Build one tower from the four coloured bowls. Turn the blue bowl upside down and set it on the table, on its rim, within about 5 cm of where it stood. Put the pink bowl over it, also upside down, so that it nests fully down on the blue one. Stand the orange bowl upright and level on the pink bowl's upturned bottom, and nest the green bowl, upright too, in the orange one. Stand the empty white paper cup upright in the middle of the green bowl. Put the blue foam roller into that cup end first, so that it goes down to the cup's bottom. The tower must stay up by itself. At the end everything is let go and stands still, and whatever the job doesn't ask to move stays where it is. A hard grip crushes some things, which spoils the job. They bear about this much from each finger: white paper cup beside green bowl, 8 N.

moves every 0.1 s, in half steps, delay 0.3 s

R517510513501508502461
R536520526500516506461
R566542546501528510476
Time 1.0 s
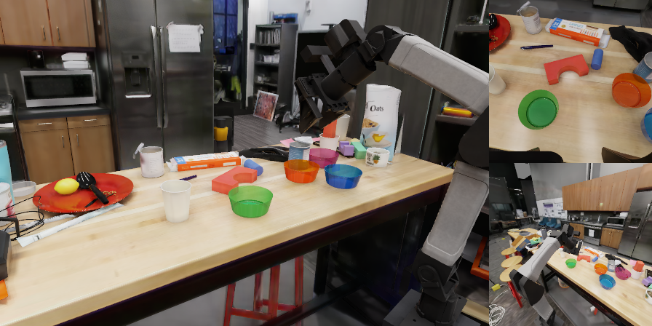C520 R541553445452567557576500565074

R585562560497538511500
R591572573499544515508
R588570581502544518500
R588570583505544522500
R588566583507544523500
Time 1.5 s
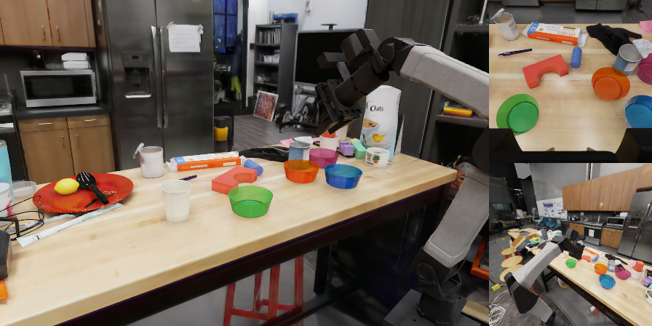C520 R553558451459564565586502552037

R589562584509544522500
R589560584511546522500
R589560584511544522500
R589564584511544522500
R581564579511540520500
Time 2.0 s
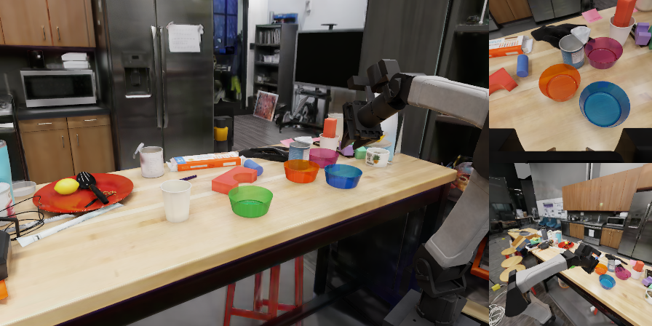C520 R573570465475560576596509524035

R570568572506536519500
R556564555503528516500
R549556545502524512500
R538550534501520510500
R532550527499518509500
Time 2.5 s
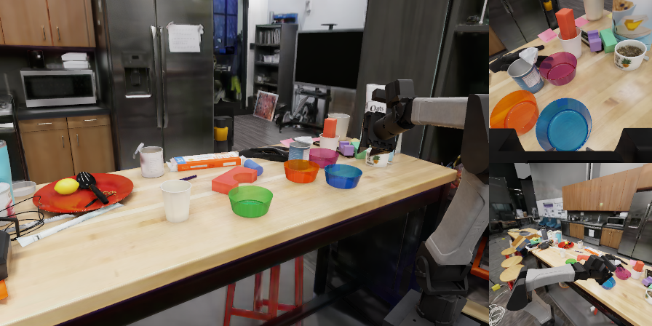C520 R592579480493550587598520497035

R522550516494514506500
R518550509491512505500
R515550501489510504500
R515552499488508502500
R516554497486508502500
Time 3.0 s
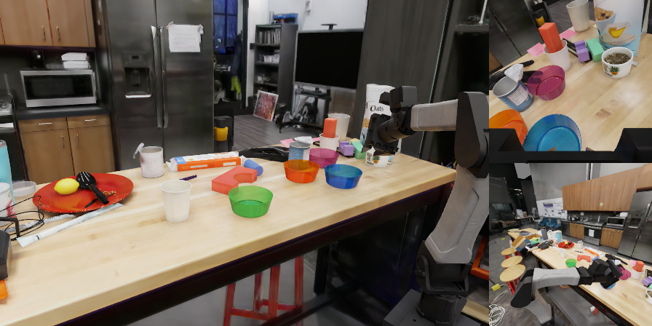C520 R597580486497544590596525491035

R516556497486508502500
R513550496485508501500
R507532496492506501500
R503510497
hold
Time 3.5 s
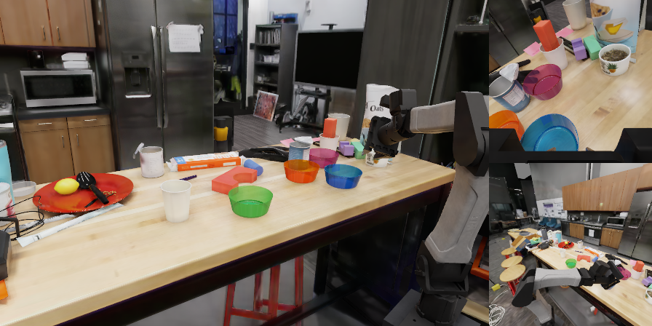C520 R598584486499546589596526488035

R499496498
R497496499
R497496499
R497496499
R497496499
R497494499
R497494499
R498494501
R498494501
R498494501
R498494501
R500494500
R500494500
R500494500
R498494501
R500504519
R502514539
R503528554
R502542563
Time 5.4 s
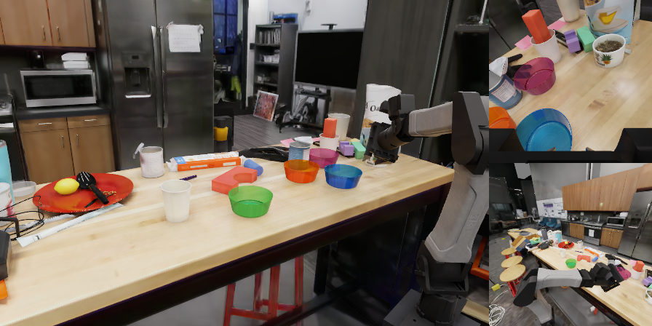C520 R599587486501548587596525485035

R497546554
R493540544
R492532534
R490540527
R489550516
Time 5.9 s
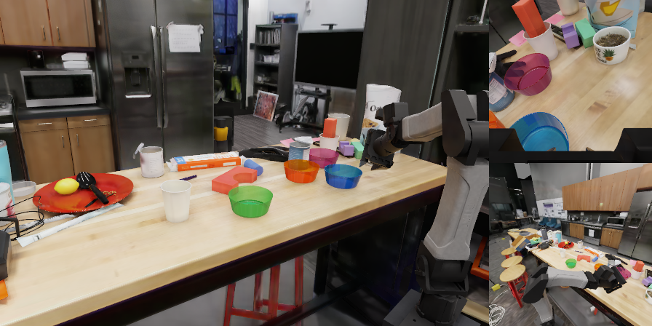C520 R599594492501550587596525485035

R491556511
R496548508494500500500
R498536507
R498530507494500500495
R497532505494500500495
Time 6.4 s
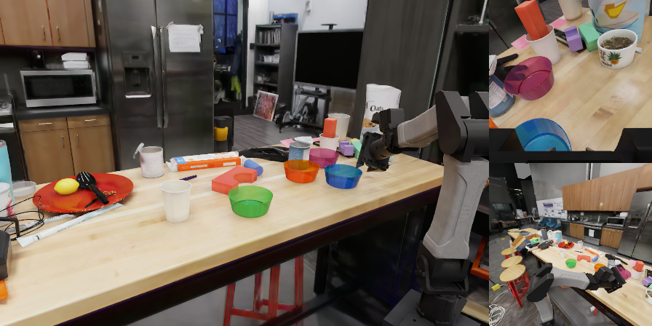C520 R598597495501546589596525486035

R497532503492500501490
R497532503492500501490
R498530501492500501490
R498518501496500499492
R500506500498500501491
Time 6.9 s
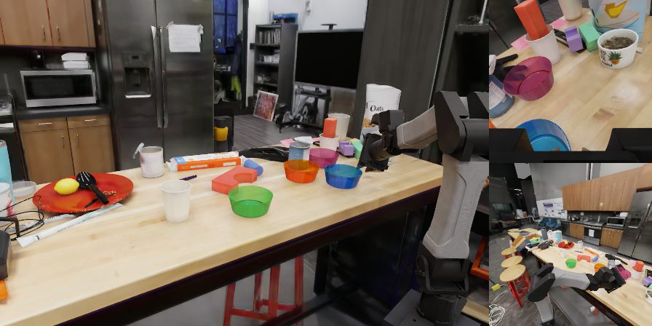C520 R598598496501546589596525486021

R500502500500500500495
R500502500500502500495
hold
hold
hold
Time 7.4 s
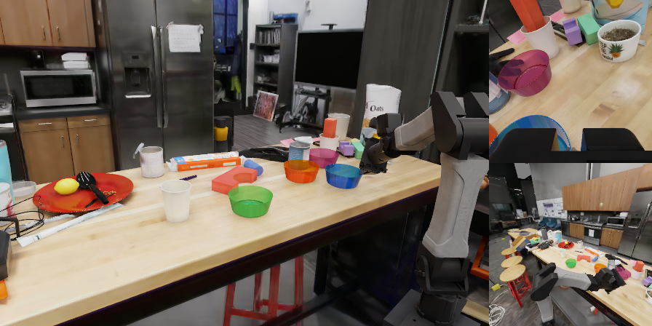C520 R597601496501548588596525485001

R501478497500500500505
R501454497
R499432498
R499410498
R500402500
R501406496
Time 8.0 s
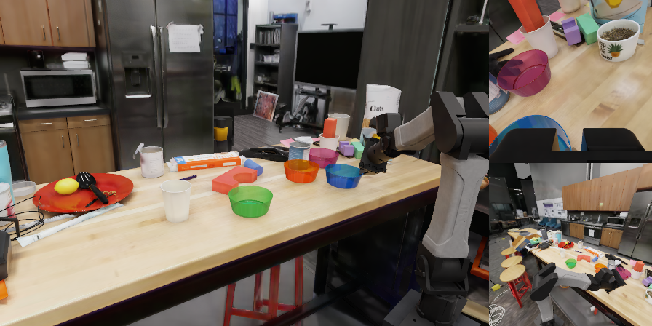C520 R597601496501549587596525485001

R501428489
R500444487
R500452487
R499452492
R501448496508500499500
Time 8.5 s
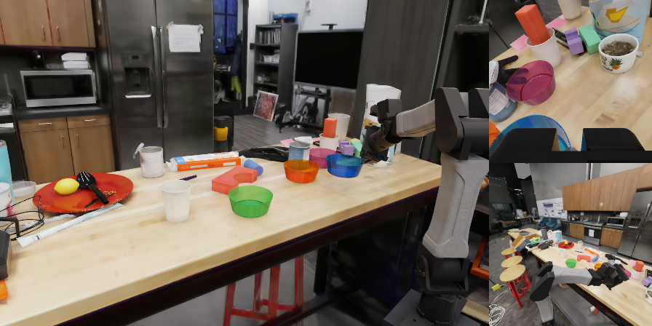C520 R597593497501550587596525484001

R501446496508500499500
R499448498508500499500
R500462500508500499500
R500484500
R499508498
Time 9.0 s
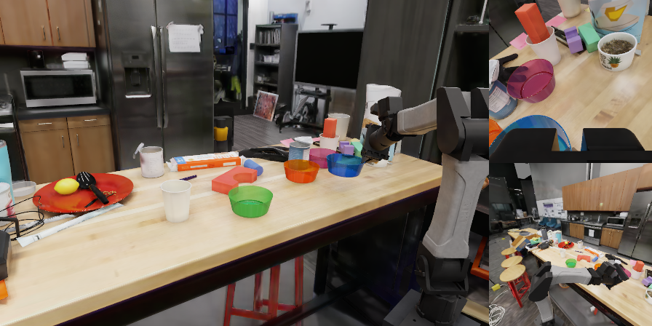C520 R597590496501551586596525484001

R500514500
R500514500
R500514500
R500514500
R500514500
R500512500
R500512500
R500512500
R500512500
R500512500
R500512500
R499512498
R499508498
R499506498
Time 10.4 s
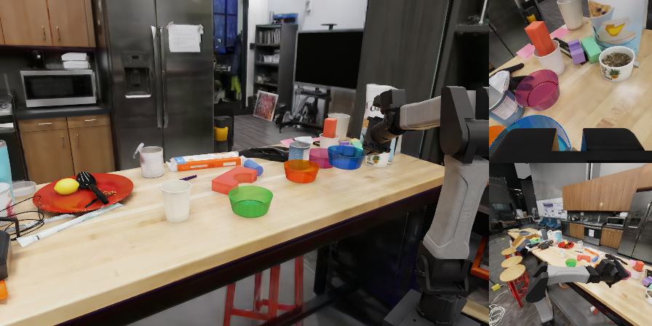C520 R598585496502547588596525485001

hold
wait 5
R502490527500500494500
R506482551499500490500
R509466585500500481500
R513442603502498474500
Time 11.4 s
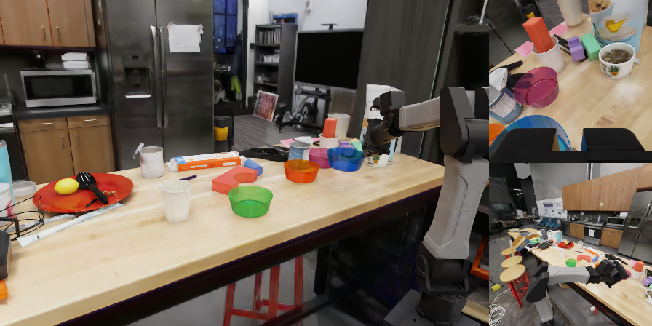C520 R597587496502548587596525484001

R517430608505498469500
R517432604502500468500
R520446594498500467500
R520458586494500468500
R518470574491500467500
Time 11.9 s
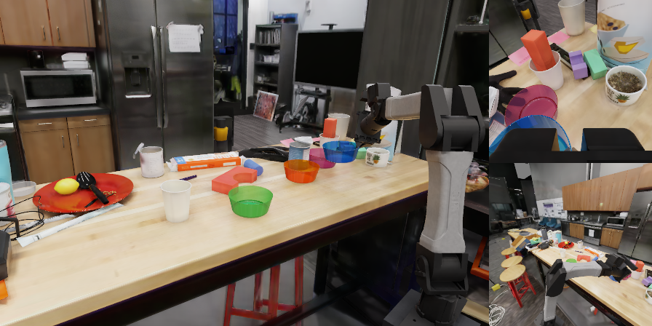C520 R598583515506549587598514485001

R514476563489500468500
R497492543490500463500
R483506526490500457500
R472520511492500456500
R468520511496500455500
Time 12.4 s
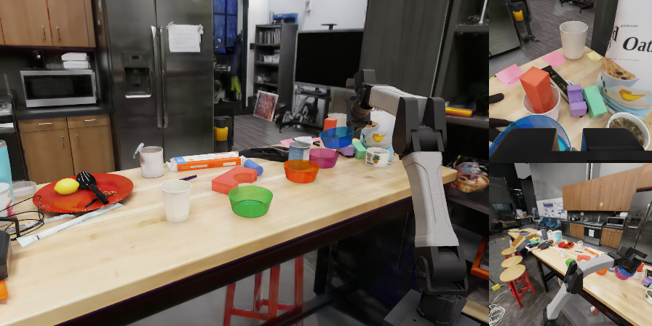C520 R600575536515546588599497485001

R475514514507500464500
R485510520518500471500
R494510521525500486500
R498478520535498497500
R502448514540496514500
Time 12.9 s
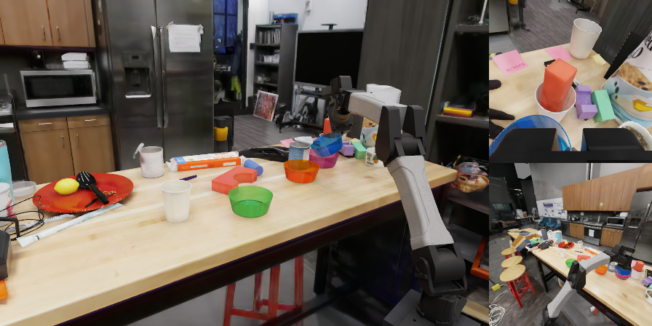C520 R590583539523546586596474489001

R506446511538494525505
R506452511535490535500
R508458510533490542500
R509462508530490547500
R508464506528490548500
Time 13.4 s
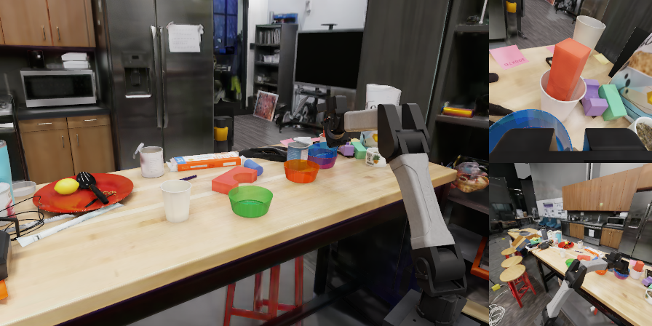C520 R589593540523538590596475486003

R506466506519492546500
R506466506511492547500
R504468507499494542500
R502474508492496539500
R500478506488496533500
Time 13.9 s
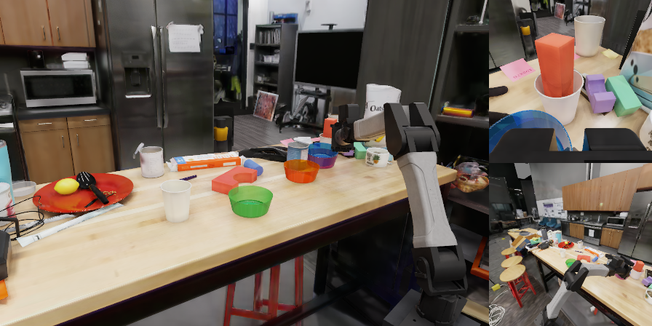C520 R591597540512534593599501487003

R496488508487496530500
R497508503483496525500
R498518501482496521500
R500514500486496515500
R502502499494496513500
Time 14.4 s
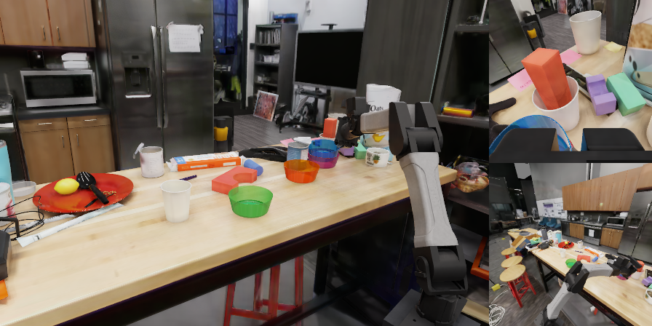C520 R592593542506537593598518486001

R503490501499496509522
R503484503501496508522
R503486503500498506514
R508488504
R506492504
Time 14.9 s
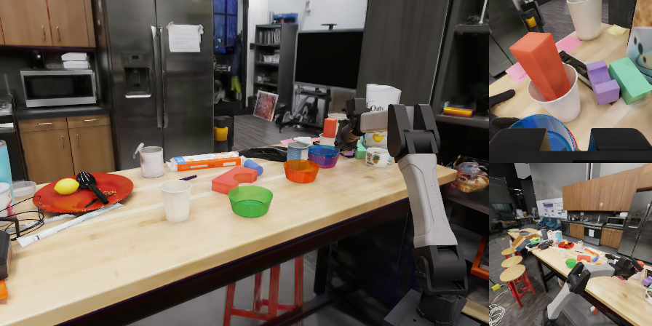C520 R591597541502545589596523486018

R501498504
hold
R496502499
R496500499
hold
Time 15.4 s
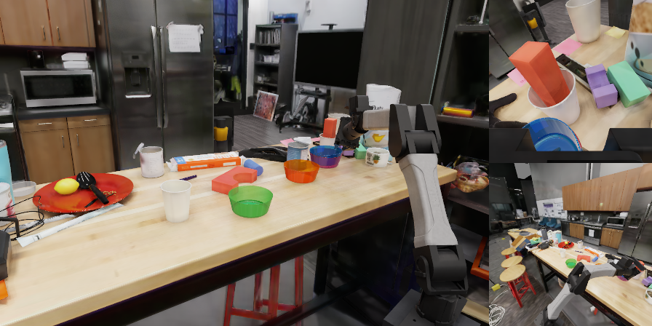C520 R592595542501545589596525486024

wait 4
R496478495
R497456491
R489434480495504516500
R482418472490510533500
R472436465480516555522
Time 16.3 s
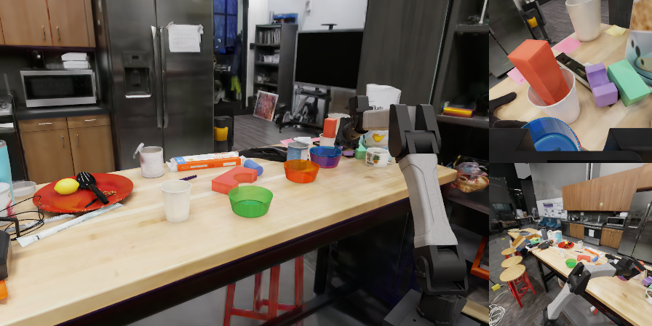C520 R592595542501546589596525486024

R463470457471520571522
R460512454459526581511
R464546453448532585500
R467554456444538586500
R467548456441542585500
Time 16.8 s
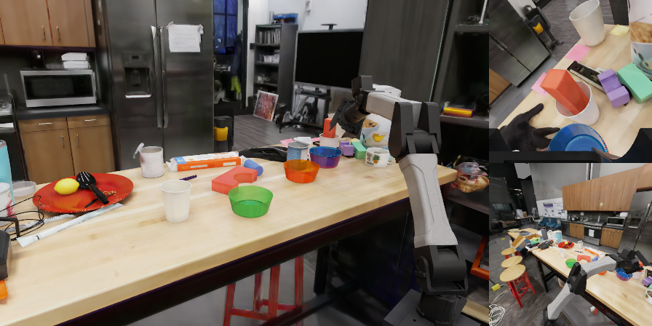C520 R587579539496547588588544481049

R467536456443544584500
R465522459447546583500
R466518461446548579500
R467516464447550576500
R473516469450546565500
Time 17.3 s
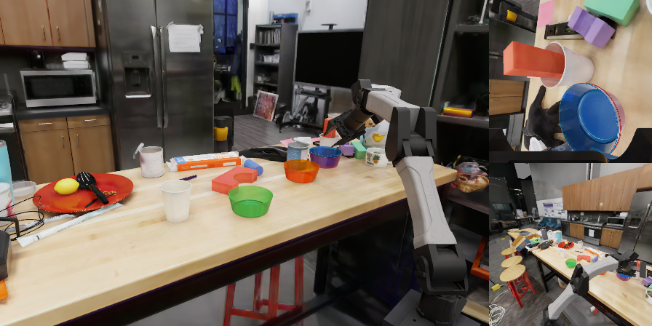C520 R578585532482567572545570445046

R476516472454544557500
R481518475458536545500
R482518478464530537500
R485518480469524527500
R488518483475520521500
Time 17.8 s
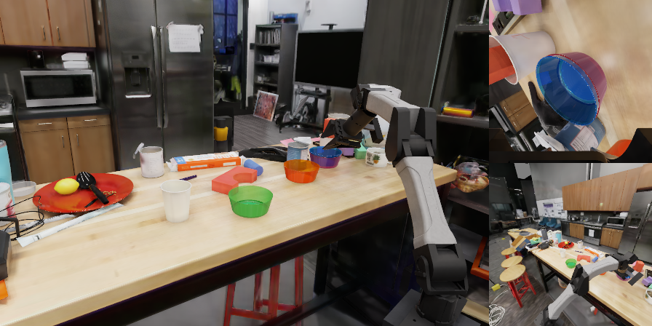C520 R572586527471575559499561421046

R494518487482514514500
R497516491488508508500
R499512490491504503500
R499510492492502502500
R499510492494500500500
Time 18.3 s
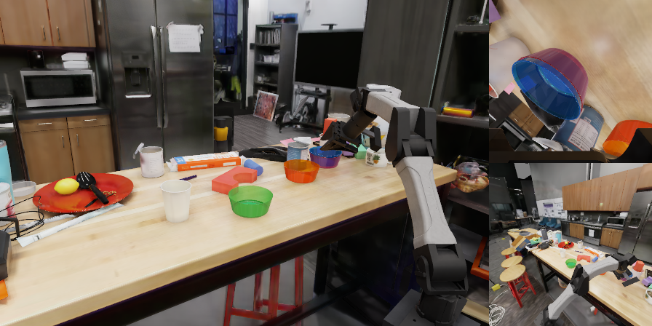C520 R571587525467578553479548415046

R498508494
R499508496
R499506498
R500504500
R500504500
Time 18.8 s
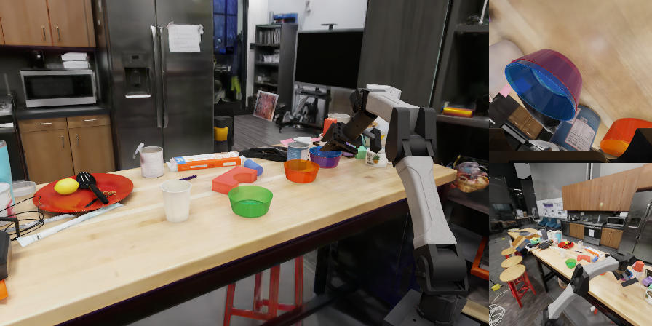C520 R571587524466579551477545414046

R500504500
hold
hold
hold
hold
hold
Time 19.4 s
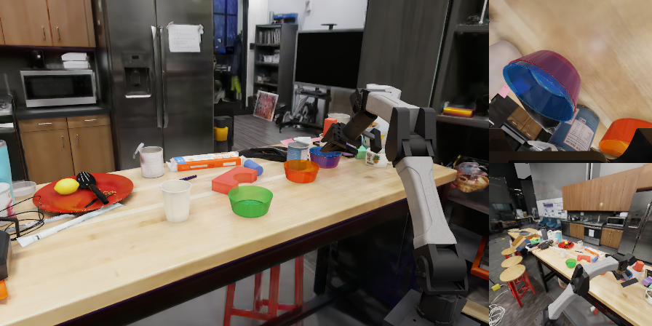C520 R571588524466580550477545413046

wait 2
R502514506502494499500
R504530511502486499500
R504542518502482499500
R502544520502480499500
R507536515502486499500
R510524511503492501500
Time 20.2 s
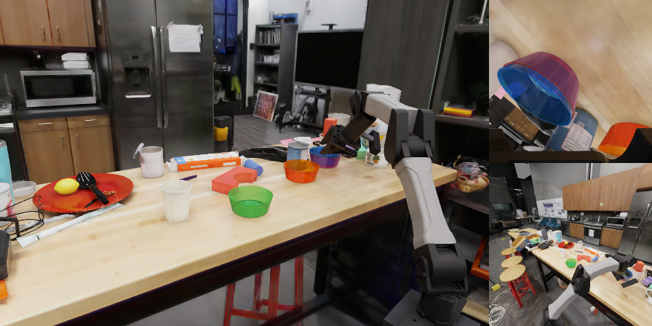C520 R570591525465580549480544413046

R514514510504496501500
R513512513506496500500
R513514515506498500500
R512518517
R511514515
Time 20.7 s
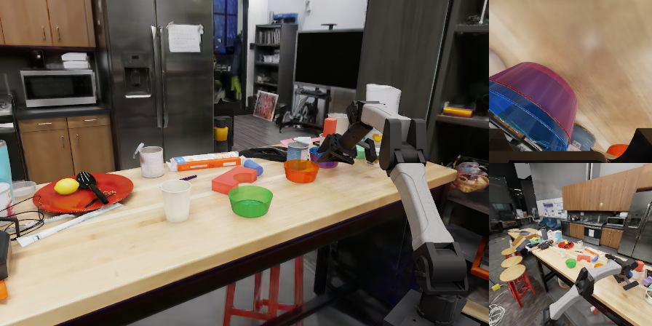C520 R569599527462581545485543411046

R513512513
R512510511504498501495
R512510511504498501495
R512508511504498501491
R511504509504498499491
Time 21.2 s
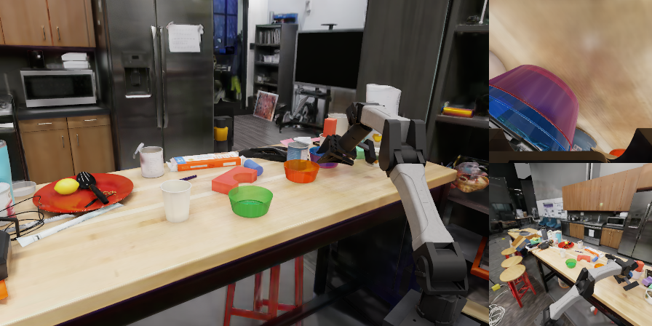C520 R569600528462580546485543411044

R506498506504500499491
R501494504504500499491
R497488503504500501491
R497490499503500501491
R497494497500500500491
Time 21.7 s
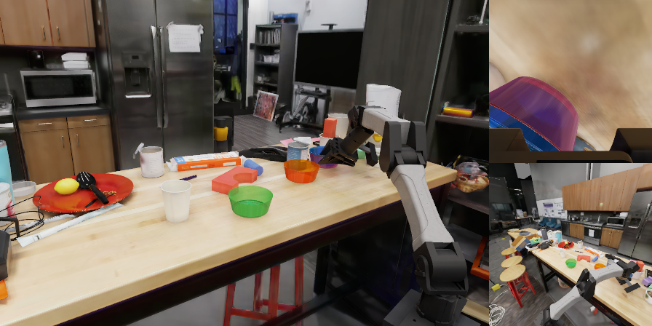C520 R571602529462580546486544411024

R496494495498500501493
R498494494498500501495
R498494494498500501495
R498494494498500501495
R498494494498500501505
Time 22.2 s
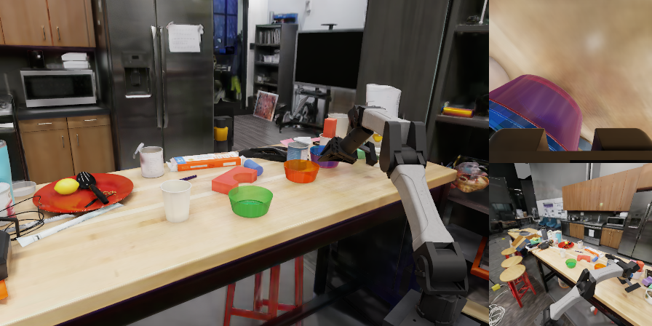C520 R571602530461579547486545412011

R498494494
R498494494
R498494494
R498494494
R499494496
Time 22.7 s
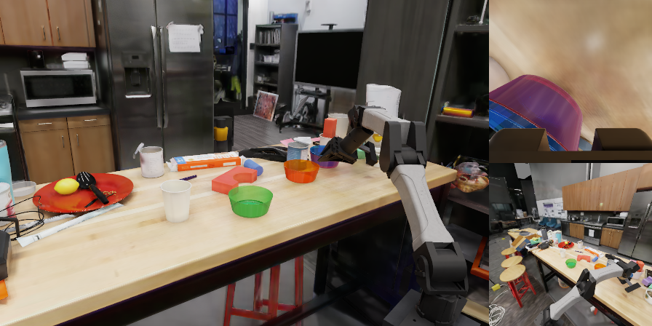C520 R571602530461579547486545412010

R499494496
R499494496
R501494502
R501494504
R499494504
R499494504
R499494504
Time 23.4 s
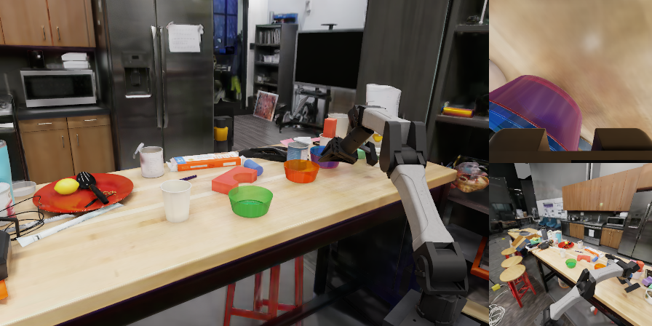C520 R571602529461580545486544411010

R500496506
R500496506
R500496506
R500496506
R500496506
R500496506
R500498506
R500498506
R499498504
hold
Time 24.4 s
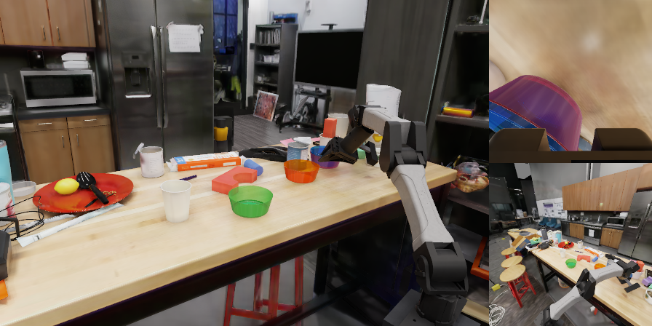C520 R571602529461580545486543411010

hold
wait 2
R515494482
R529488465
R541480446
R555468438
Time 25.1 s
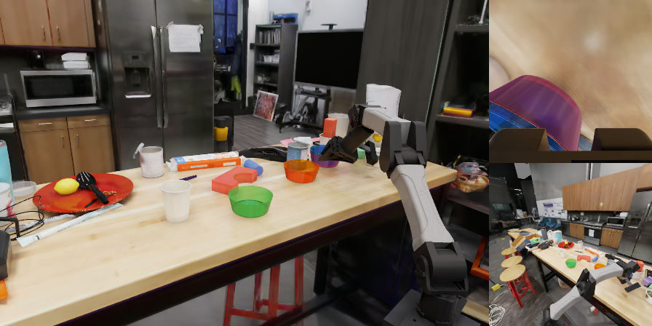C520 R571601529461580546486545412010

R559462443520488485500
R557458448537474471500
R543462458553458457500
R534466470567446447500
R531476479572442436500
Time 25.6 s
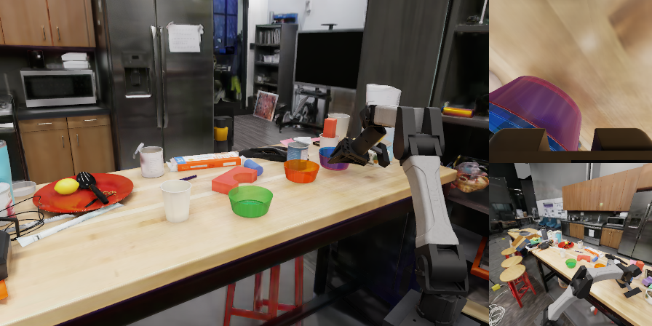C520 R577600520461581544485542411010

R533482485574444429500
R539484489575448421500
R543482490575454414500
R544480492573458409500
R542476493572462405500
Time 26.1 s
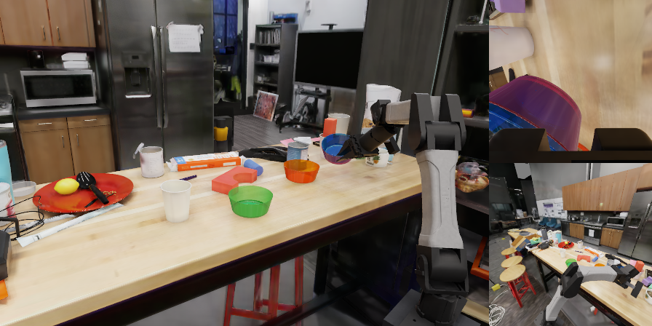C520 R582595512464572560525569432010

R544476494571466403500
R539480491571468401500
R537480490571470401500
R539478489570474399500
R539474491570478399500
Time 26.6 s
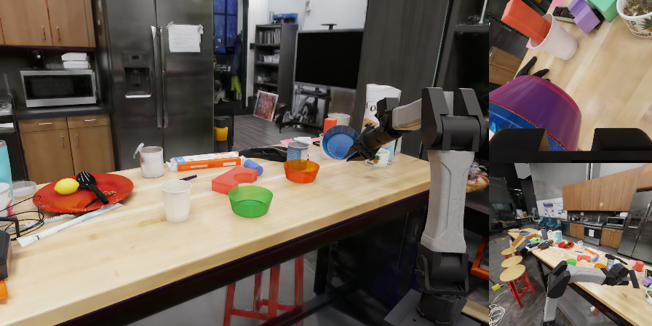C520 R588593507476555580576562481010

R540466493570482399500
R541462491572486398500
R541460489571490397500
R541458484569498397500
R539454483570506399500
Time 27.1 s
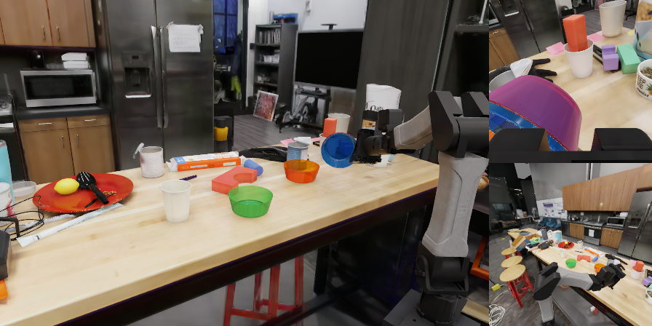C520 R592593502482532593598512515010

R537452484565512409500
R536448482559516417500
R534454487550518433500
R532472487539520445500
R527496487526518458500
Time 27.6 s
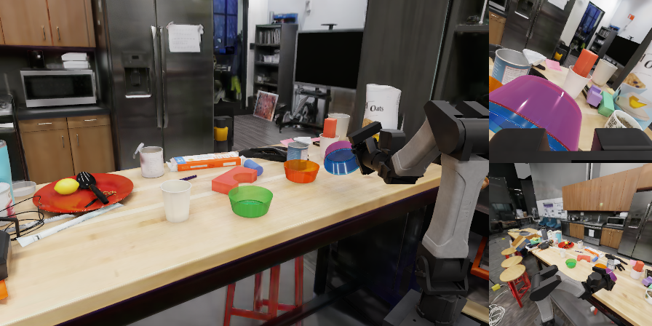C520 R595591499485504599586452516010

R523508486518518467500
R520512489510514478500
R516516491504512486500
R515520493499510492500
R513528494496510495500
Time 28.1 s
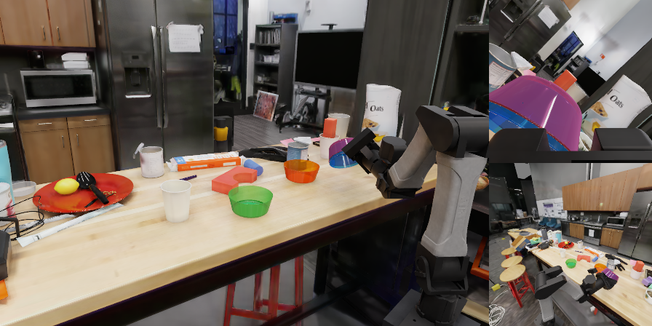C520 R598583497488485598569428497010

R511534494492508496500
R511538494492508496500
R509534495491506499500
R506522498493506498500
R504506499
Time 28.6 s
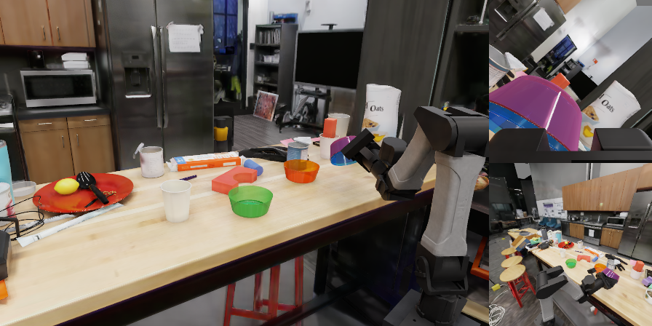C520 R599582497489481598566425493010

hold
hold
hold
hold
R499518503500498500490
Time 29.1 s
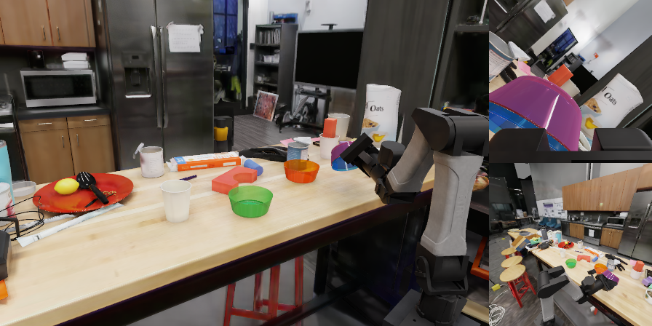C520 R600585496492484598565424493010

R499534503
R498546501
R499546496501498502490
R499524490503498503490
R501514485
R501518483499498504490
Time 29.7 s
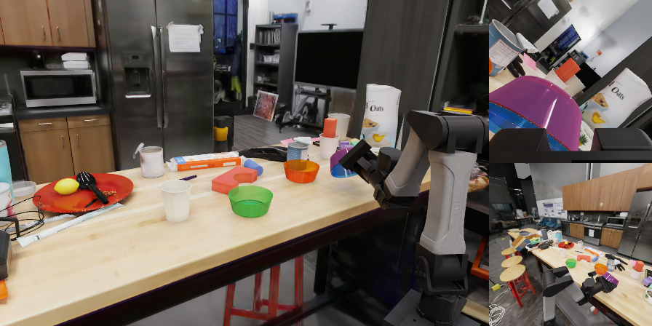C520 R600592497492487599565424495010

R501520485
R499518490495498504490
R498518494495498504490
R497518497493498504490
R499518496493498504490
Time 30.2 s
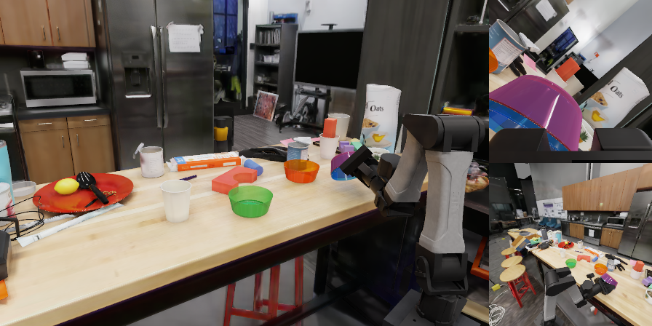C520 R600593494492484598565424493010

R499518498493498504514
R499518498493498504510
R497518497493498504510
R496514499495498504500
R496506501
hold
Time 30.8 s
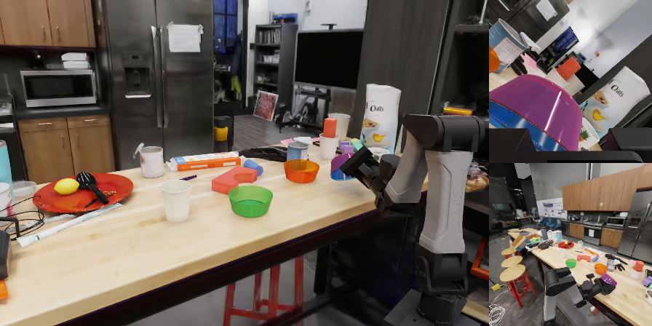C520 R600594494492485599565424494021

hold
hold
R499506498496498512521
R501512496491496524521
R501516491487494538510
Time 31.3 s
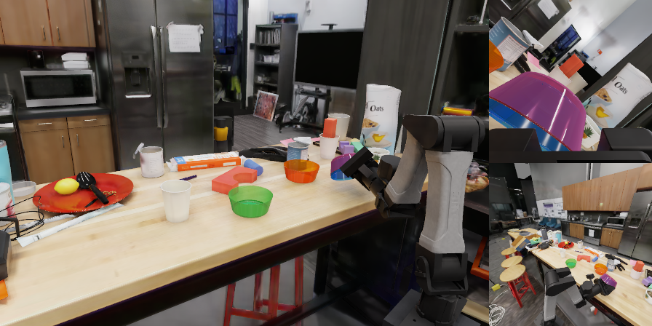C520 R600596494492487599566425495019

R502512487485494545500
R505510482483494550500
R503512478481494552500
R503516472480496553500
R501520466477496552500
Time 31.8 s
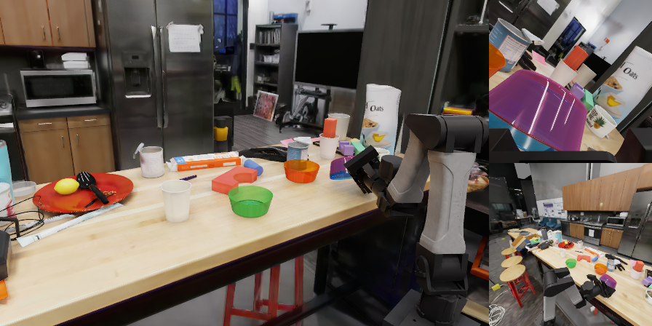C520 R600600493493494600578438502040

R501520460477498552500
R502520455477498552500
R502516449476500550500
R501514445476500548500
R499508446481500540500
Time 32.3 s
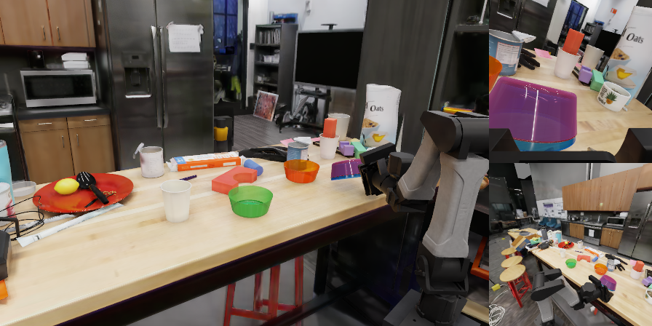C520 R602604487494505600594466508040

R500506448487498532500
R500508454489498525500
R500508460491498518500
R496500470496498512500
R496496476499498509500
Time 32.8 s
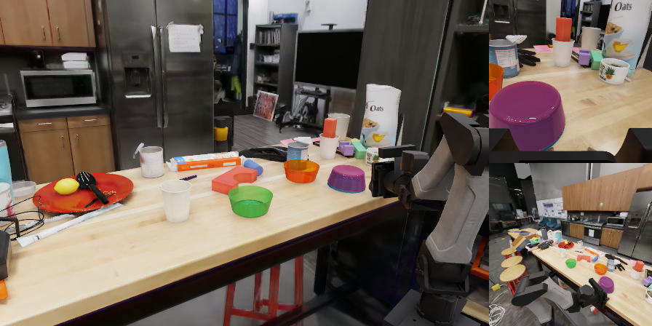C520 R604605478494514599599490507040

R499496484500498506500
R501494489
R500492494
R500490494
R501490496
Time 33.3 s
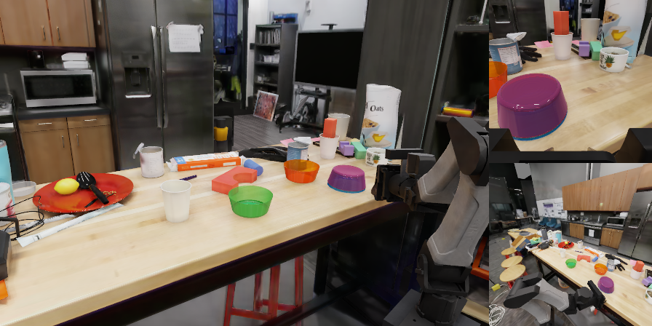C520 R604607472493519598600499507040

R501488496
R501490497
R500492500
hold
hold
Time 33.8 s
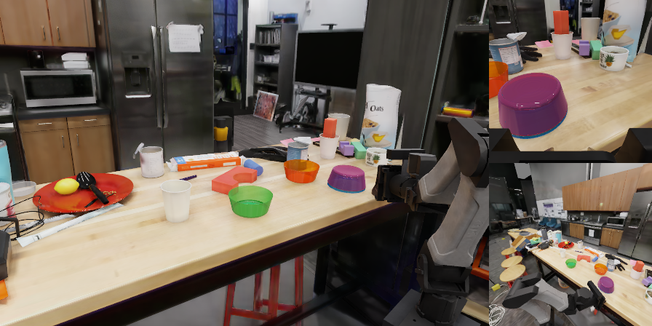C520 R604606472492518598600500508040

hold
R497476499
R493450498498500501500
R453432497486500502493
R414422501472498505493
R380430500462500500500
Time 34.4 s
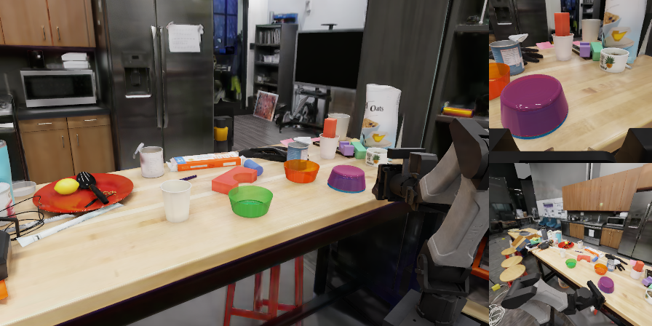C520 R603605471492518598600500508040

R381456489450508495500
R393490493444516485500
R403508505444520476500
R409524530450522470500
R413526543458522468500
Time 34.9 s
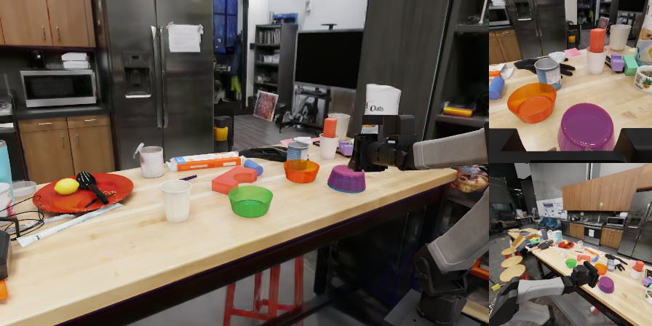C520 R579585472481527594598503519034

R414520560468518466500
R413514569476516466500
R421508566483512468500
R429508559487510468500
R447508543489508472500
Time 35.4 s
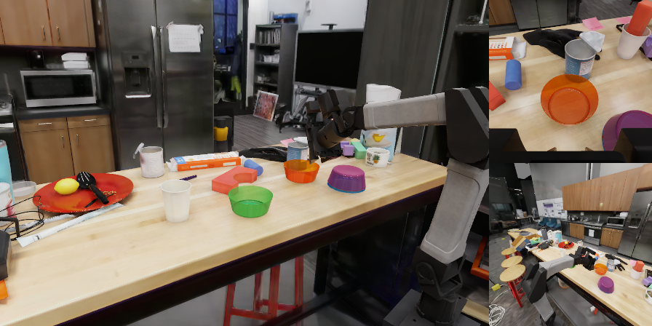C520 R553586481489554584598493517034

R459508535492506475500
R472508524493506479500
R477510520494504481500
R487510511497504484500
R493510504498504488500
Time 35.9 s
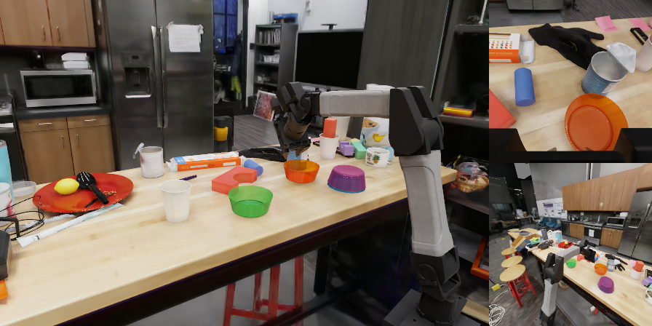C520 R539586492497560580597482517034

R498510501499504490500
R495508504499502492500
R494506506502502493500
R492504509502502493500
R492504507503502495500
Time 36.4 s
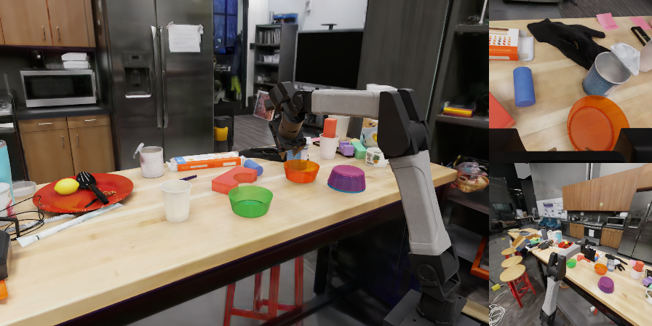C520 R537587494501563578596478517034

R495502504
hold
hold
hold
hold
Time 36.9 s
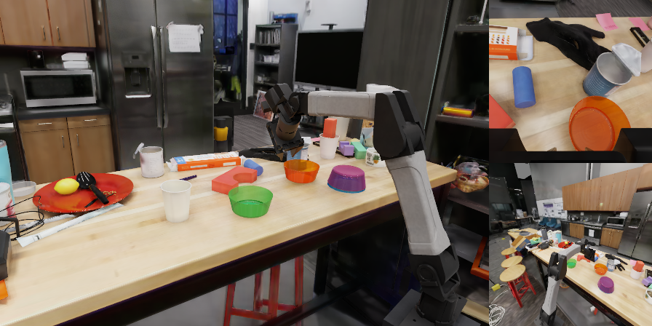C520 R536588494503562578596475516034

hold
R497508522
R493516544
R493530557
R498542558
R509550546
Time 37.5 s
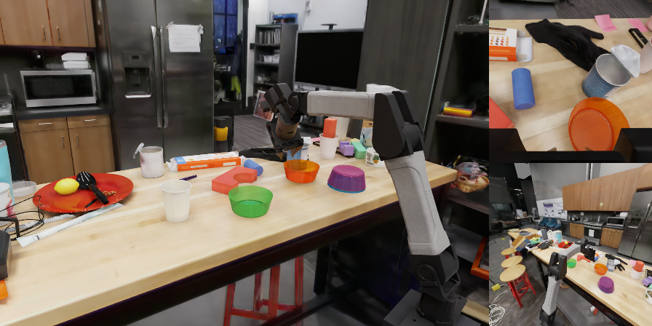C520 R535587496503561579596475515034

R510548537
R504540526504494505500
R502544518502494506500
R502542512501492504500
R500530513502494506500
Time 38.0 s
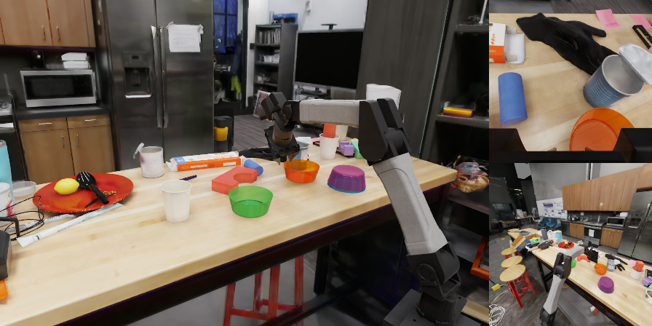C520 R536596503507562578595473514034

R500518513502494506500
R499508511502494506500
R499506509502494506495
R500510506501494504495
R499510504501494504490
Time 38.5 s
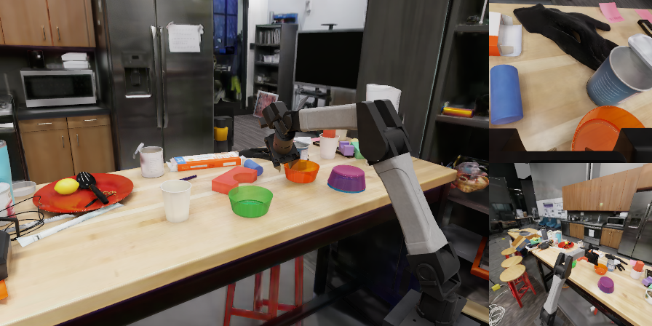C520 R537601504506562578595473514034

R501510504499494504490
R503504503499496504490
R499494504501498504493
R499490503503498503492
R496490499503498501496
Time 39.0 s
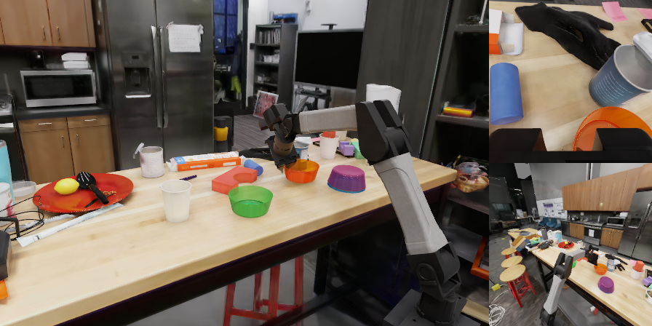C520 R537603505505563578595473516014

R497492497501500502495
R499490496
R499490496
R499490496
R499470496500500500505
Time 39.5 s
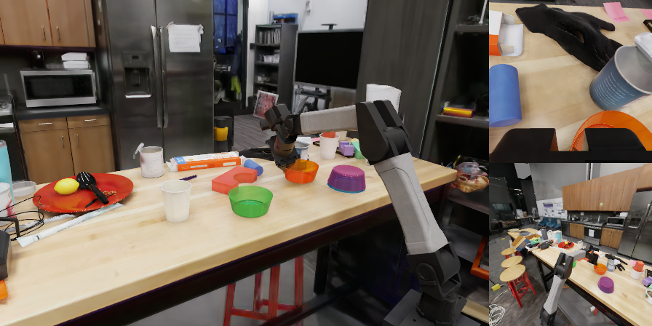C520 R537604506503562578595474517002

R501450496
R501432496
R499422498
R501432496
R503450491
R505478490
R507496489494502496500
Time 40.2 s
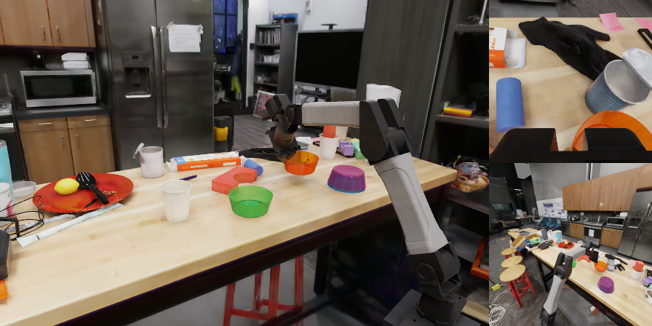C520 R536595507502561579596475516002

R506504492494502496500
R502504493
R501502496
hold
hold
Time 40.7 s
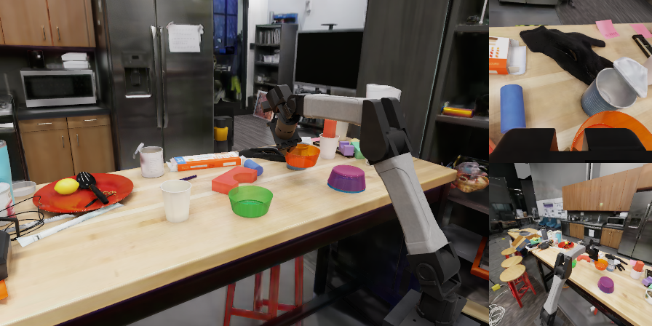C520 R537590506502561579595475517002

hold
R501508502
R503510501
R503512503
R501510504
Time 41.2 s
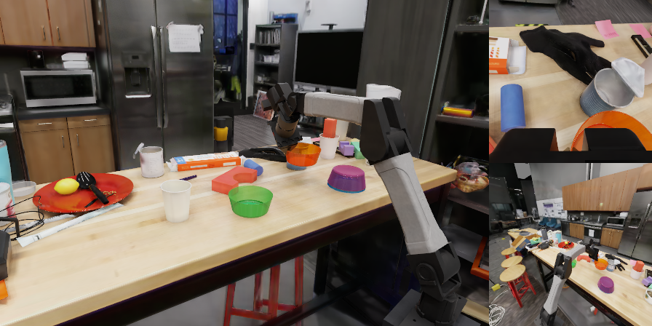C520 R537589505502562579595475517002

R501510502
R501510502
R501508502
R501506502
R501504502
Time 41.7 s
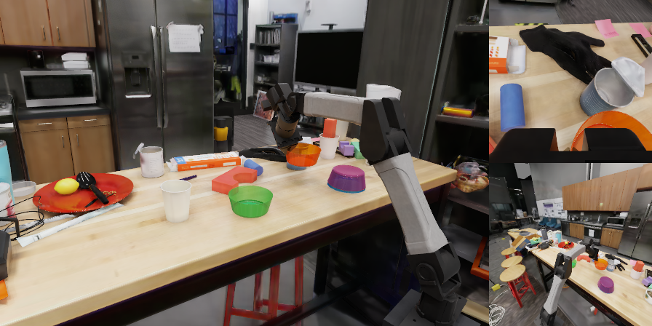C520 R537589505503562578595475517002

hold
hold
hold
R515480495
R532464489
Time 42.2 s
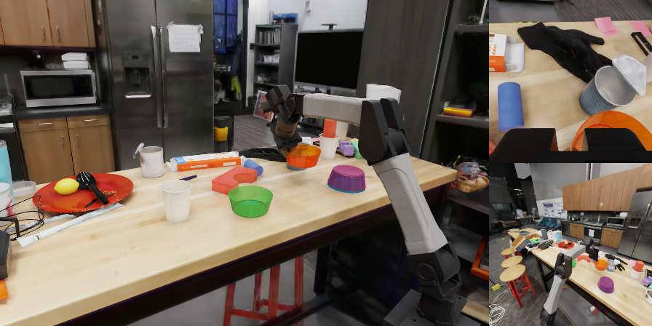C520 R537590506504562578595474516002

R556434477499502503500
R580404469499504504500
R606384459501506508500
R617372451504506511500
R610408449506504513500
R598464447501500508500
R575512454495496504500
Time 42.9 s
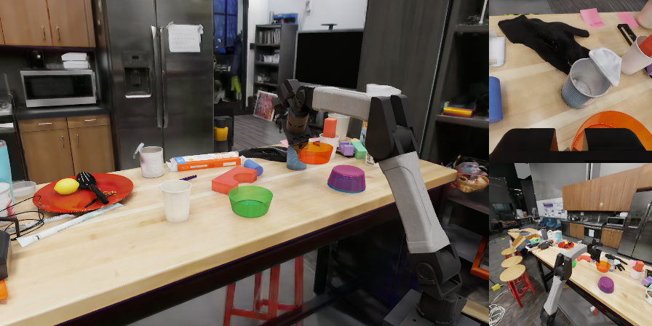C520 R549584503509565576596474511002

R554524472497492503500
R535514484502490506500
R528494489509488508500
R517478494513488508500
R509476497515488508500
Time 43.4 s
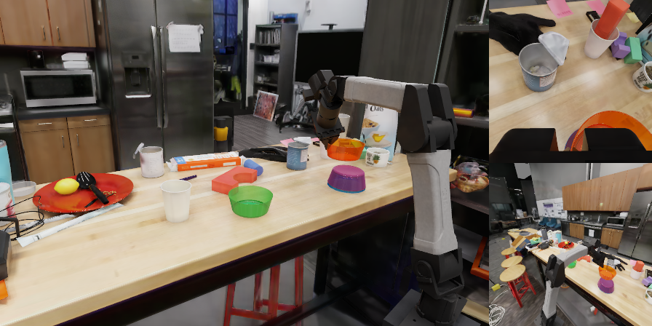C520 R568582495513568572597476505002

R500482500515488506500
R498492501512490504500
R498496501510490505500
R498492501510492505500
R498486501510492505500
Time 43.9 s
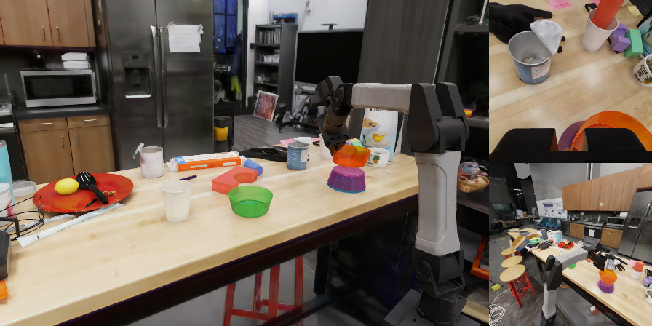C520 R572585494511568573597477506002

R498480501512492504500
R497480499510492505500
R499480496510492505500
R499478496510492505500
R501478496510492505500
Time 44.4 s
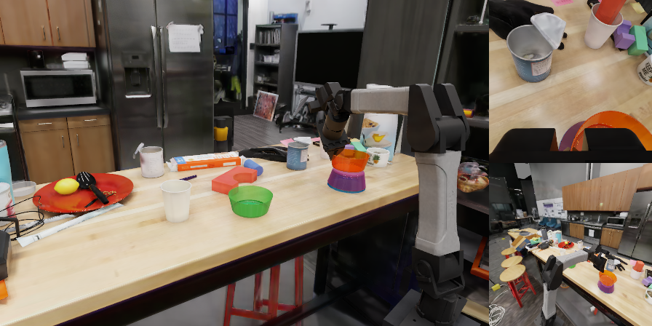C520 R572589494511567573597477507002

R501480496510492505500
R501484496508492504500
R500482494508492504500
R500482494508492504500
R500482494508492504500
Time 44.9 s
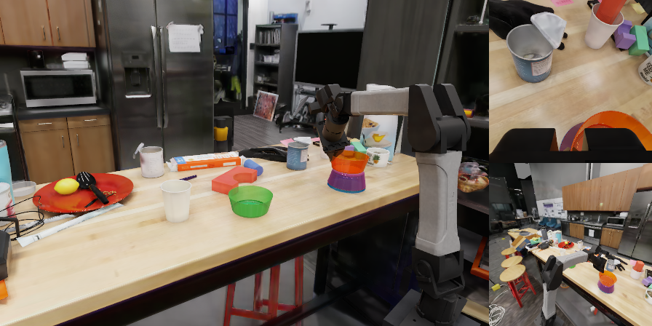C520 R571590494510567574597478506002

R500482494506492504500
R502482493505492503500
R500480494505492503500
R501482496505494503500
R499484498505496503500
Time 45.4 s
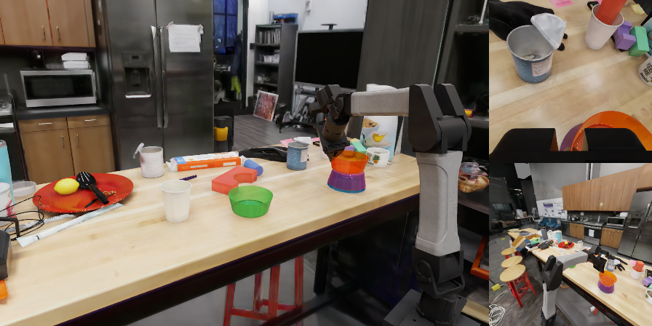C520 R571590494510566574597478506002

R500490500
hold
hold
hold
hold
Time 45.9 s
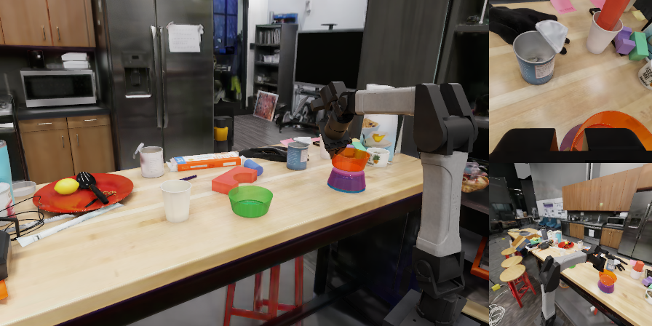C520 R571587494507564576597479509002

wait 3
R503508501501500497500
R503512501
R505514503503500495500
R506508504506500494500
R504500507507502496500
R503498503505502496500
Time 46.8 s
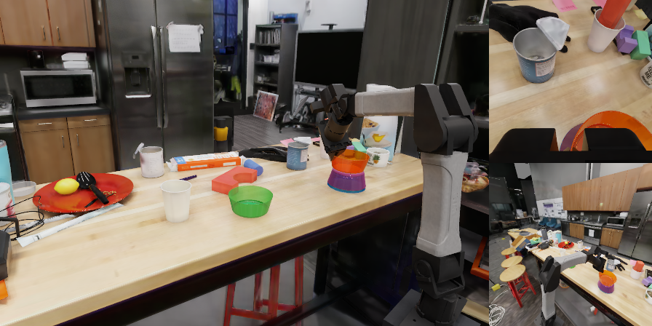C520 R572589493507565576597479510002

R504498501501502497524
R504500501501504497524
R504500499501504497516
hold
hold
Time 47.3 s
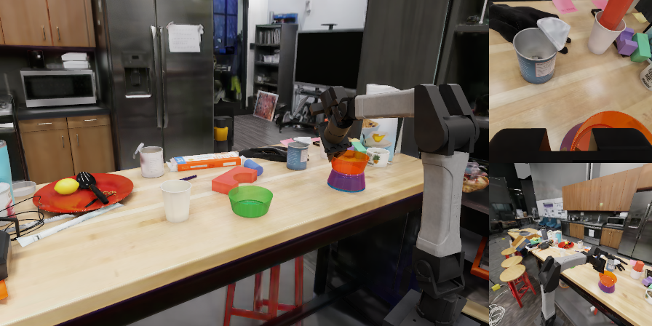C520 R572590494506563577597478510019

hold
hold
R499476490
R499454479
R474446452500492500506
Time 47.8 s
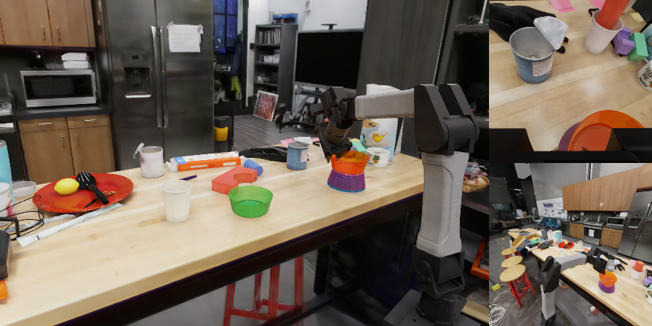C520 R573590494508563577597476509026

R445440430500484500506
R409456410499476503505
R394482400496472501500
R396514395491474499500
R402536395488476496500
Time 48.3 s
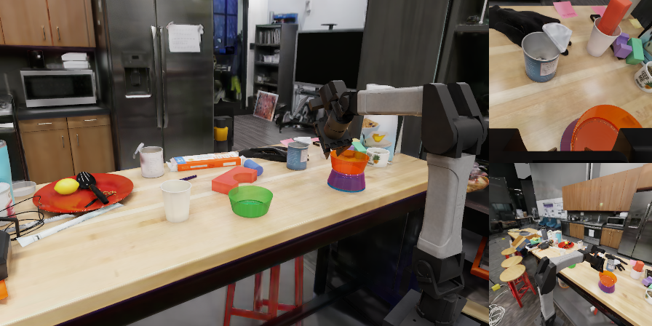C520 R568583488505561579596475513033

R405538397488476496500
R404530399491478497500
R404520401493478498500
R405516403495478497500
R407518402495478497500
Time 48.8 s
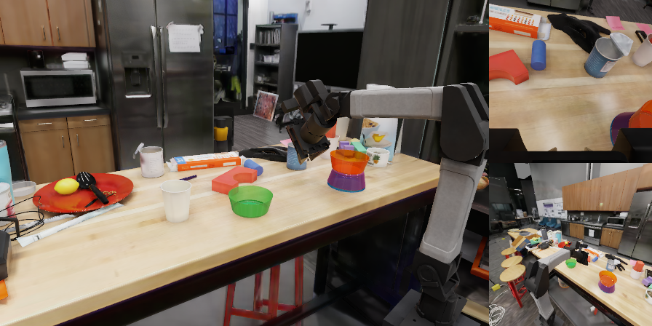C520 R543583469487561578591475534033

R409522403494478496500
R408526406494478496500
R405528411494478494500
R412530424494482494500
R418526436494484494500
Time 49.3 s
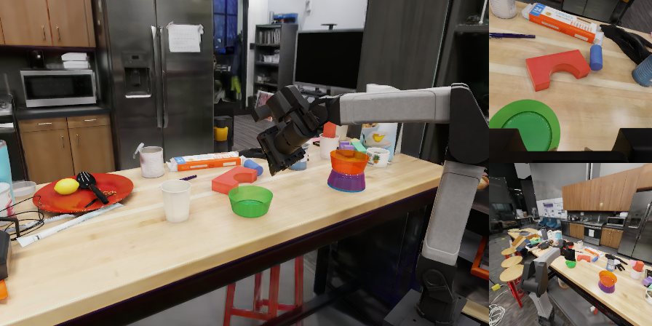C520 R521583449470559575582475552033

R436516452494490496500
R448510462497492497500
R461510471497494497500
R467514475496496495500
R476514485
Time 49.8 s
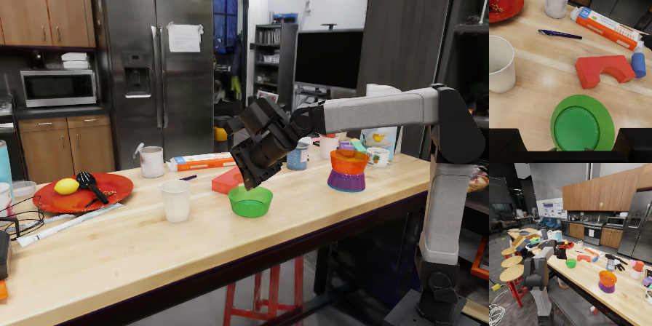C520 R505586434460560569572475564033

R482514491
R491514497496502495500
R491512497496502495500
R491514497494502496500
R491514497494502496500
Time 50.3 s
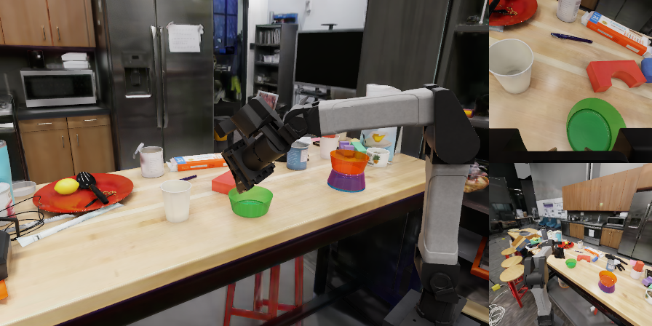C520 R501586431458560568570474567033

R494514496
R500510494
R501504496
hold
hold
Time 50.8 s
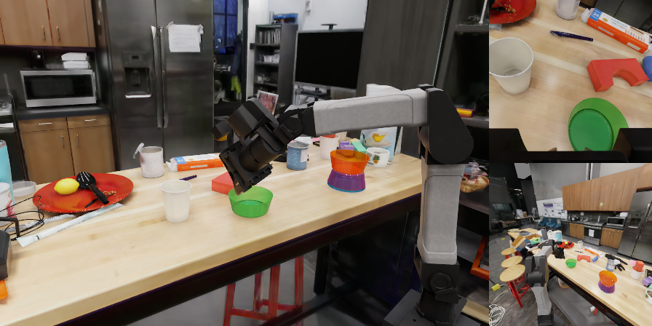C520 R500587431459561568571474566033

hold
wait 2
R484510516
R471518533
R462530544
R462534550
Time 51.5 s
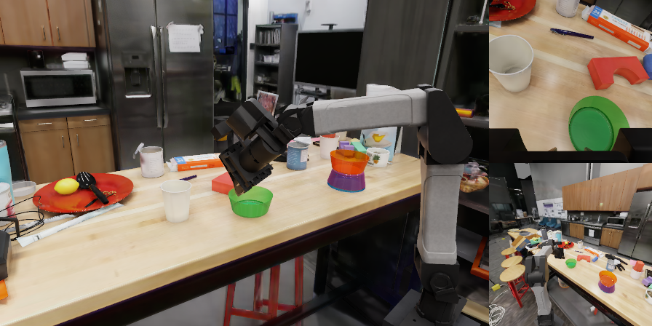C520 R500588430460562567571474566033

R471534547504496505500
R477532539504494507500
R482530529505494509500
R492542521504494505500
R499546517503494501500
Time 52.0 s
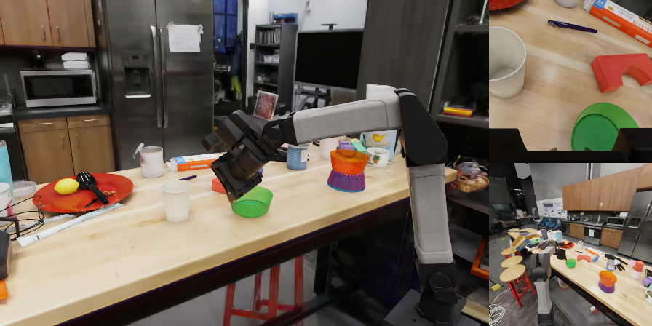C520 R495595436463564567571473565033

R501542516502494499500
R499528515
R498518513
R499514511501496502495
R501516508500496500495
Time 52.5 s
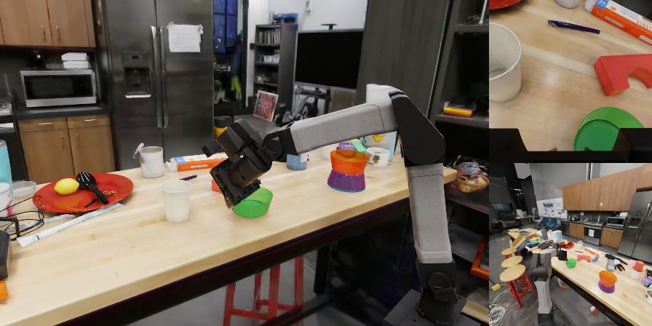C520 R494601439461563567571474565033

R504516507500496500490
R504518507501496497490
R504514507501496497495
R501504504502498499493
R498500501501498502491
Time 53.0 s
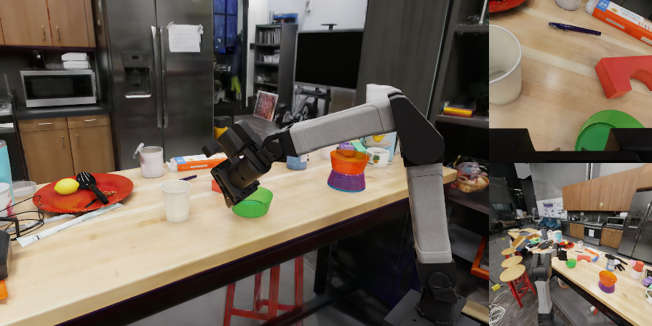C520 R494601439459562567571475566025

R498498501500500500495
R502500499500500500496
R502500499500500500495
hold
hold
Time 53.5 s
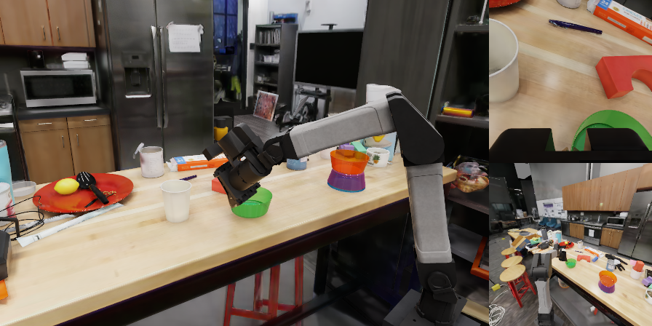C520 R494603440459562567570475567005

hold
R502480499500500500505
R504460499
R504442499
R504424499
R500418500
R502424499
R508444498
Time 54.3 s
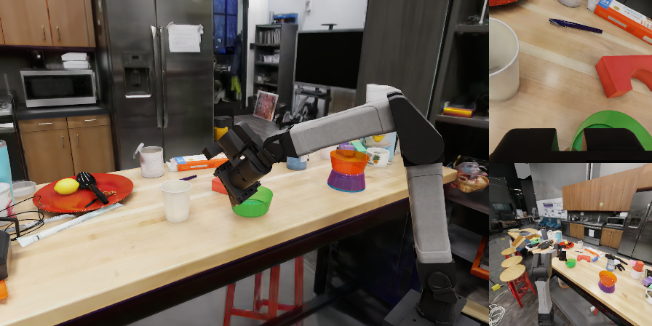C520 R494601440459563566569474567002

R509460497
R509466497
R506466498
R504464499
R502462499
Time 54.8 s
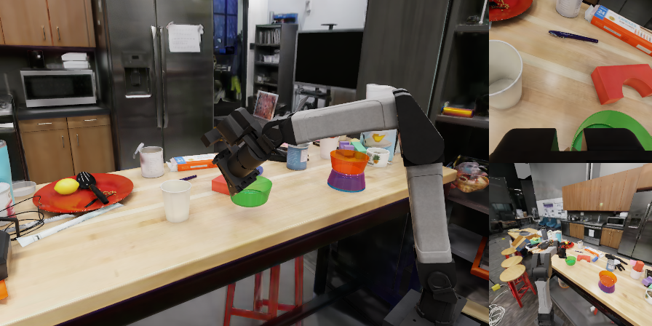C520 R494595440459563566569474567002

R501464502
R502472499
R504480499
R504488501
R502492499
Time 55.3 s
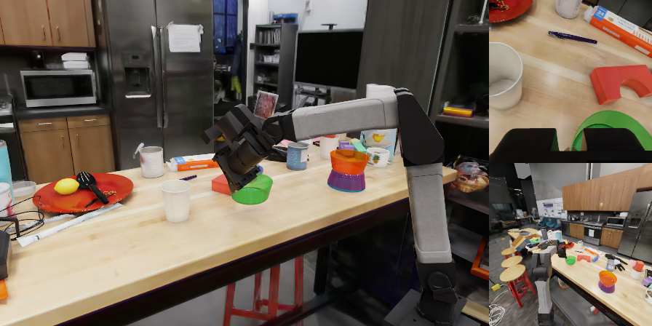C520 R494593440459563566569474567002

R501496502
hold
hold
R517488513500506500500
R536476526500510500500
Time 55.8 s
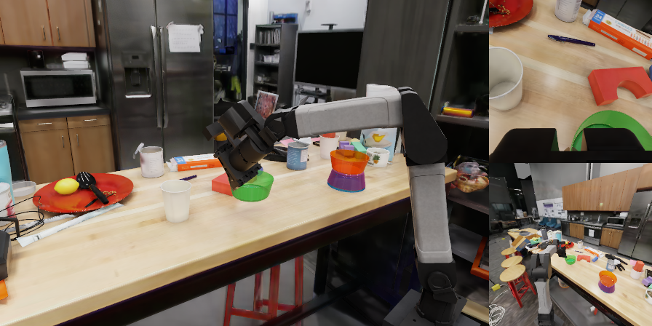C520 R494591440459562567570474567002

R566456546500518500500
R588440562501522502500
R601432570501526502500
R605434569498526501500
R606442566497524497500
R605452562494524496500
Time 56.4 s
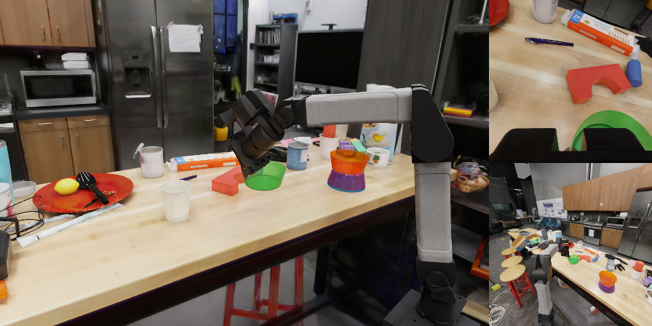C520 R504583448465561571576475560002

R609466561494524494500
R611474562492524494500
R612486564492526494500
R613494568492526496500
R609508569492528496500
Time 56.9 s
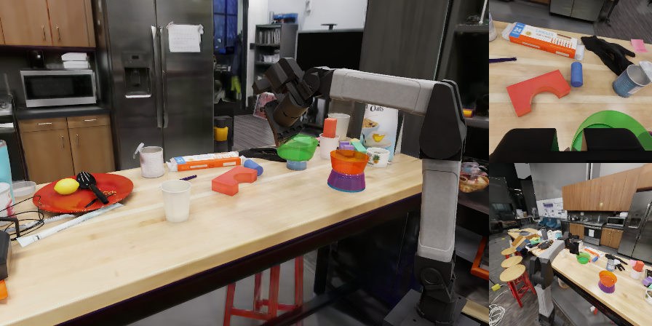C520 R527569464479559578588477541002

R608518572492530496500
R599526571493528498500
R591534573493526498500
R571544569492516496500
R553550567491508497500
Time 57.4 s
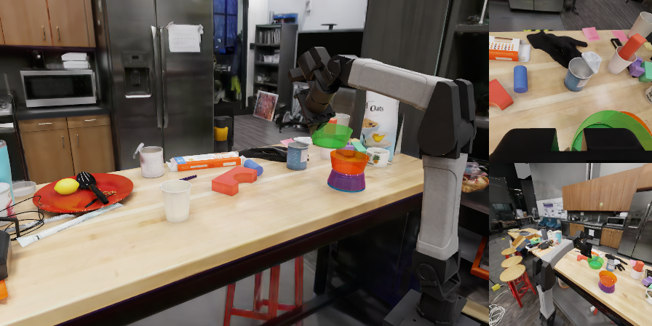C520 R553563479499559580596477518002

R531548557492500496500
R517542553496494499500
R505540547498492501500
R499544542498492501500
R492556534497494499500
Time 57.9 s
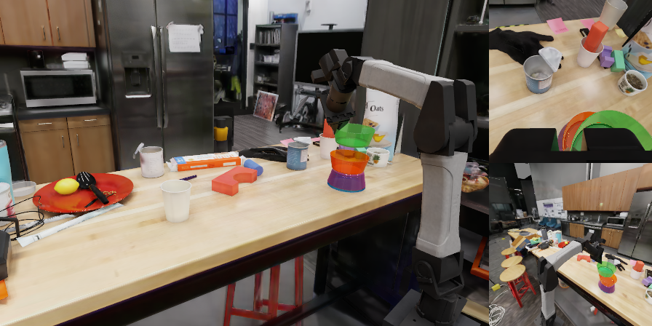C520 R570565488511561578597476506002

R488568529495494497500
R487576523493494498500
R488570521496496499500
R488564521
R489558518
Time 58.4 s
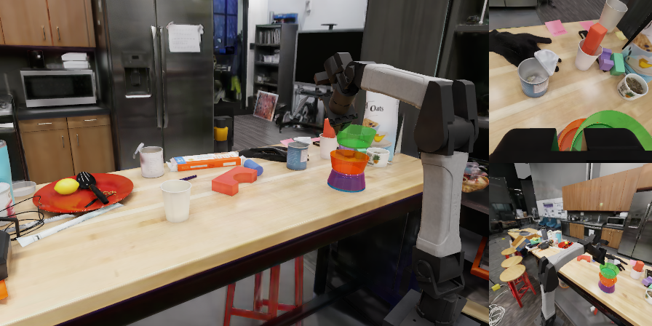C520 R573567491509560579597477506002

R491550518
R490544516
R492538515
R492532513
R493526511501496502524
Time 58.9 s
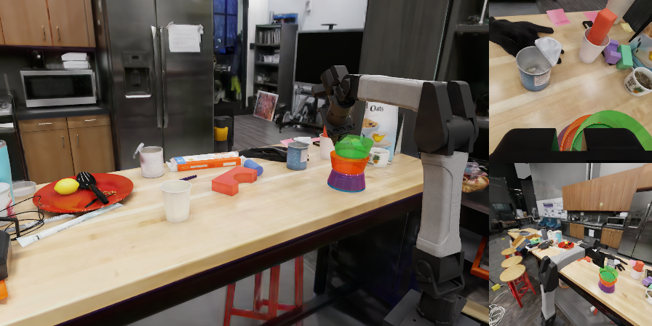C520 R572576492510562578597476508002

R493526511501496502524
R494526508501496502517
R496528508
R496532506
R496532506
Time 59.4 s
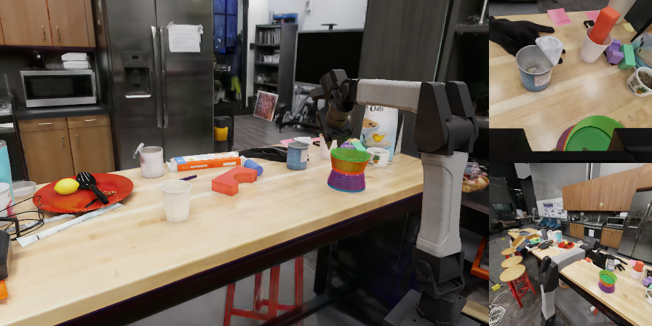C520 R572578493509562578597476508027

R496530506
R496526506
R496520506
R496520506
R497518503
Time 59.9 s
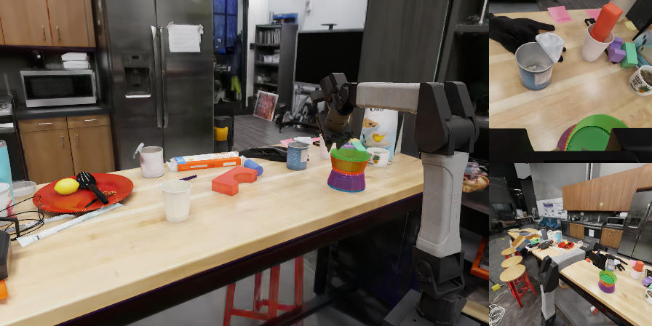C520 R572581493509562578597476508026

R497512503
R497506503
R499504503
R500504500
R502506499
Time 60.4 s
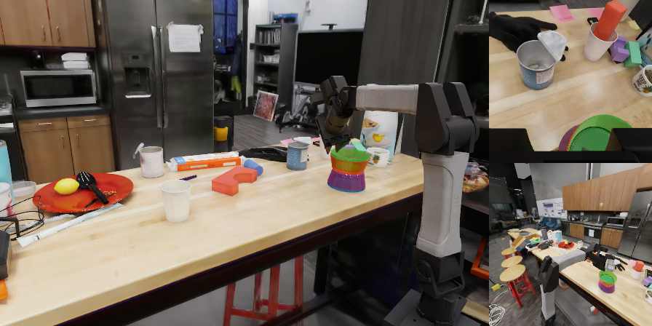C520 R571583494508562578597477509026

R502506499
R502506499
R499504498
R499504498
R499504498
R499504498
R499504498
R500504500
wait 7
R501480489
R501456479
R467446452500492500509
R432436434505484503509
R397446416508476506505
R379454407511472509500
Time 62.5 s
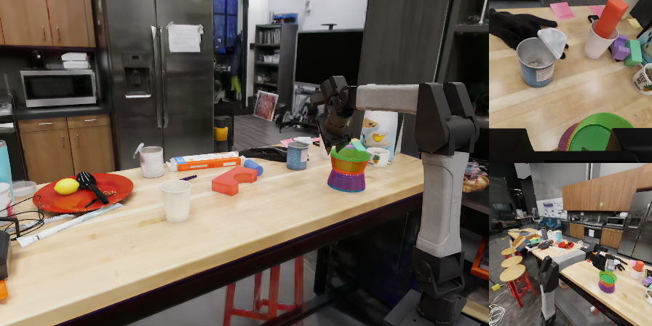C520 R571582493508563577597476510028

R381474407509474510500
R387488413507476508500
R386490422508478510500
R383486425509478514500
R381478427512478517500
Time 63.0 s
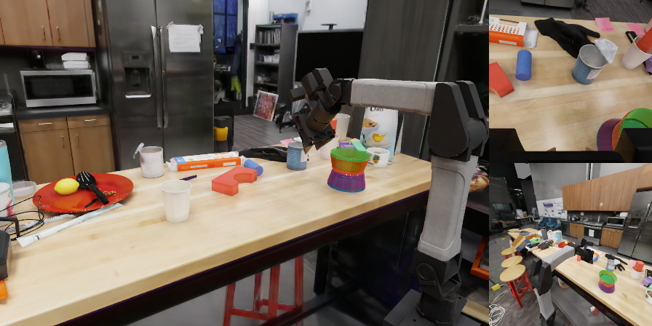C520 R548577476489562578592477531035

R379474428513478519500
R378474429511478520500
R376478429509478520500
R373484432508478518500
R366488437506478519500
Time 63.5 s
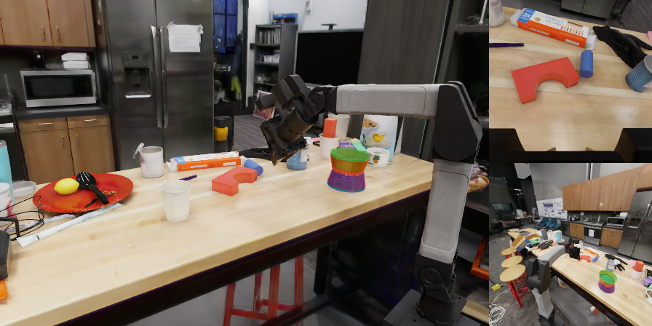C520 R523579459469561573583480552035

R359486437506478519500
R357476437507476521500
R356468434506476523500
R356466434504474524500
R368470438503476522500
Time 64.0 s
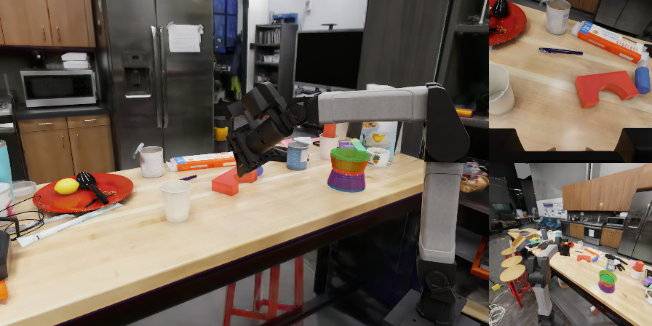C520 R499582442452559565571482569035

R379476441502476520500
R402480450501480516500
R417480458501482515500
R432478467500486513500
R443476474500488513500
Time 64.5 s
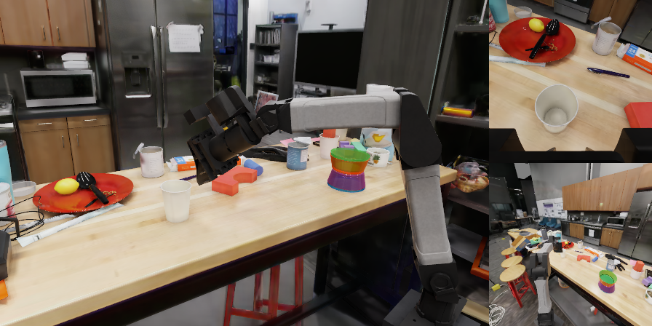C520 R475581429437554556559486579035

R458478482501492510500
R468480487501494510500
R476482491501494508500
R477484493501496508500
R477484493501496508500
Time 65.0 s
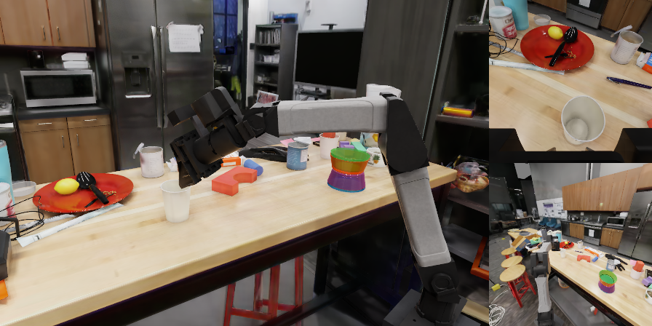C520 R467580425432552552555488583035

R477484493502496508500
R481484494502496508500
R487488494
R492494496
R498496501
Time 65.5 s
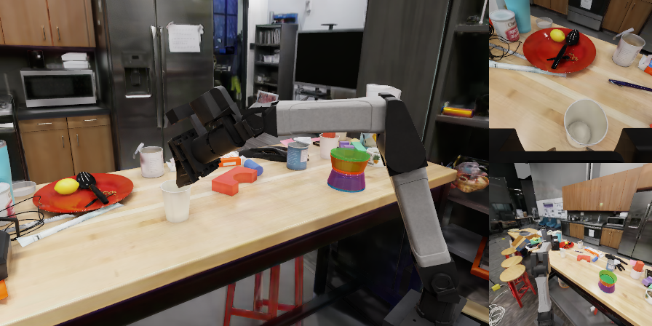C520 R465580424431551551554489583035

R500498500
hold
hold
hold
R481504513
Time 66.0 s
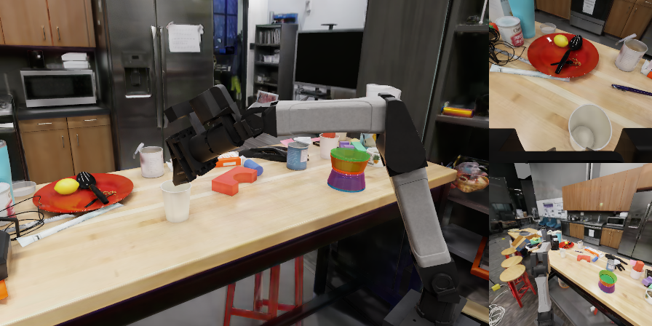C520 R464578423429549551553490584035

R462506525
R448514534
R451528535498500494500
R473548534497502491500
R492562534496502489500
R509566527496502487500
R511562522497502491500
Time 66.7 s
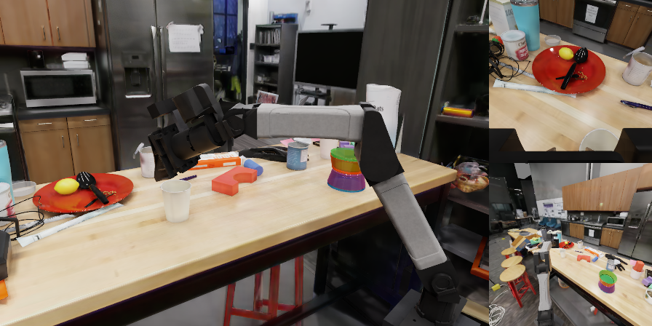C520 R452577426426544550552491585035

R512560517498502492500
R511558513498502492500
R511538513498502494500
R509522514
R509520516499502496495
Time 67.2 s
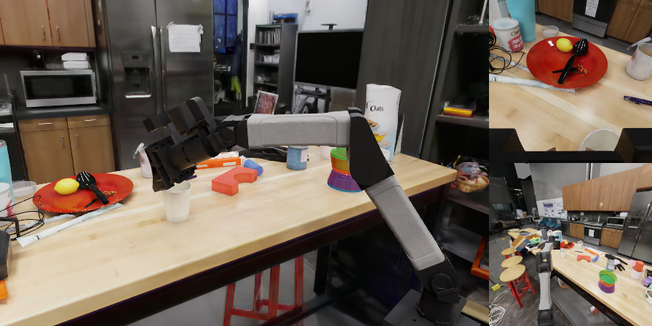C520 R451586429428548550552490585035

R513524513498502494495
R513526515498502494495
R515526514498504494495
R513522513500504494495
R509512508499502496495
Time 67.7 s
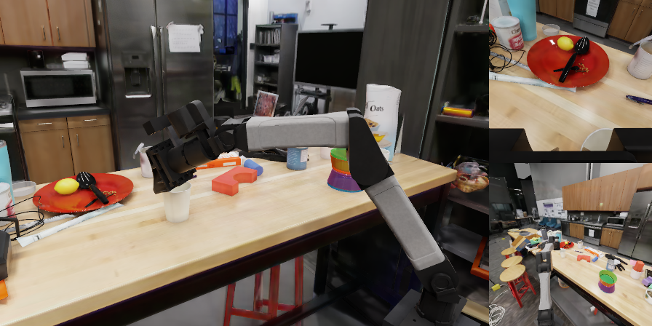C520 R450586429427547550552491585028

R505500503500500500495
R504500499500500500495
R504500499500500500495
R502492499501500502495
R499490498501500502495
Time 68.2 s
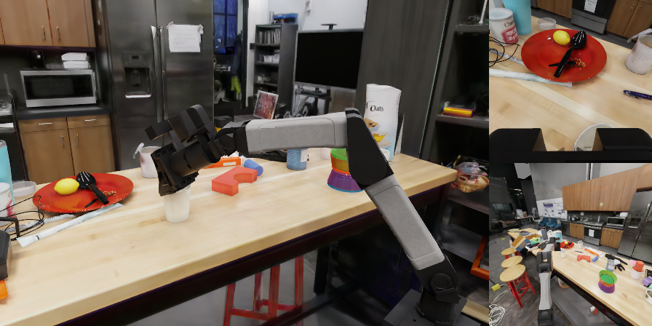C520 R452590431429550550553490584016

R499490498501500502495
R499490498501500502495
R502492499
R502492499
R502492499
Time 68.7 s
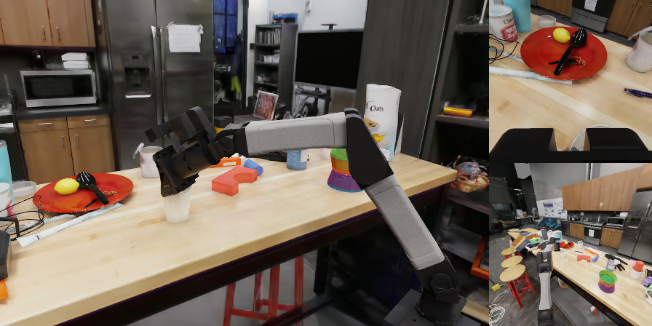C520 R452591431429550550553490584004

R502472499500500500508
R502452499
R502434499
R500426500
R504452499
R508486498499500490500
R508526498497500484500
R506548498496500480500
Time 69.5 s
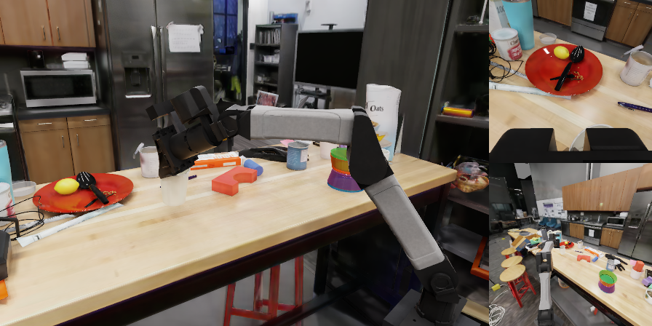C520 R451576431426545551553492584003

R502552499496500482500
R498542501498500486500
R498532501497500491500
R496528501498500492500
R498526501498500492500
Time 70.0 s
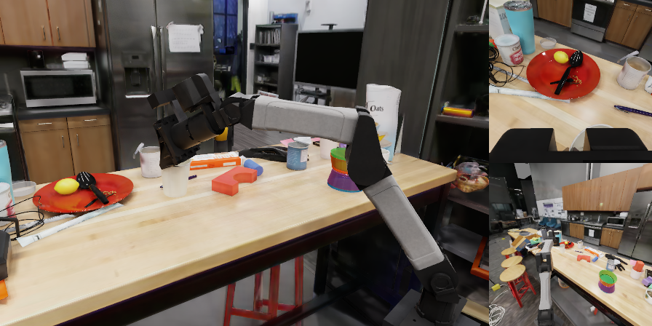C520 R453573430427546551553491584003

R498518501
R500508500
hold
R500492500
R500492500
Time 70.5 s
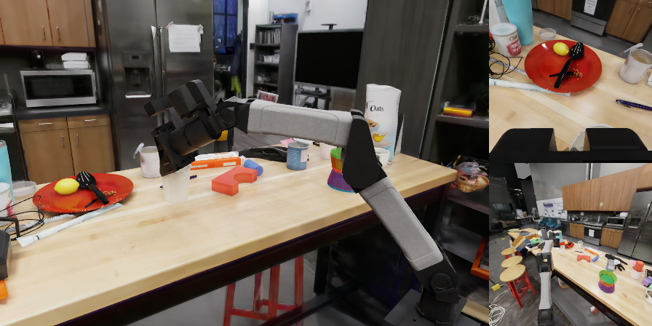C520 R452577431429550550552490585003

R500492500
R500494500
R500494500
R500494500
R500494500
R500494500
R500494500
R500494500
R500494500
R500494500
R500496500
R500496500
R500496500
R520486510501506502500
R543478522501510502500
R578464540501520502500
R607442557501526504500
R624422569502534508500
R633416572505538509500
R638428568504538505500
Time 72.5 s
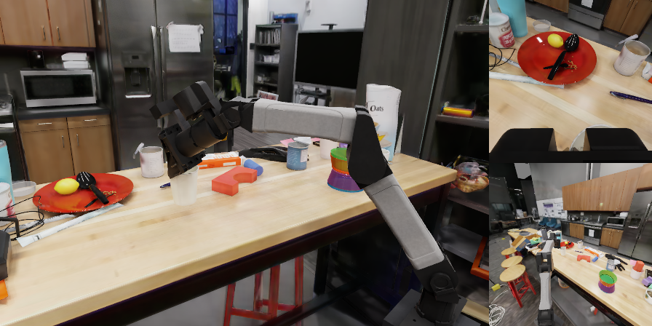C520 R459579433433553551554489583003

R639448564500538500500
R640464561496538495500
R644476560496538493500
R648484561495540491500
R652486558495540491500
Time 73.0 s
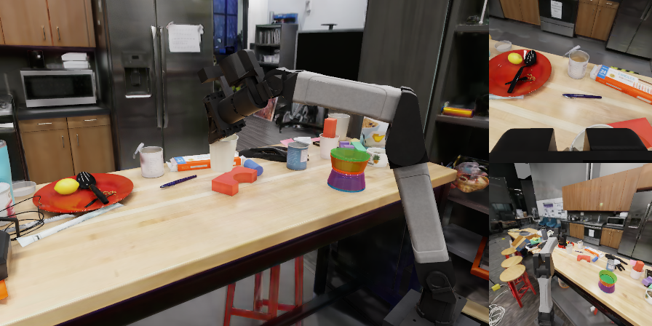C520 R482561448440546566570491570003

R650486558495540491500
R651490556496540493500
R651500556496542493500
R650506554494542494500
R648512552494542494500
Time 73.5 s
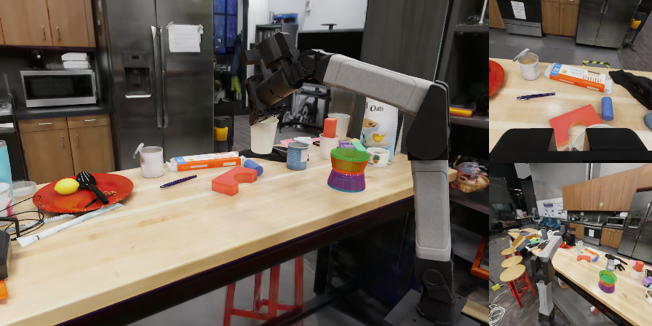C520 R508553462457547577585491553003

R646514553494542494500
R645518551494542494500
R643520552494542496500
R643520550494540496500
R638518549495540497500
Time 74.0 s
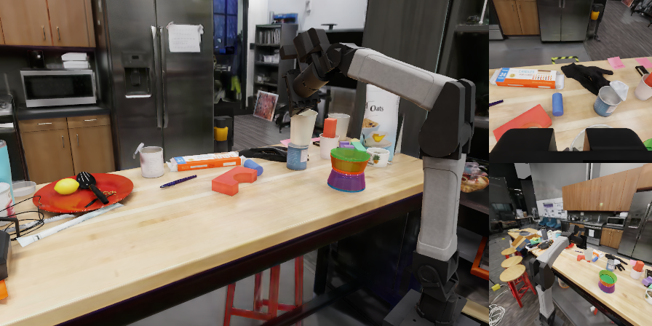C520 R537550477478548585595491529003

R619516541497532497500
R600518535497522497500
R572520527497512497500
R552524525
R532528521
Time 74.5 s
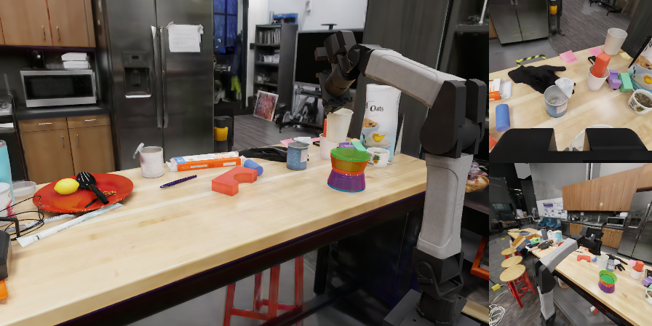C520 R565551489502548588599491503003

R518530517497494497500
R508532512499494498500
R503530509
R499534504
R499530503
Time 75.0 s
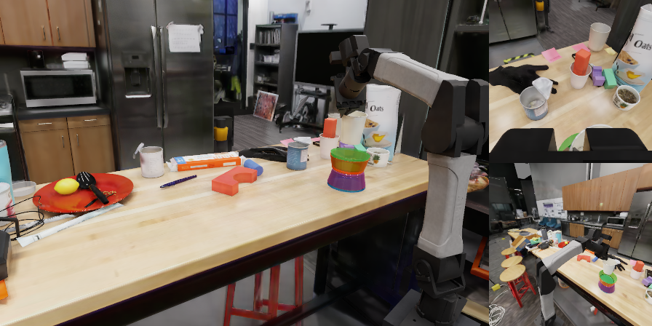C520 R575554493507550586599490498003

R500526500
R501524502506498500500
R501522502506498500500
R501520502506498500500
R501520502506500500500
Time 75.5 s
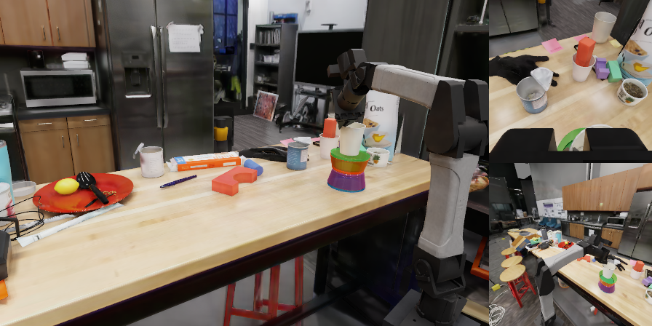C520 R576564494506552585599489500003

R501516502506500500500
R503510501508500499500
R502506499506500500500
R503502497506500500500
R502500499506500500500
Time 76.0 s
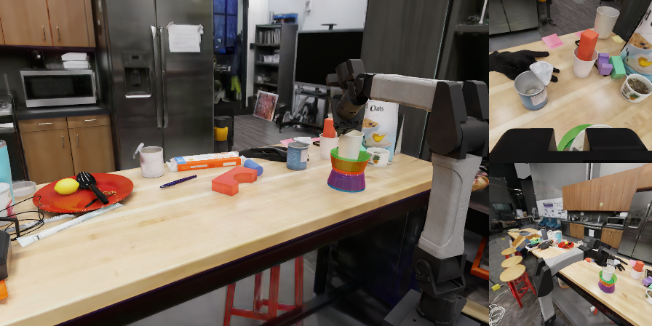C520 R575570494505552585599490500003

R503502497
R503502497
R503506497
R503510497
R504508494
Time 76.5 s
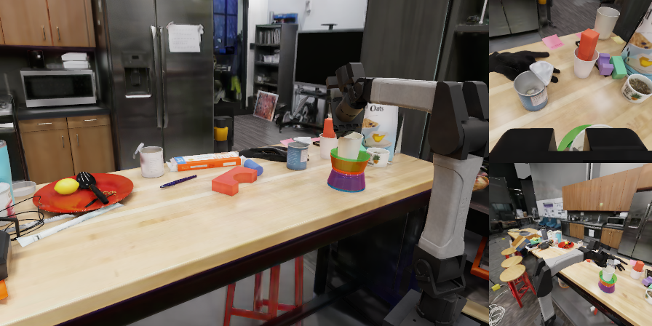C520 R575571494505551586599490500003

R504504494
R503500495
R503496497
R504496494
R504498494
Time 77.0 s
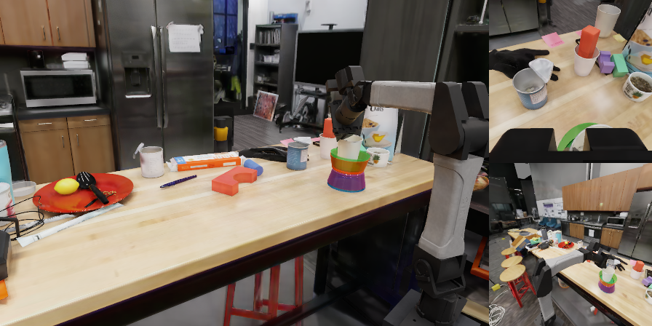C520 R575573494505551586599490500003

R503498495
R502498499
hold
hold
hold
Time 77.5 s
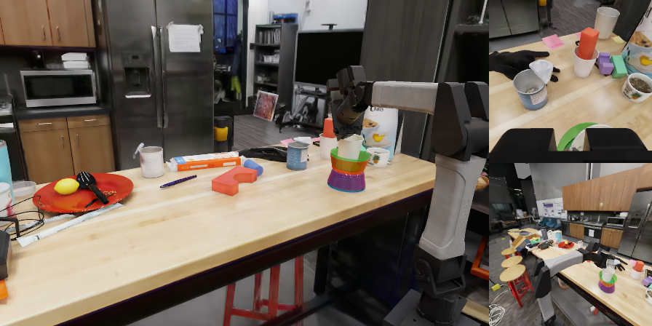C520 R575572494505550586600490500003

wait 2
R504506499
R506510500
R508512499
R511508501
R506500500
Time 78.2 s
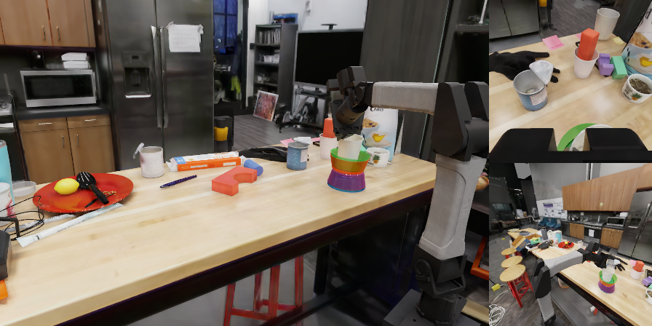C520 R575572494505550587599490500003

R503496501
R500498500501498502520
R500498500500498500520
R500498500500498500512
hold
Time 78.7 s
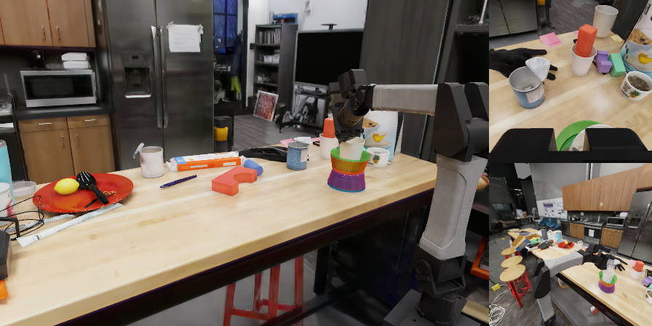C520 R577574494506550586599489500008

hold
hold
hold
R498476492
R497452484
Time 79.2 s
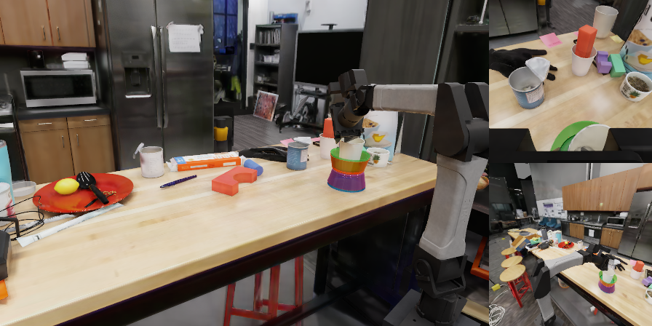C520 R577574494505550586599489500024

R455454492496490512524
R412460502492482521524
R374494514485474530513
R345542521473470534500
R339592523463468533500
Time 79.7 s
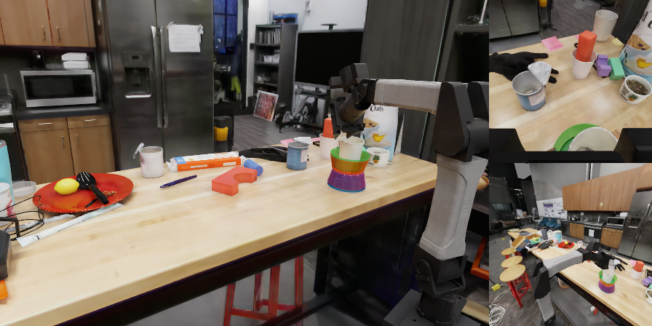C520 R576568493503549587600491502043

R344614520456470533500
R354612516458472533500
R358600517464474533500
R372588515470478531500
R382580513473480528500
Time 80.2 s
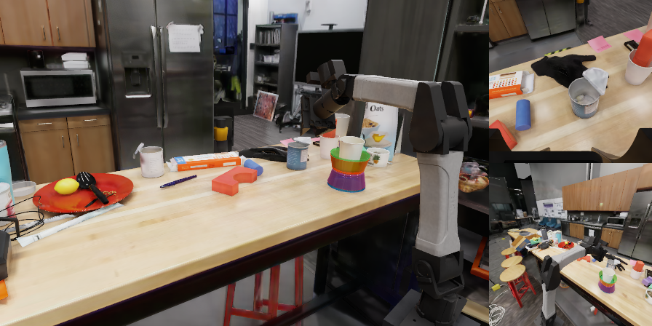C520 R550572499477554581597511521049

R400562516479486526500
R413546518484490522500
R429534515487492519500
R439528512490494516500
R453524509493496511500
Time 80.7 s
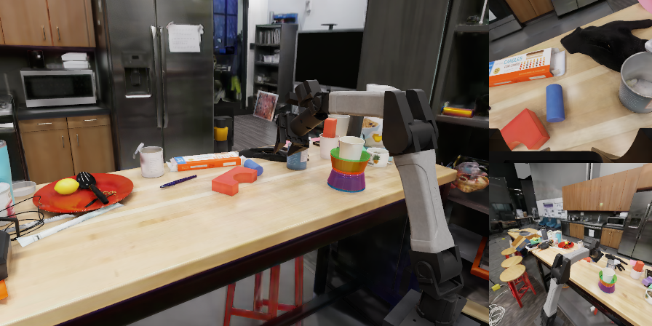C520 R531588501459562566591529530048

R463522508494498508500
R469522508494500506500
R473520509493500504500
R475522508495502504500
R475524506494502502500
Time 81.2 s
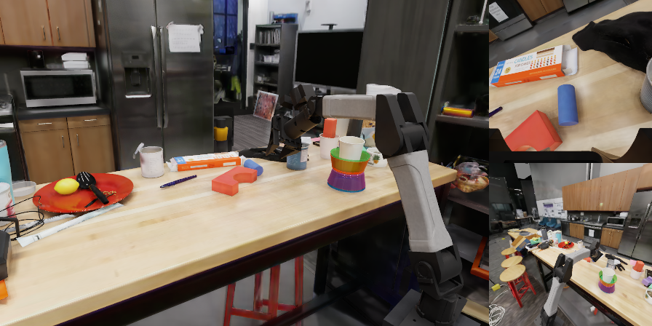C520 R526590502453561563588535532048

R482526502492502501500
R487518500
R498506501
R506498498
R506496498
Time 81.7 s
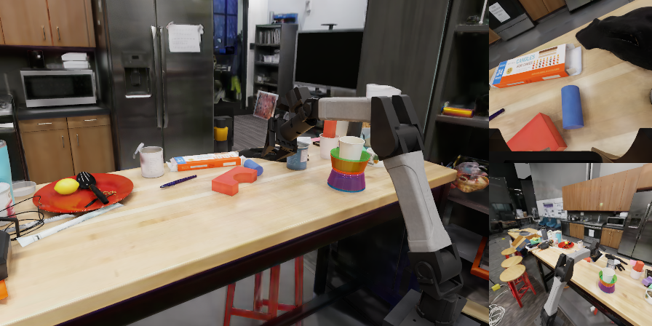C520 R522592503451561562587537532048

R508500498
R508500498
R506500498
R503500497
hold
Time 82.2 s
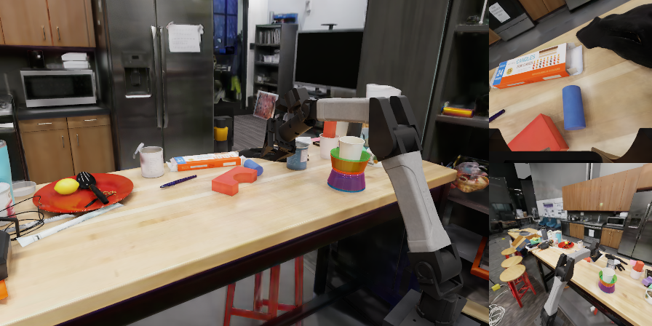C520 R522592504451562562587538531048

hold
hold
R493506517
R483516533
R474526549
R471546552
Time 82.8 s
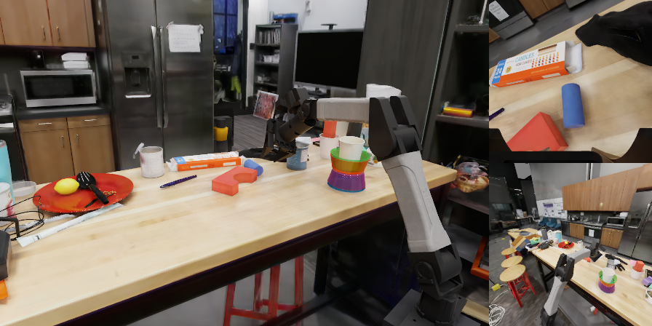C520 R522592503452562561587537531048

R476562537
R481566525494500496500
R487560511
R485546507
R485536507
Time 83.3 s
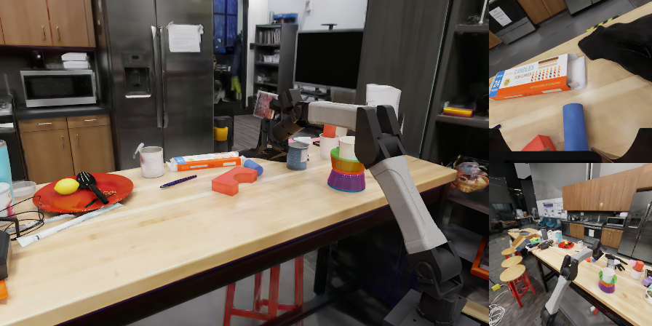C520 R517595512451560563587538532048

R486538509
R486542509
R489550510
R492550507
R494546506
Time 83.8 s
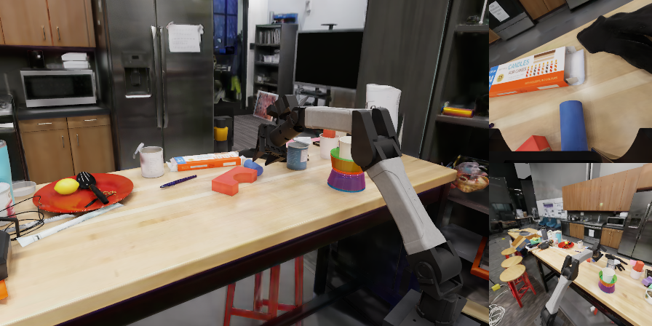C520 R516599512451561562587538532048

R494542506497502499495
R494538506499502498495
R494536506499502498495
R496536506499502498495
R495534504497502499495
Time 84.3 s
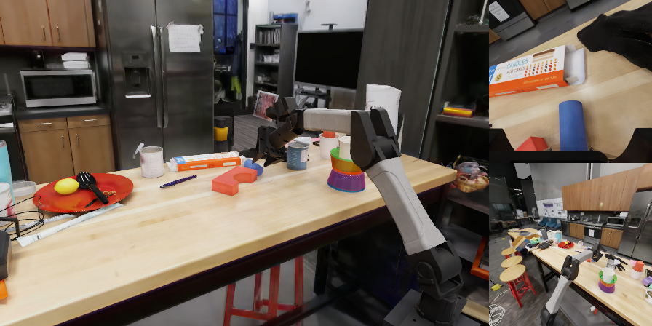C520 R515601513451561562587538532043

R498524501497502499495
R499510503500502500495
R503500501500502500495
R505498503500502500495
R504498501500500500495
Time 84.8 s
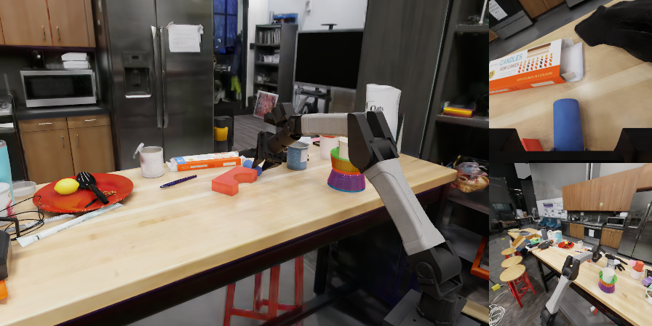C520 R514605513451562561587537531032

R504498501500500500495
R504498499500500500495
R501498497500500500495
R501498497500500500508
hold
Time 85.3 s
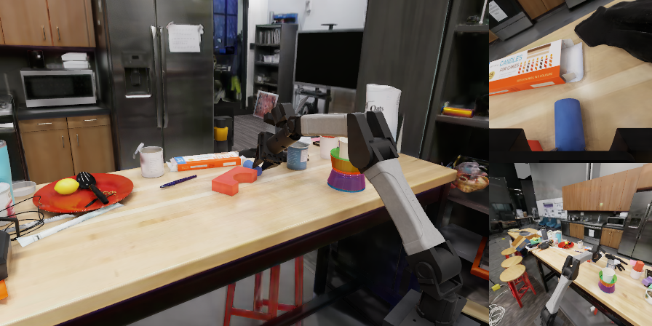C520 R514605513451562562587538531029

R508478493
R513460487
R518444484
R520430479
R522422478
R523416480
R520412485
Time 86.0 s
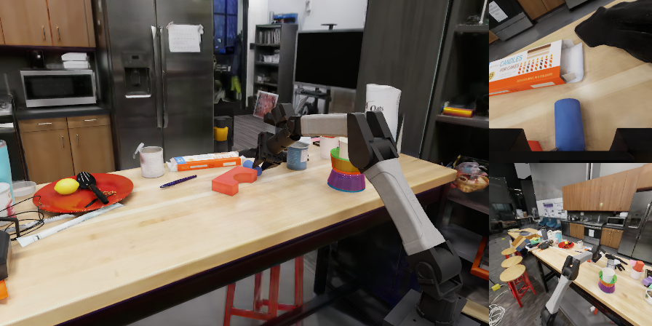C520 R514605513451562562587538531028

R519410487505498503500
R516412492508498504500
R515416495510498505500
R512420498510498505500
R510420499512498504500
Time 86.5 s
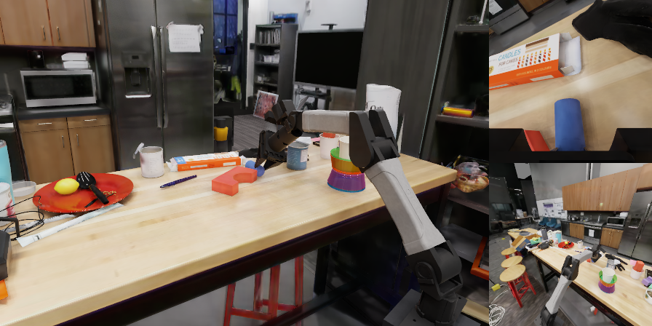C520 R516604510453566559588537529028

R508420499513498506500
R508418499513498506500
R507422502513498506500
R503440503510498505500
R500472500505498503500
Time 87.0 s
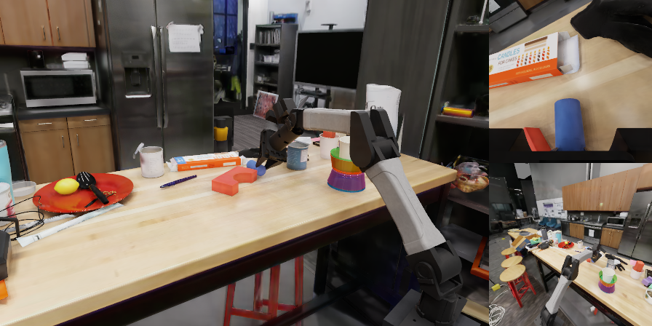C520 R517603510454567558589536528028

R499508496
R496530495495498497500
R497532497494498496500
R497532497495498497500
R497530497493498498500
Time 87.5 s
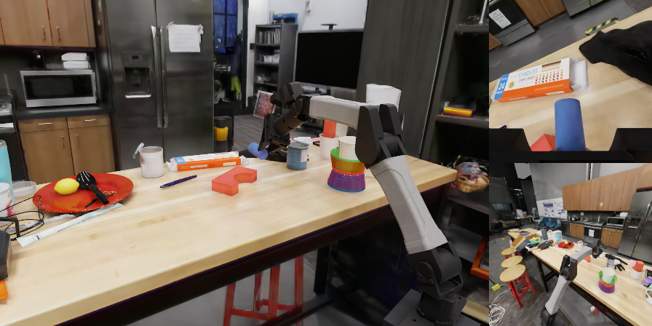C520 R518589511452560564587537531028

R497530497493498498500
R496522499
R496522501
R496520501
R498520501
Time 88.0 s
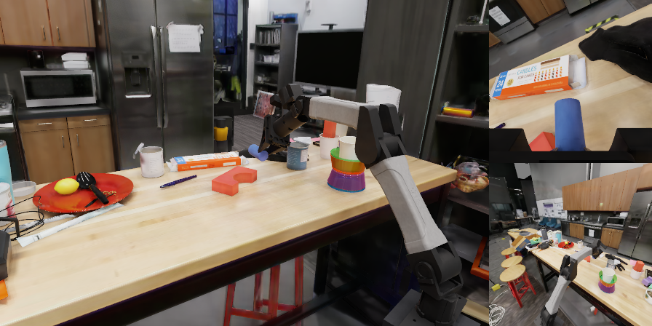C520 R518590510451561563587537531029

R498516501
R498508501
hold
hold
hold
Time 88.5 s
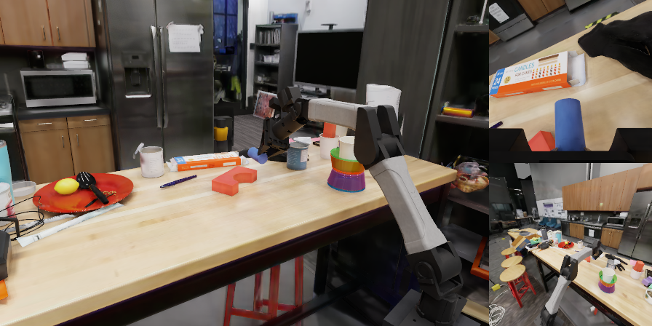C520 R518593510452562562587537531029

hold
R518480490490510509500
R536464482481520519500
R565436466466536537500
R592402453454552551500
R609360441449564561500
R608326437449570569500
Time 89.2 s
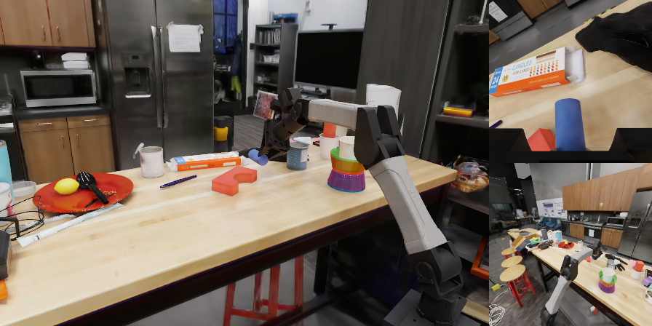C520 R519595509452565559587541526029

R601326429448572574500
R594348421443570576500
R591380418436570574500
R591398419432570575500
R590408420430570576500
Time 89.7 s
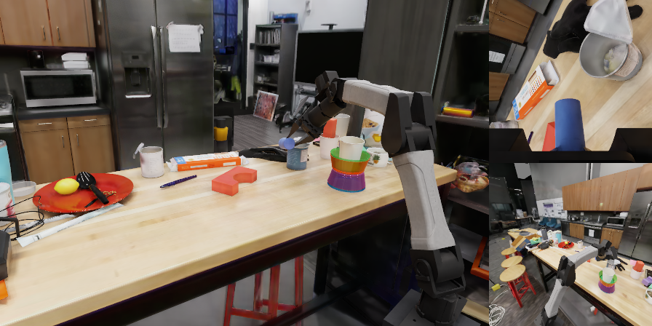C520 R541576502453567557568569475029

R591408419432572575500
R590406420436572576500
R587406419439572577500
R580412423443568576500
R577416428444566573500
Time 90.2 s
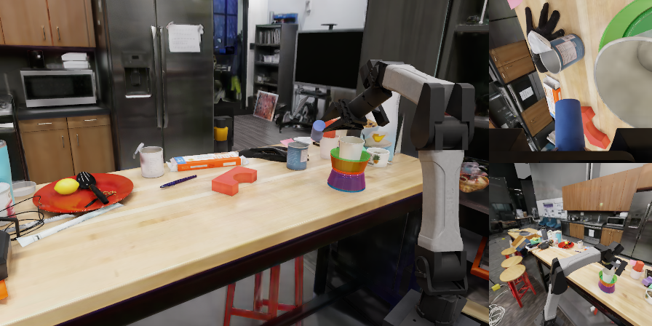C520 R562562491449569551515566426029

R565438453450554561500
R553460474453544549500
R534478501460528532500
R523486524468516519500
R517500532476510510500
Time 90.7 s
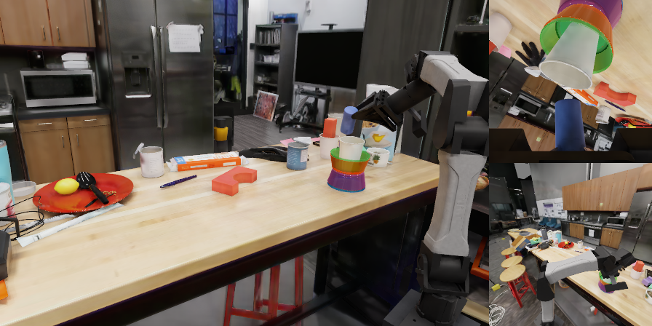C520 R580551481444565551460532414029

R514514525477508506500
R510522511478506503500
R508522506483506499500
R508530504482506497500
R507536508482506497500
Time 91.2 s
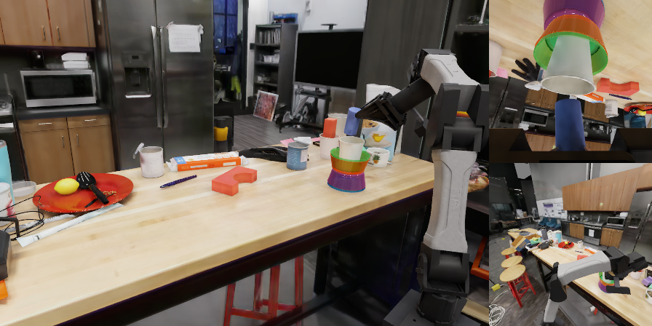C520 R584552487441569542451511413029

R506542511484506495500
R506542511487506494500
R506528506491506492500
R506518506494506494500
R507516508496506493500
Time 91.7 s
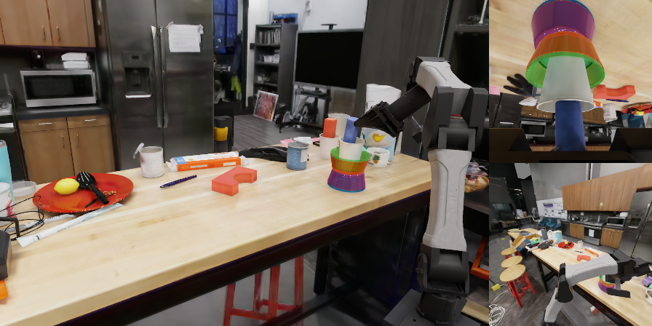C520 R585560489439572534451500413029

R505522509498506492500
R504522507498506494500
R504520507500506494500
R505508509504506492500
R505498509508506491500
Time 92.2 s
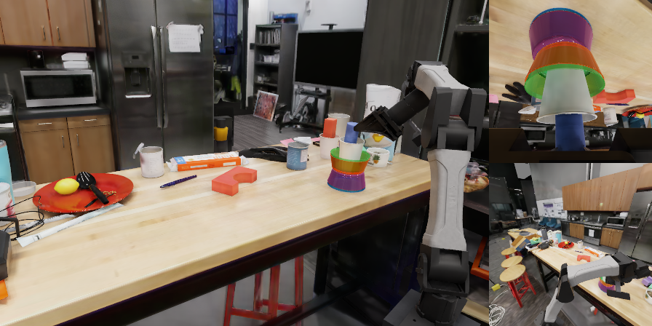C520 R585564489440573531450496413029

R504496507510504492500
R504496505508504493500
R504490505510504492500
R504484505512504492500
R503486503512504492500
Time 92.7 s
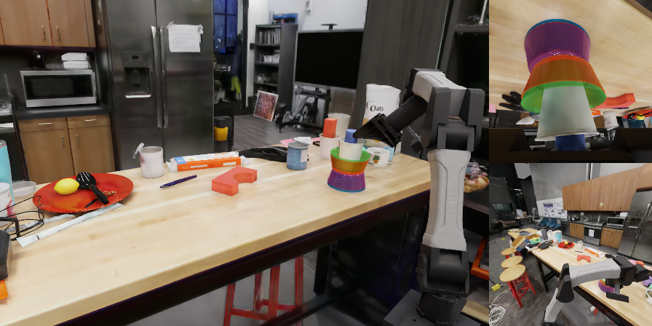C520 R585568490440574529450493414029

R503490503510504492500
R503484501512504492500
R503478501512504492500
R503474501512504492500
R502474499512504492500
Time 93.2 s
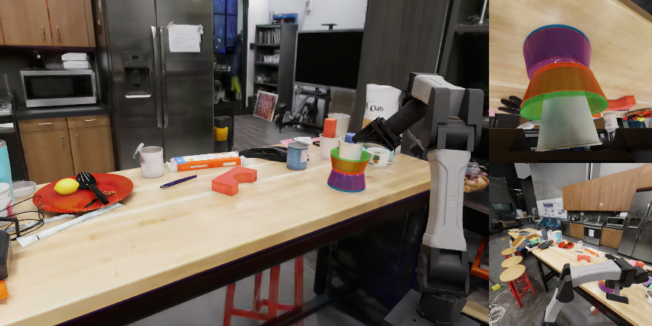C520 R585571490439574528450492414029

R502474499512504492500
R502474499512504492500
R502476499510504492500
R502480499509504495500
R502490499
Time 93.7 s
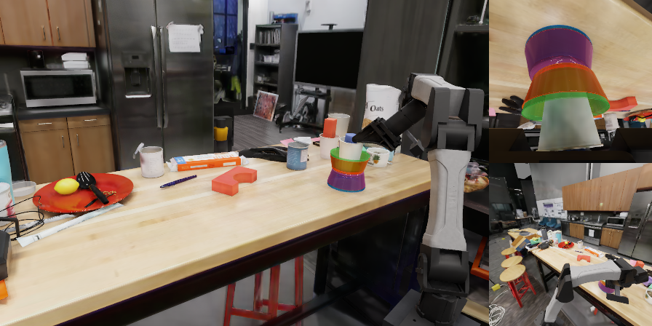C520 R585571490440575529450494414029

hold
R501506502
R501506502
R500504500
R500504500
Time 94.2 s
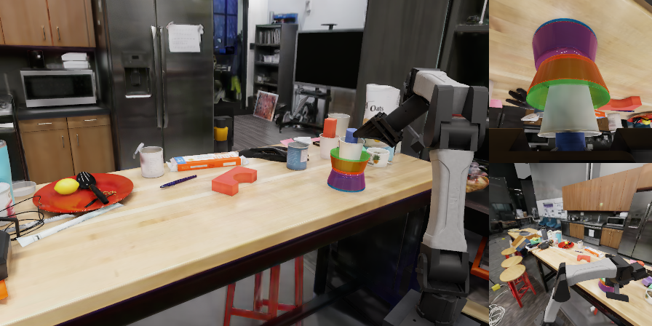C520 R585568490443575534448500414029

hold
R500504500
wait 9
R500508500
R499512503
R499516503
R499514504
R500508506
R500500506
R500496506504500499518
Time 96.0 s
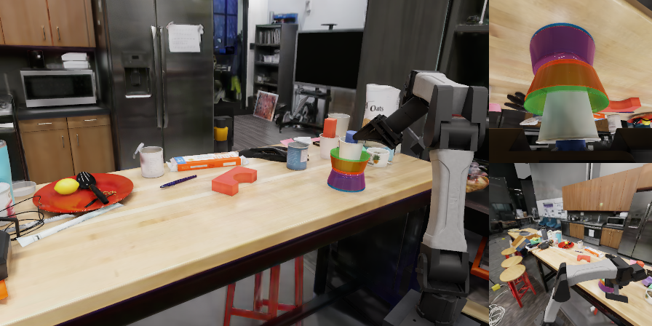C520 R585570490443575533448497415029

R500496506504500499518
R500496506504500499510
R500496506
R499496504
R499496504
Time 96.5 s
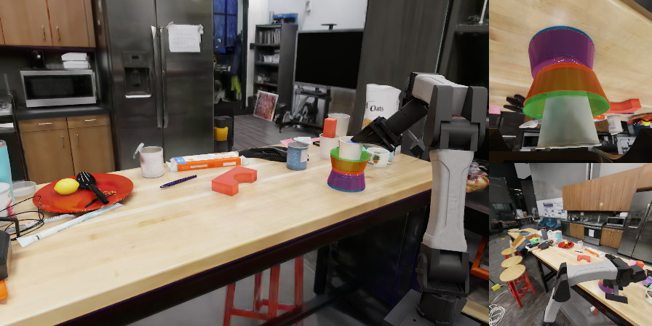C520 R585571490443575532448497415048

R499498503
hold
hold
R513484494502500499500
R525470486504500501500
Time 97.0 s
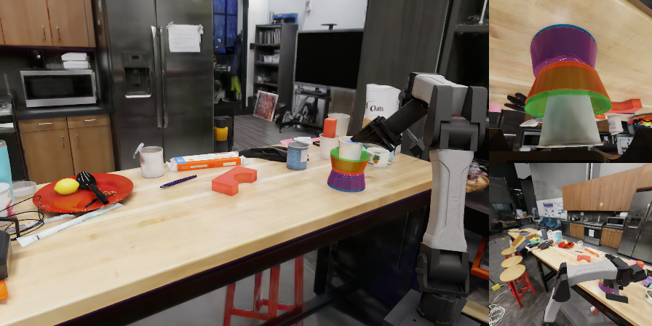C520 R585571490443575533448498414047

R531456467506500500500
R535448446508498499500
R527452422507498502500
R512446403509496501500
R498452404508494504500
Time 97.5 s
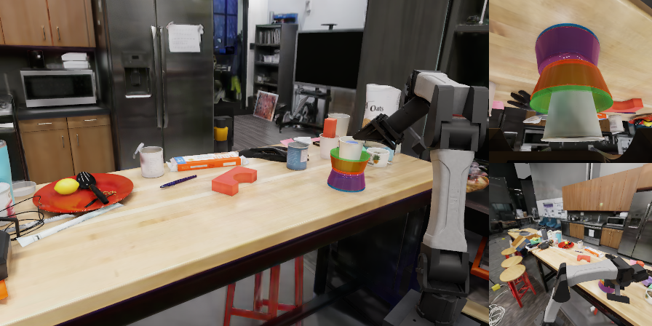C520 R588569490444575535448500415047

R493462416506494504500
R495478434504494505500
R499488446500494506500
R498488454502496506500
R497484459502496506500
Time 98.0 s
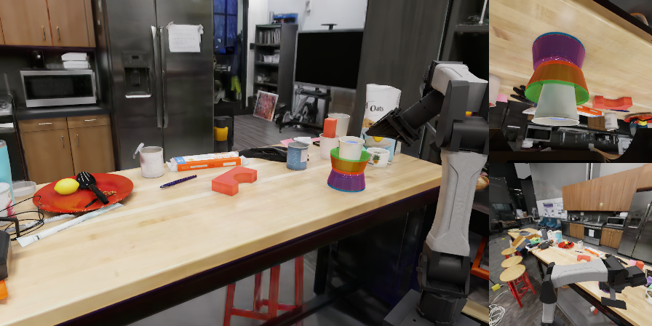C520 R591562478445574539447505415047

R494482464501496504500
R495480472503496503500
R494482475
R494482477
R494482477
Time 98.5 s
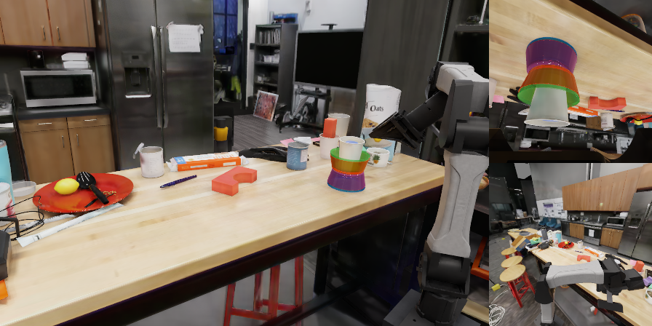C520 R592563473444574538448504415047

R494482477
R496484480
R498492486
R498500494
R499504498
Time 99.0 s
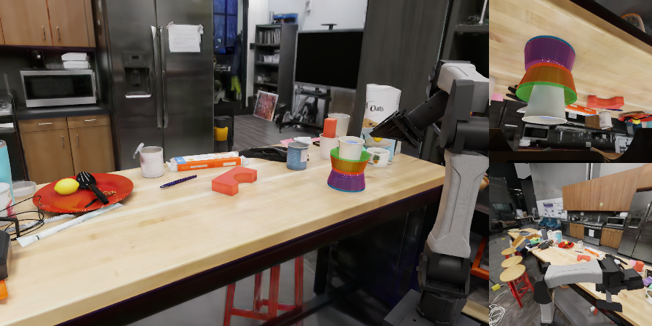C520 R591561472444573538448505415047

R500504500
R501504502
hold
R503502503
hold
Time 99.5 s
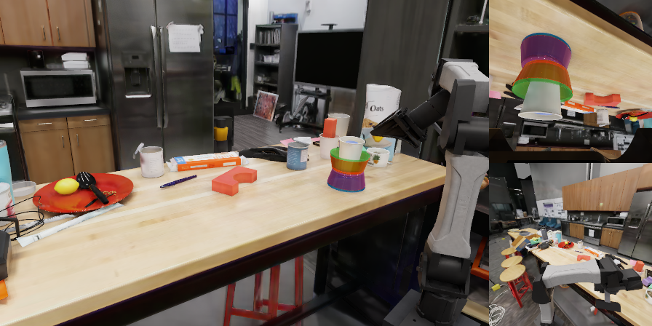C520 R591560470443572538449505414047

hold
hold
hold
hold
hold
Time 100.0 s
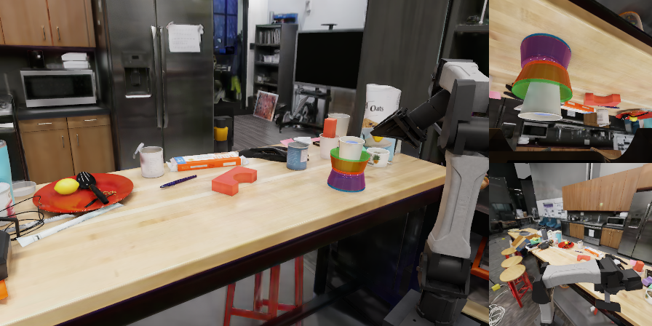C520 R591560470443573538449504414047

hold
hold
hold
hold
hold
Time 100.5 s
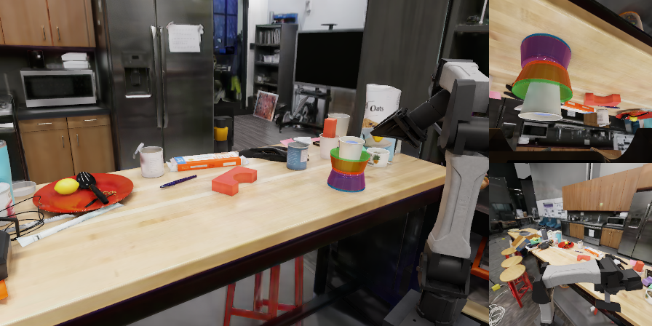C520 R591560470443573538449504414047

done
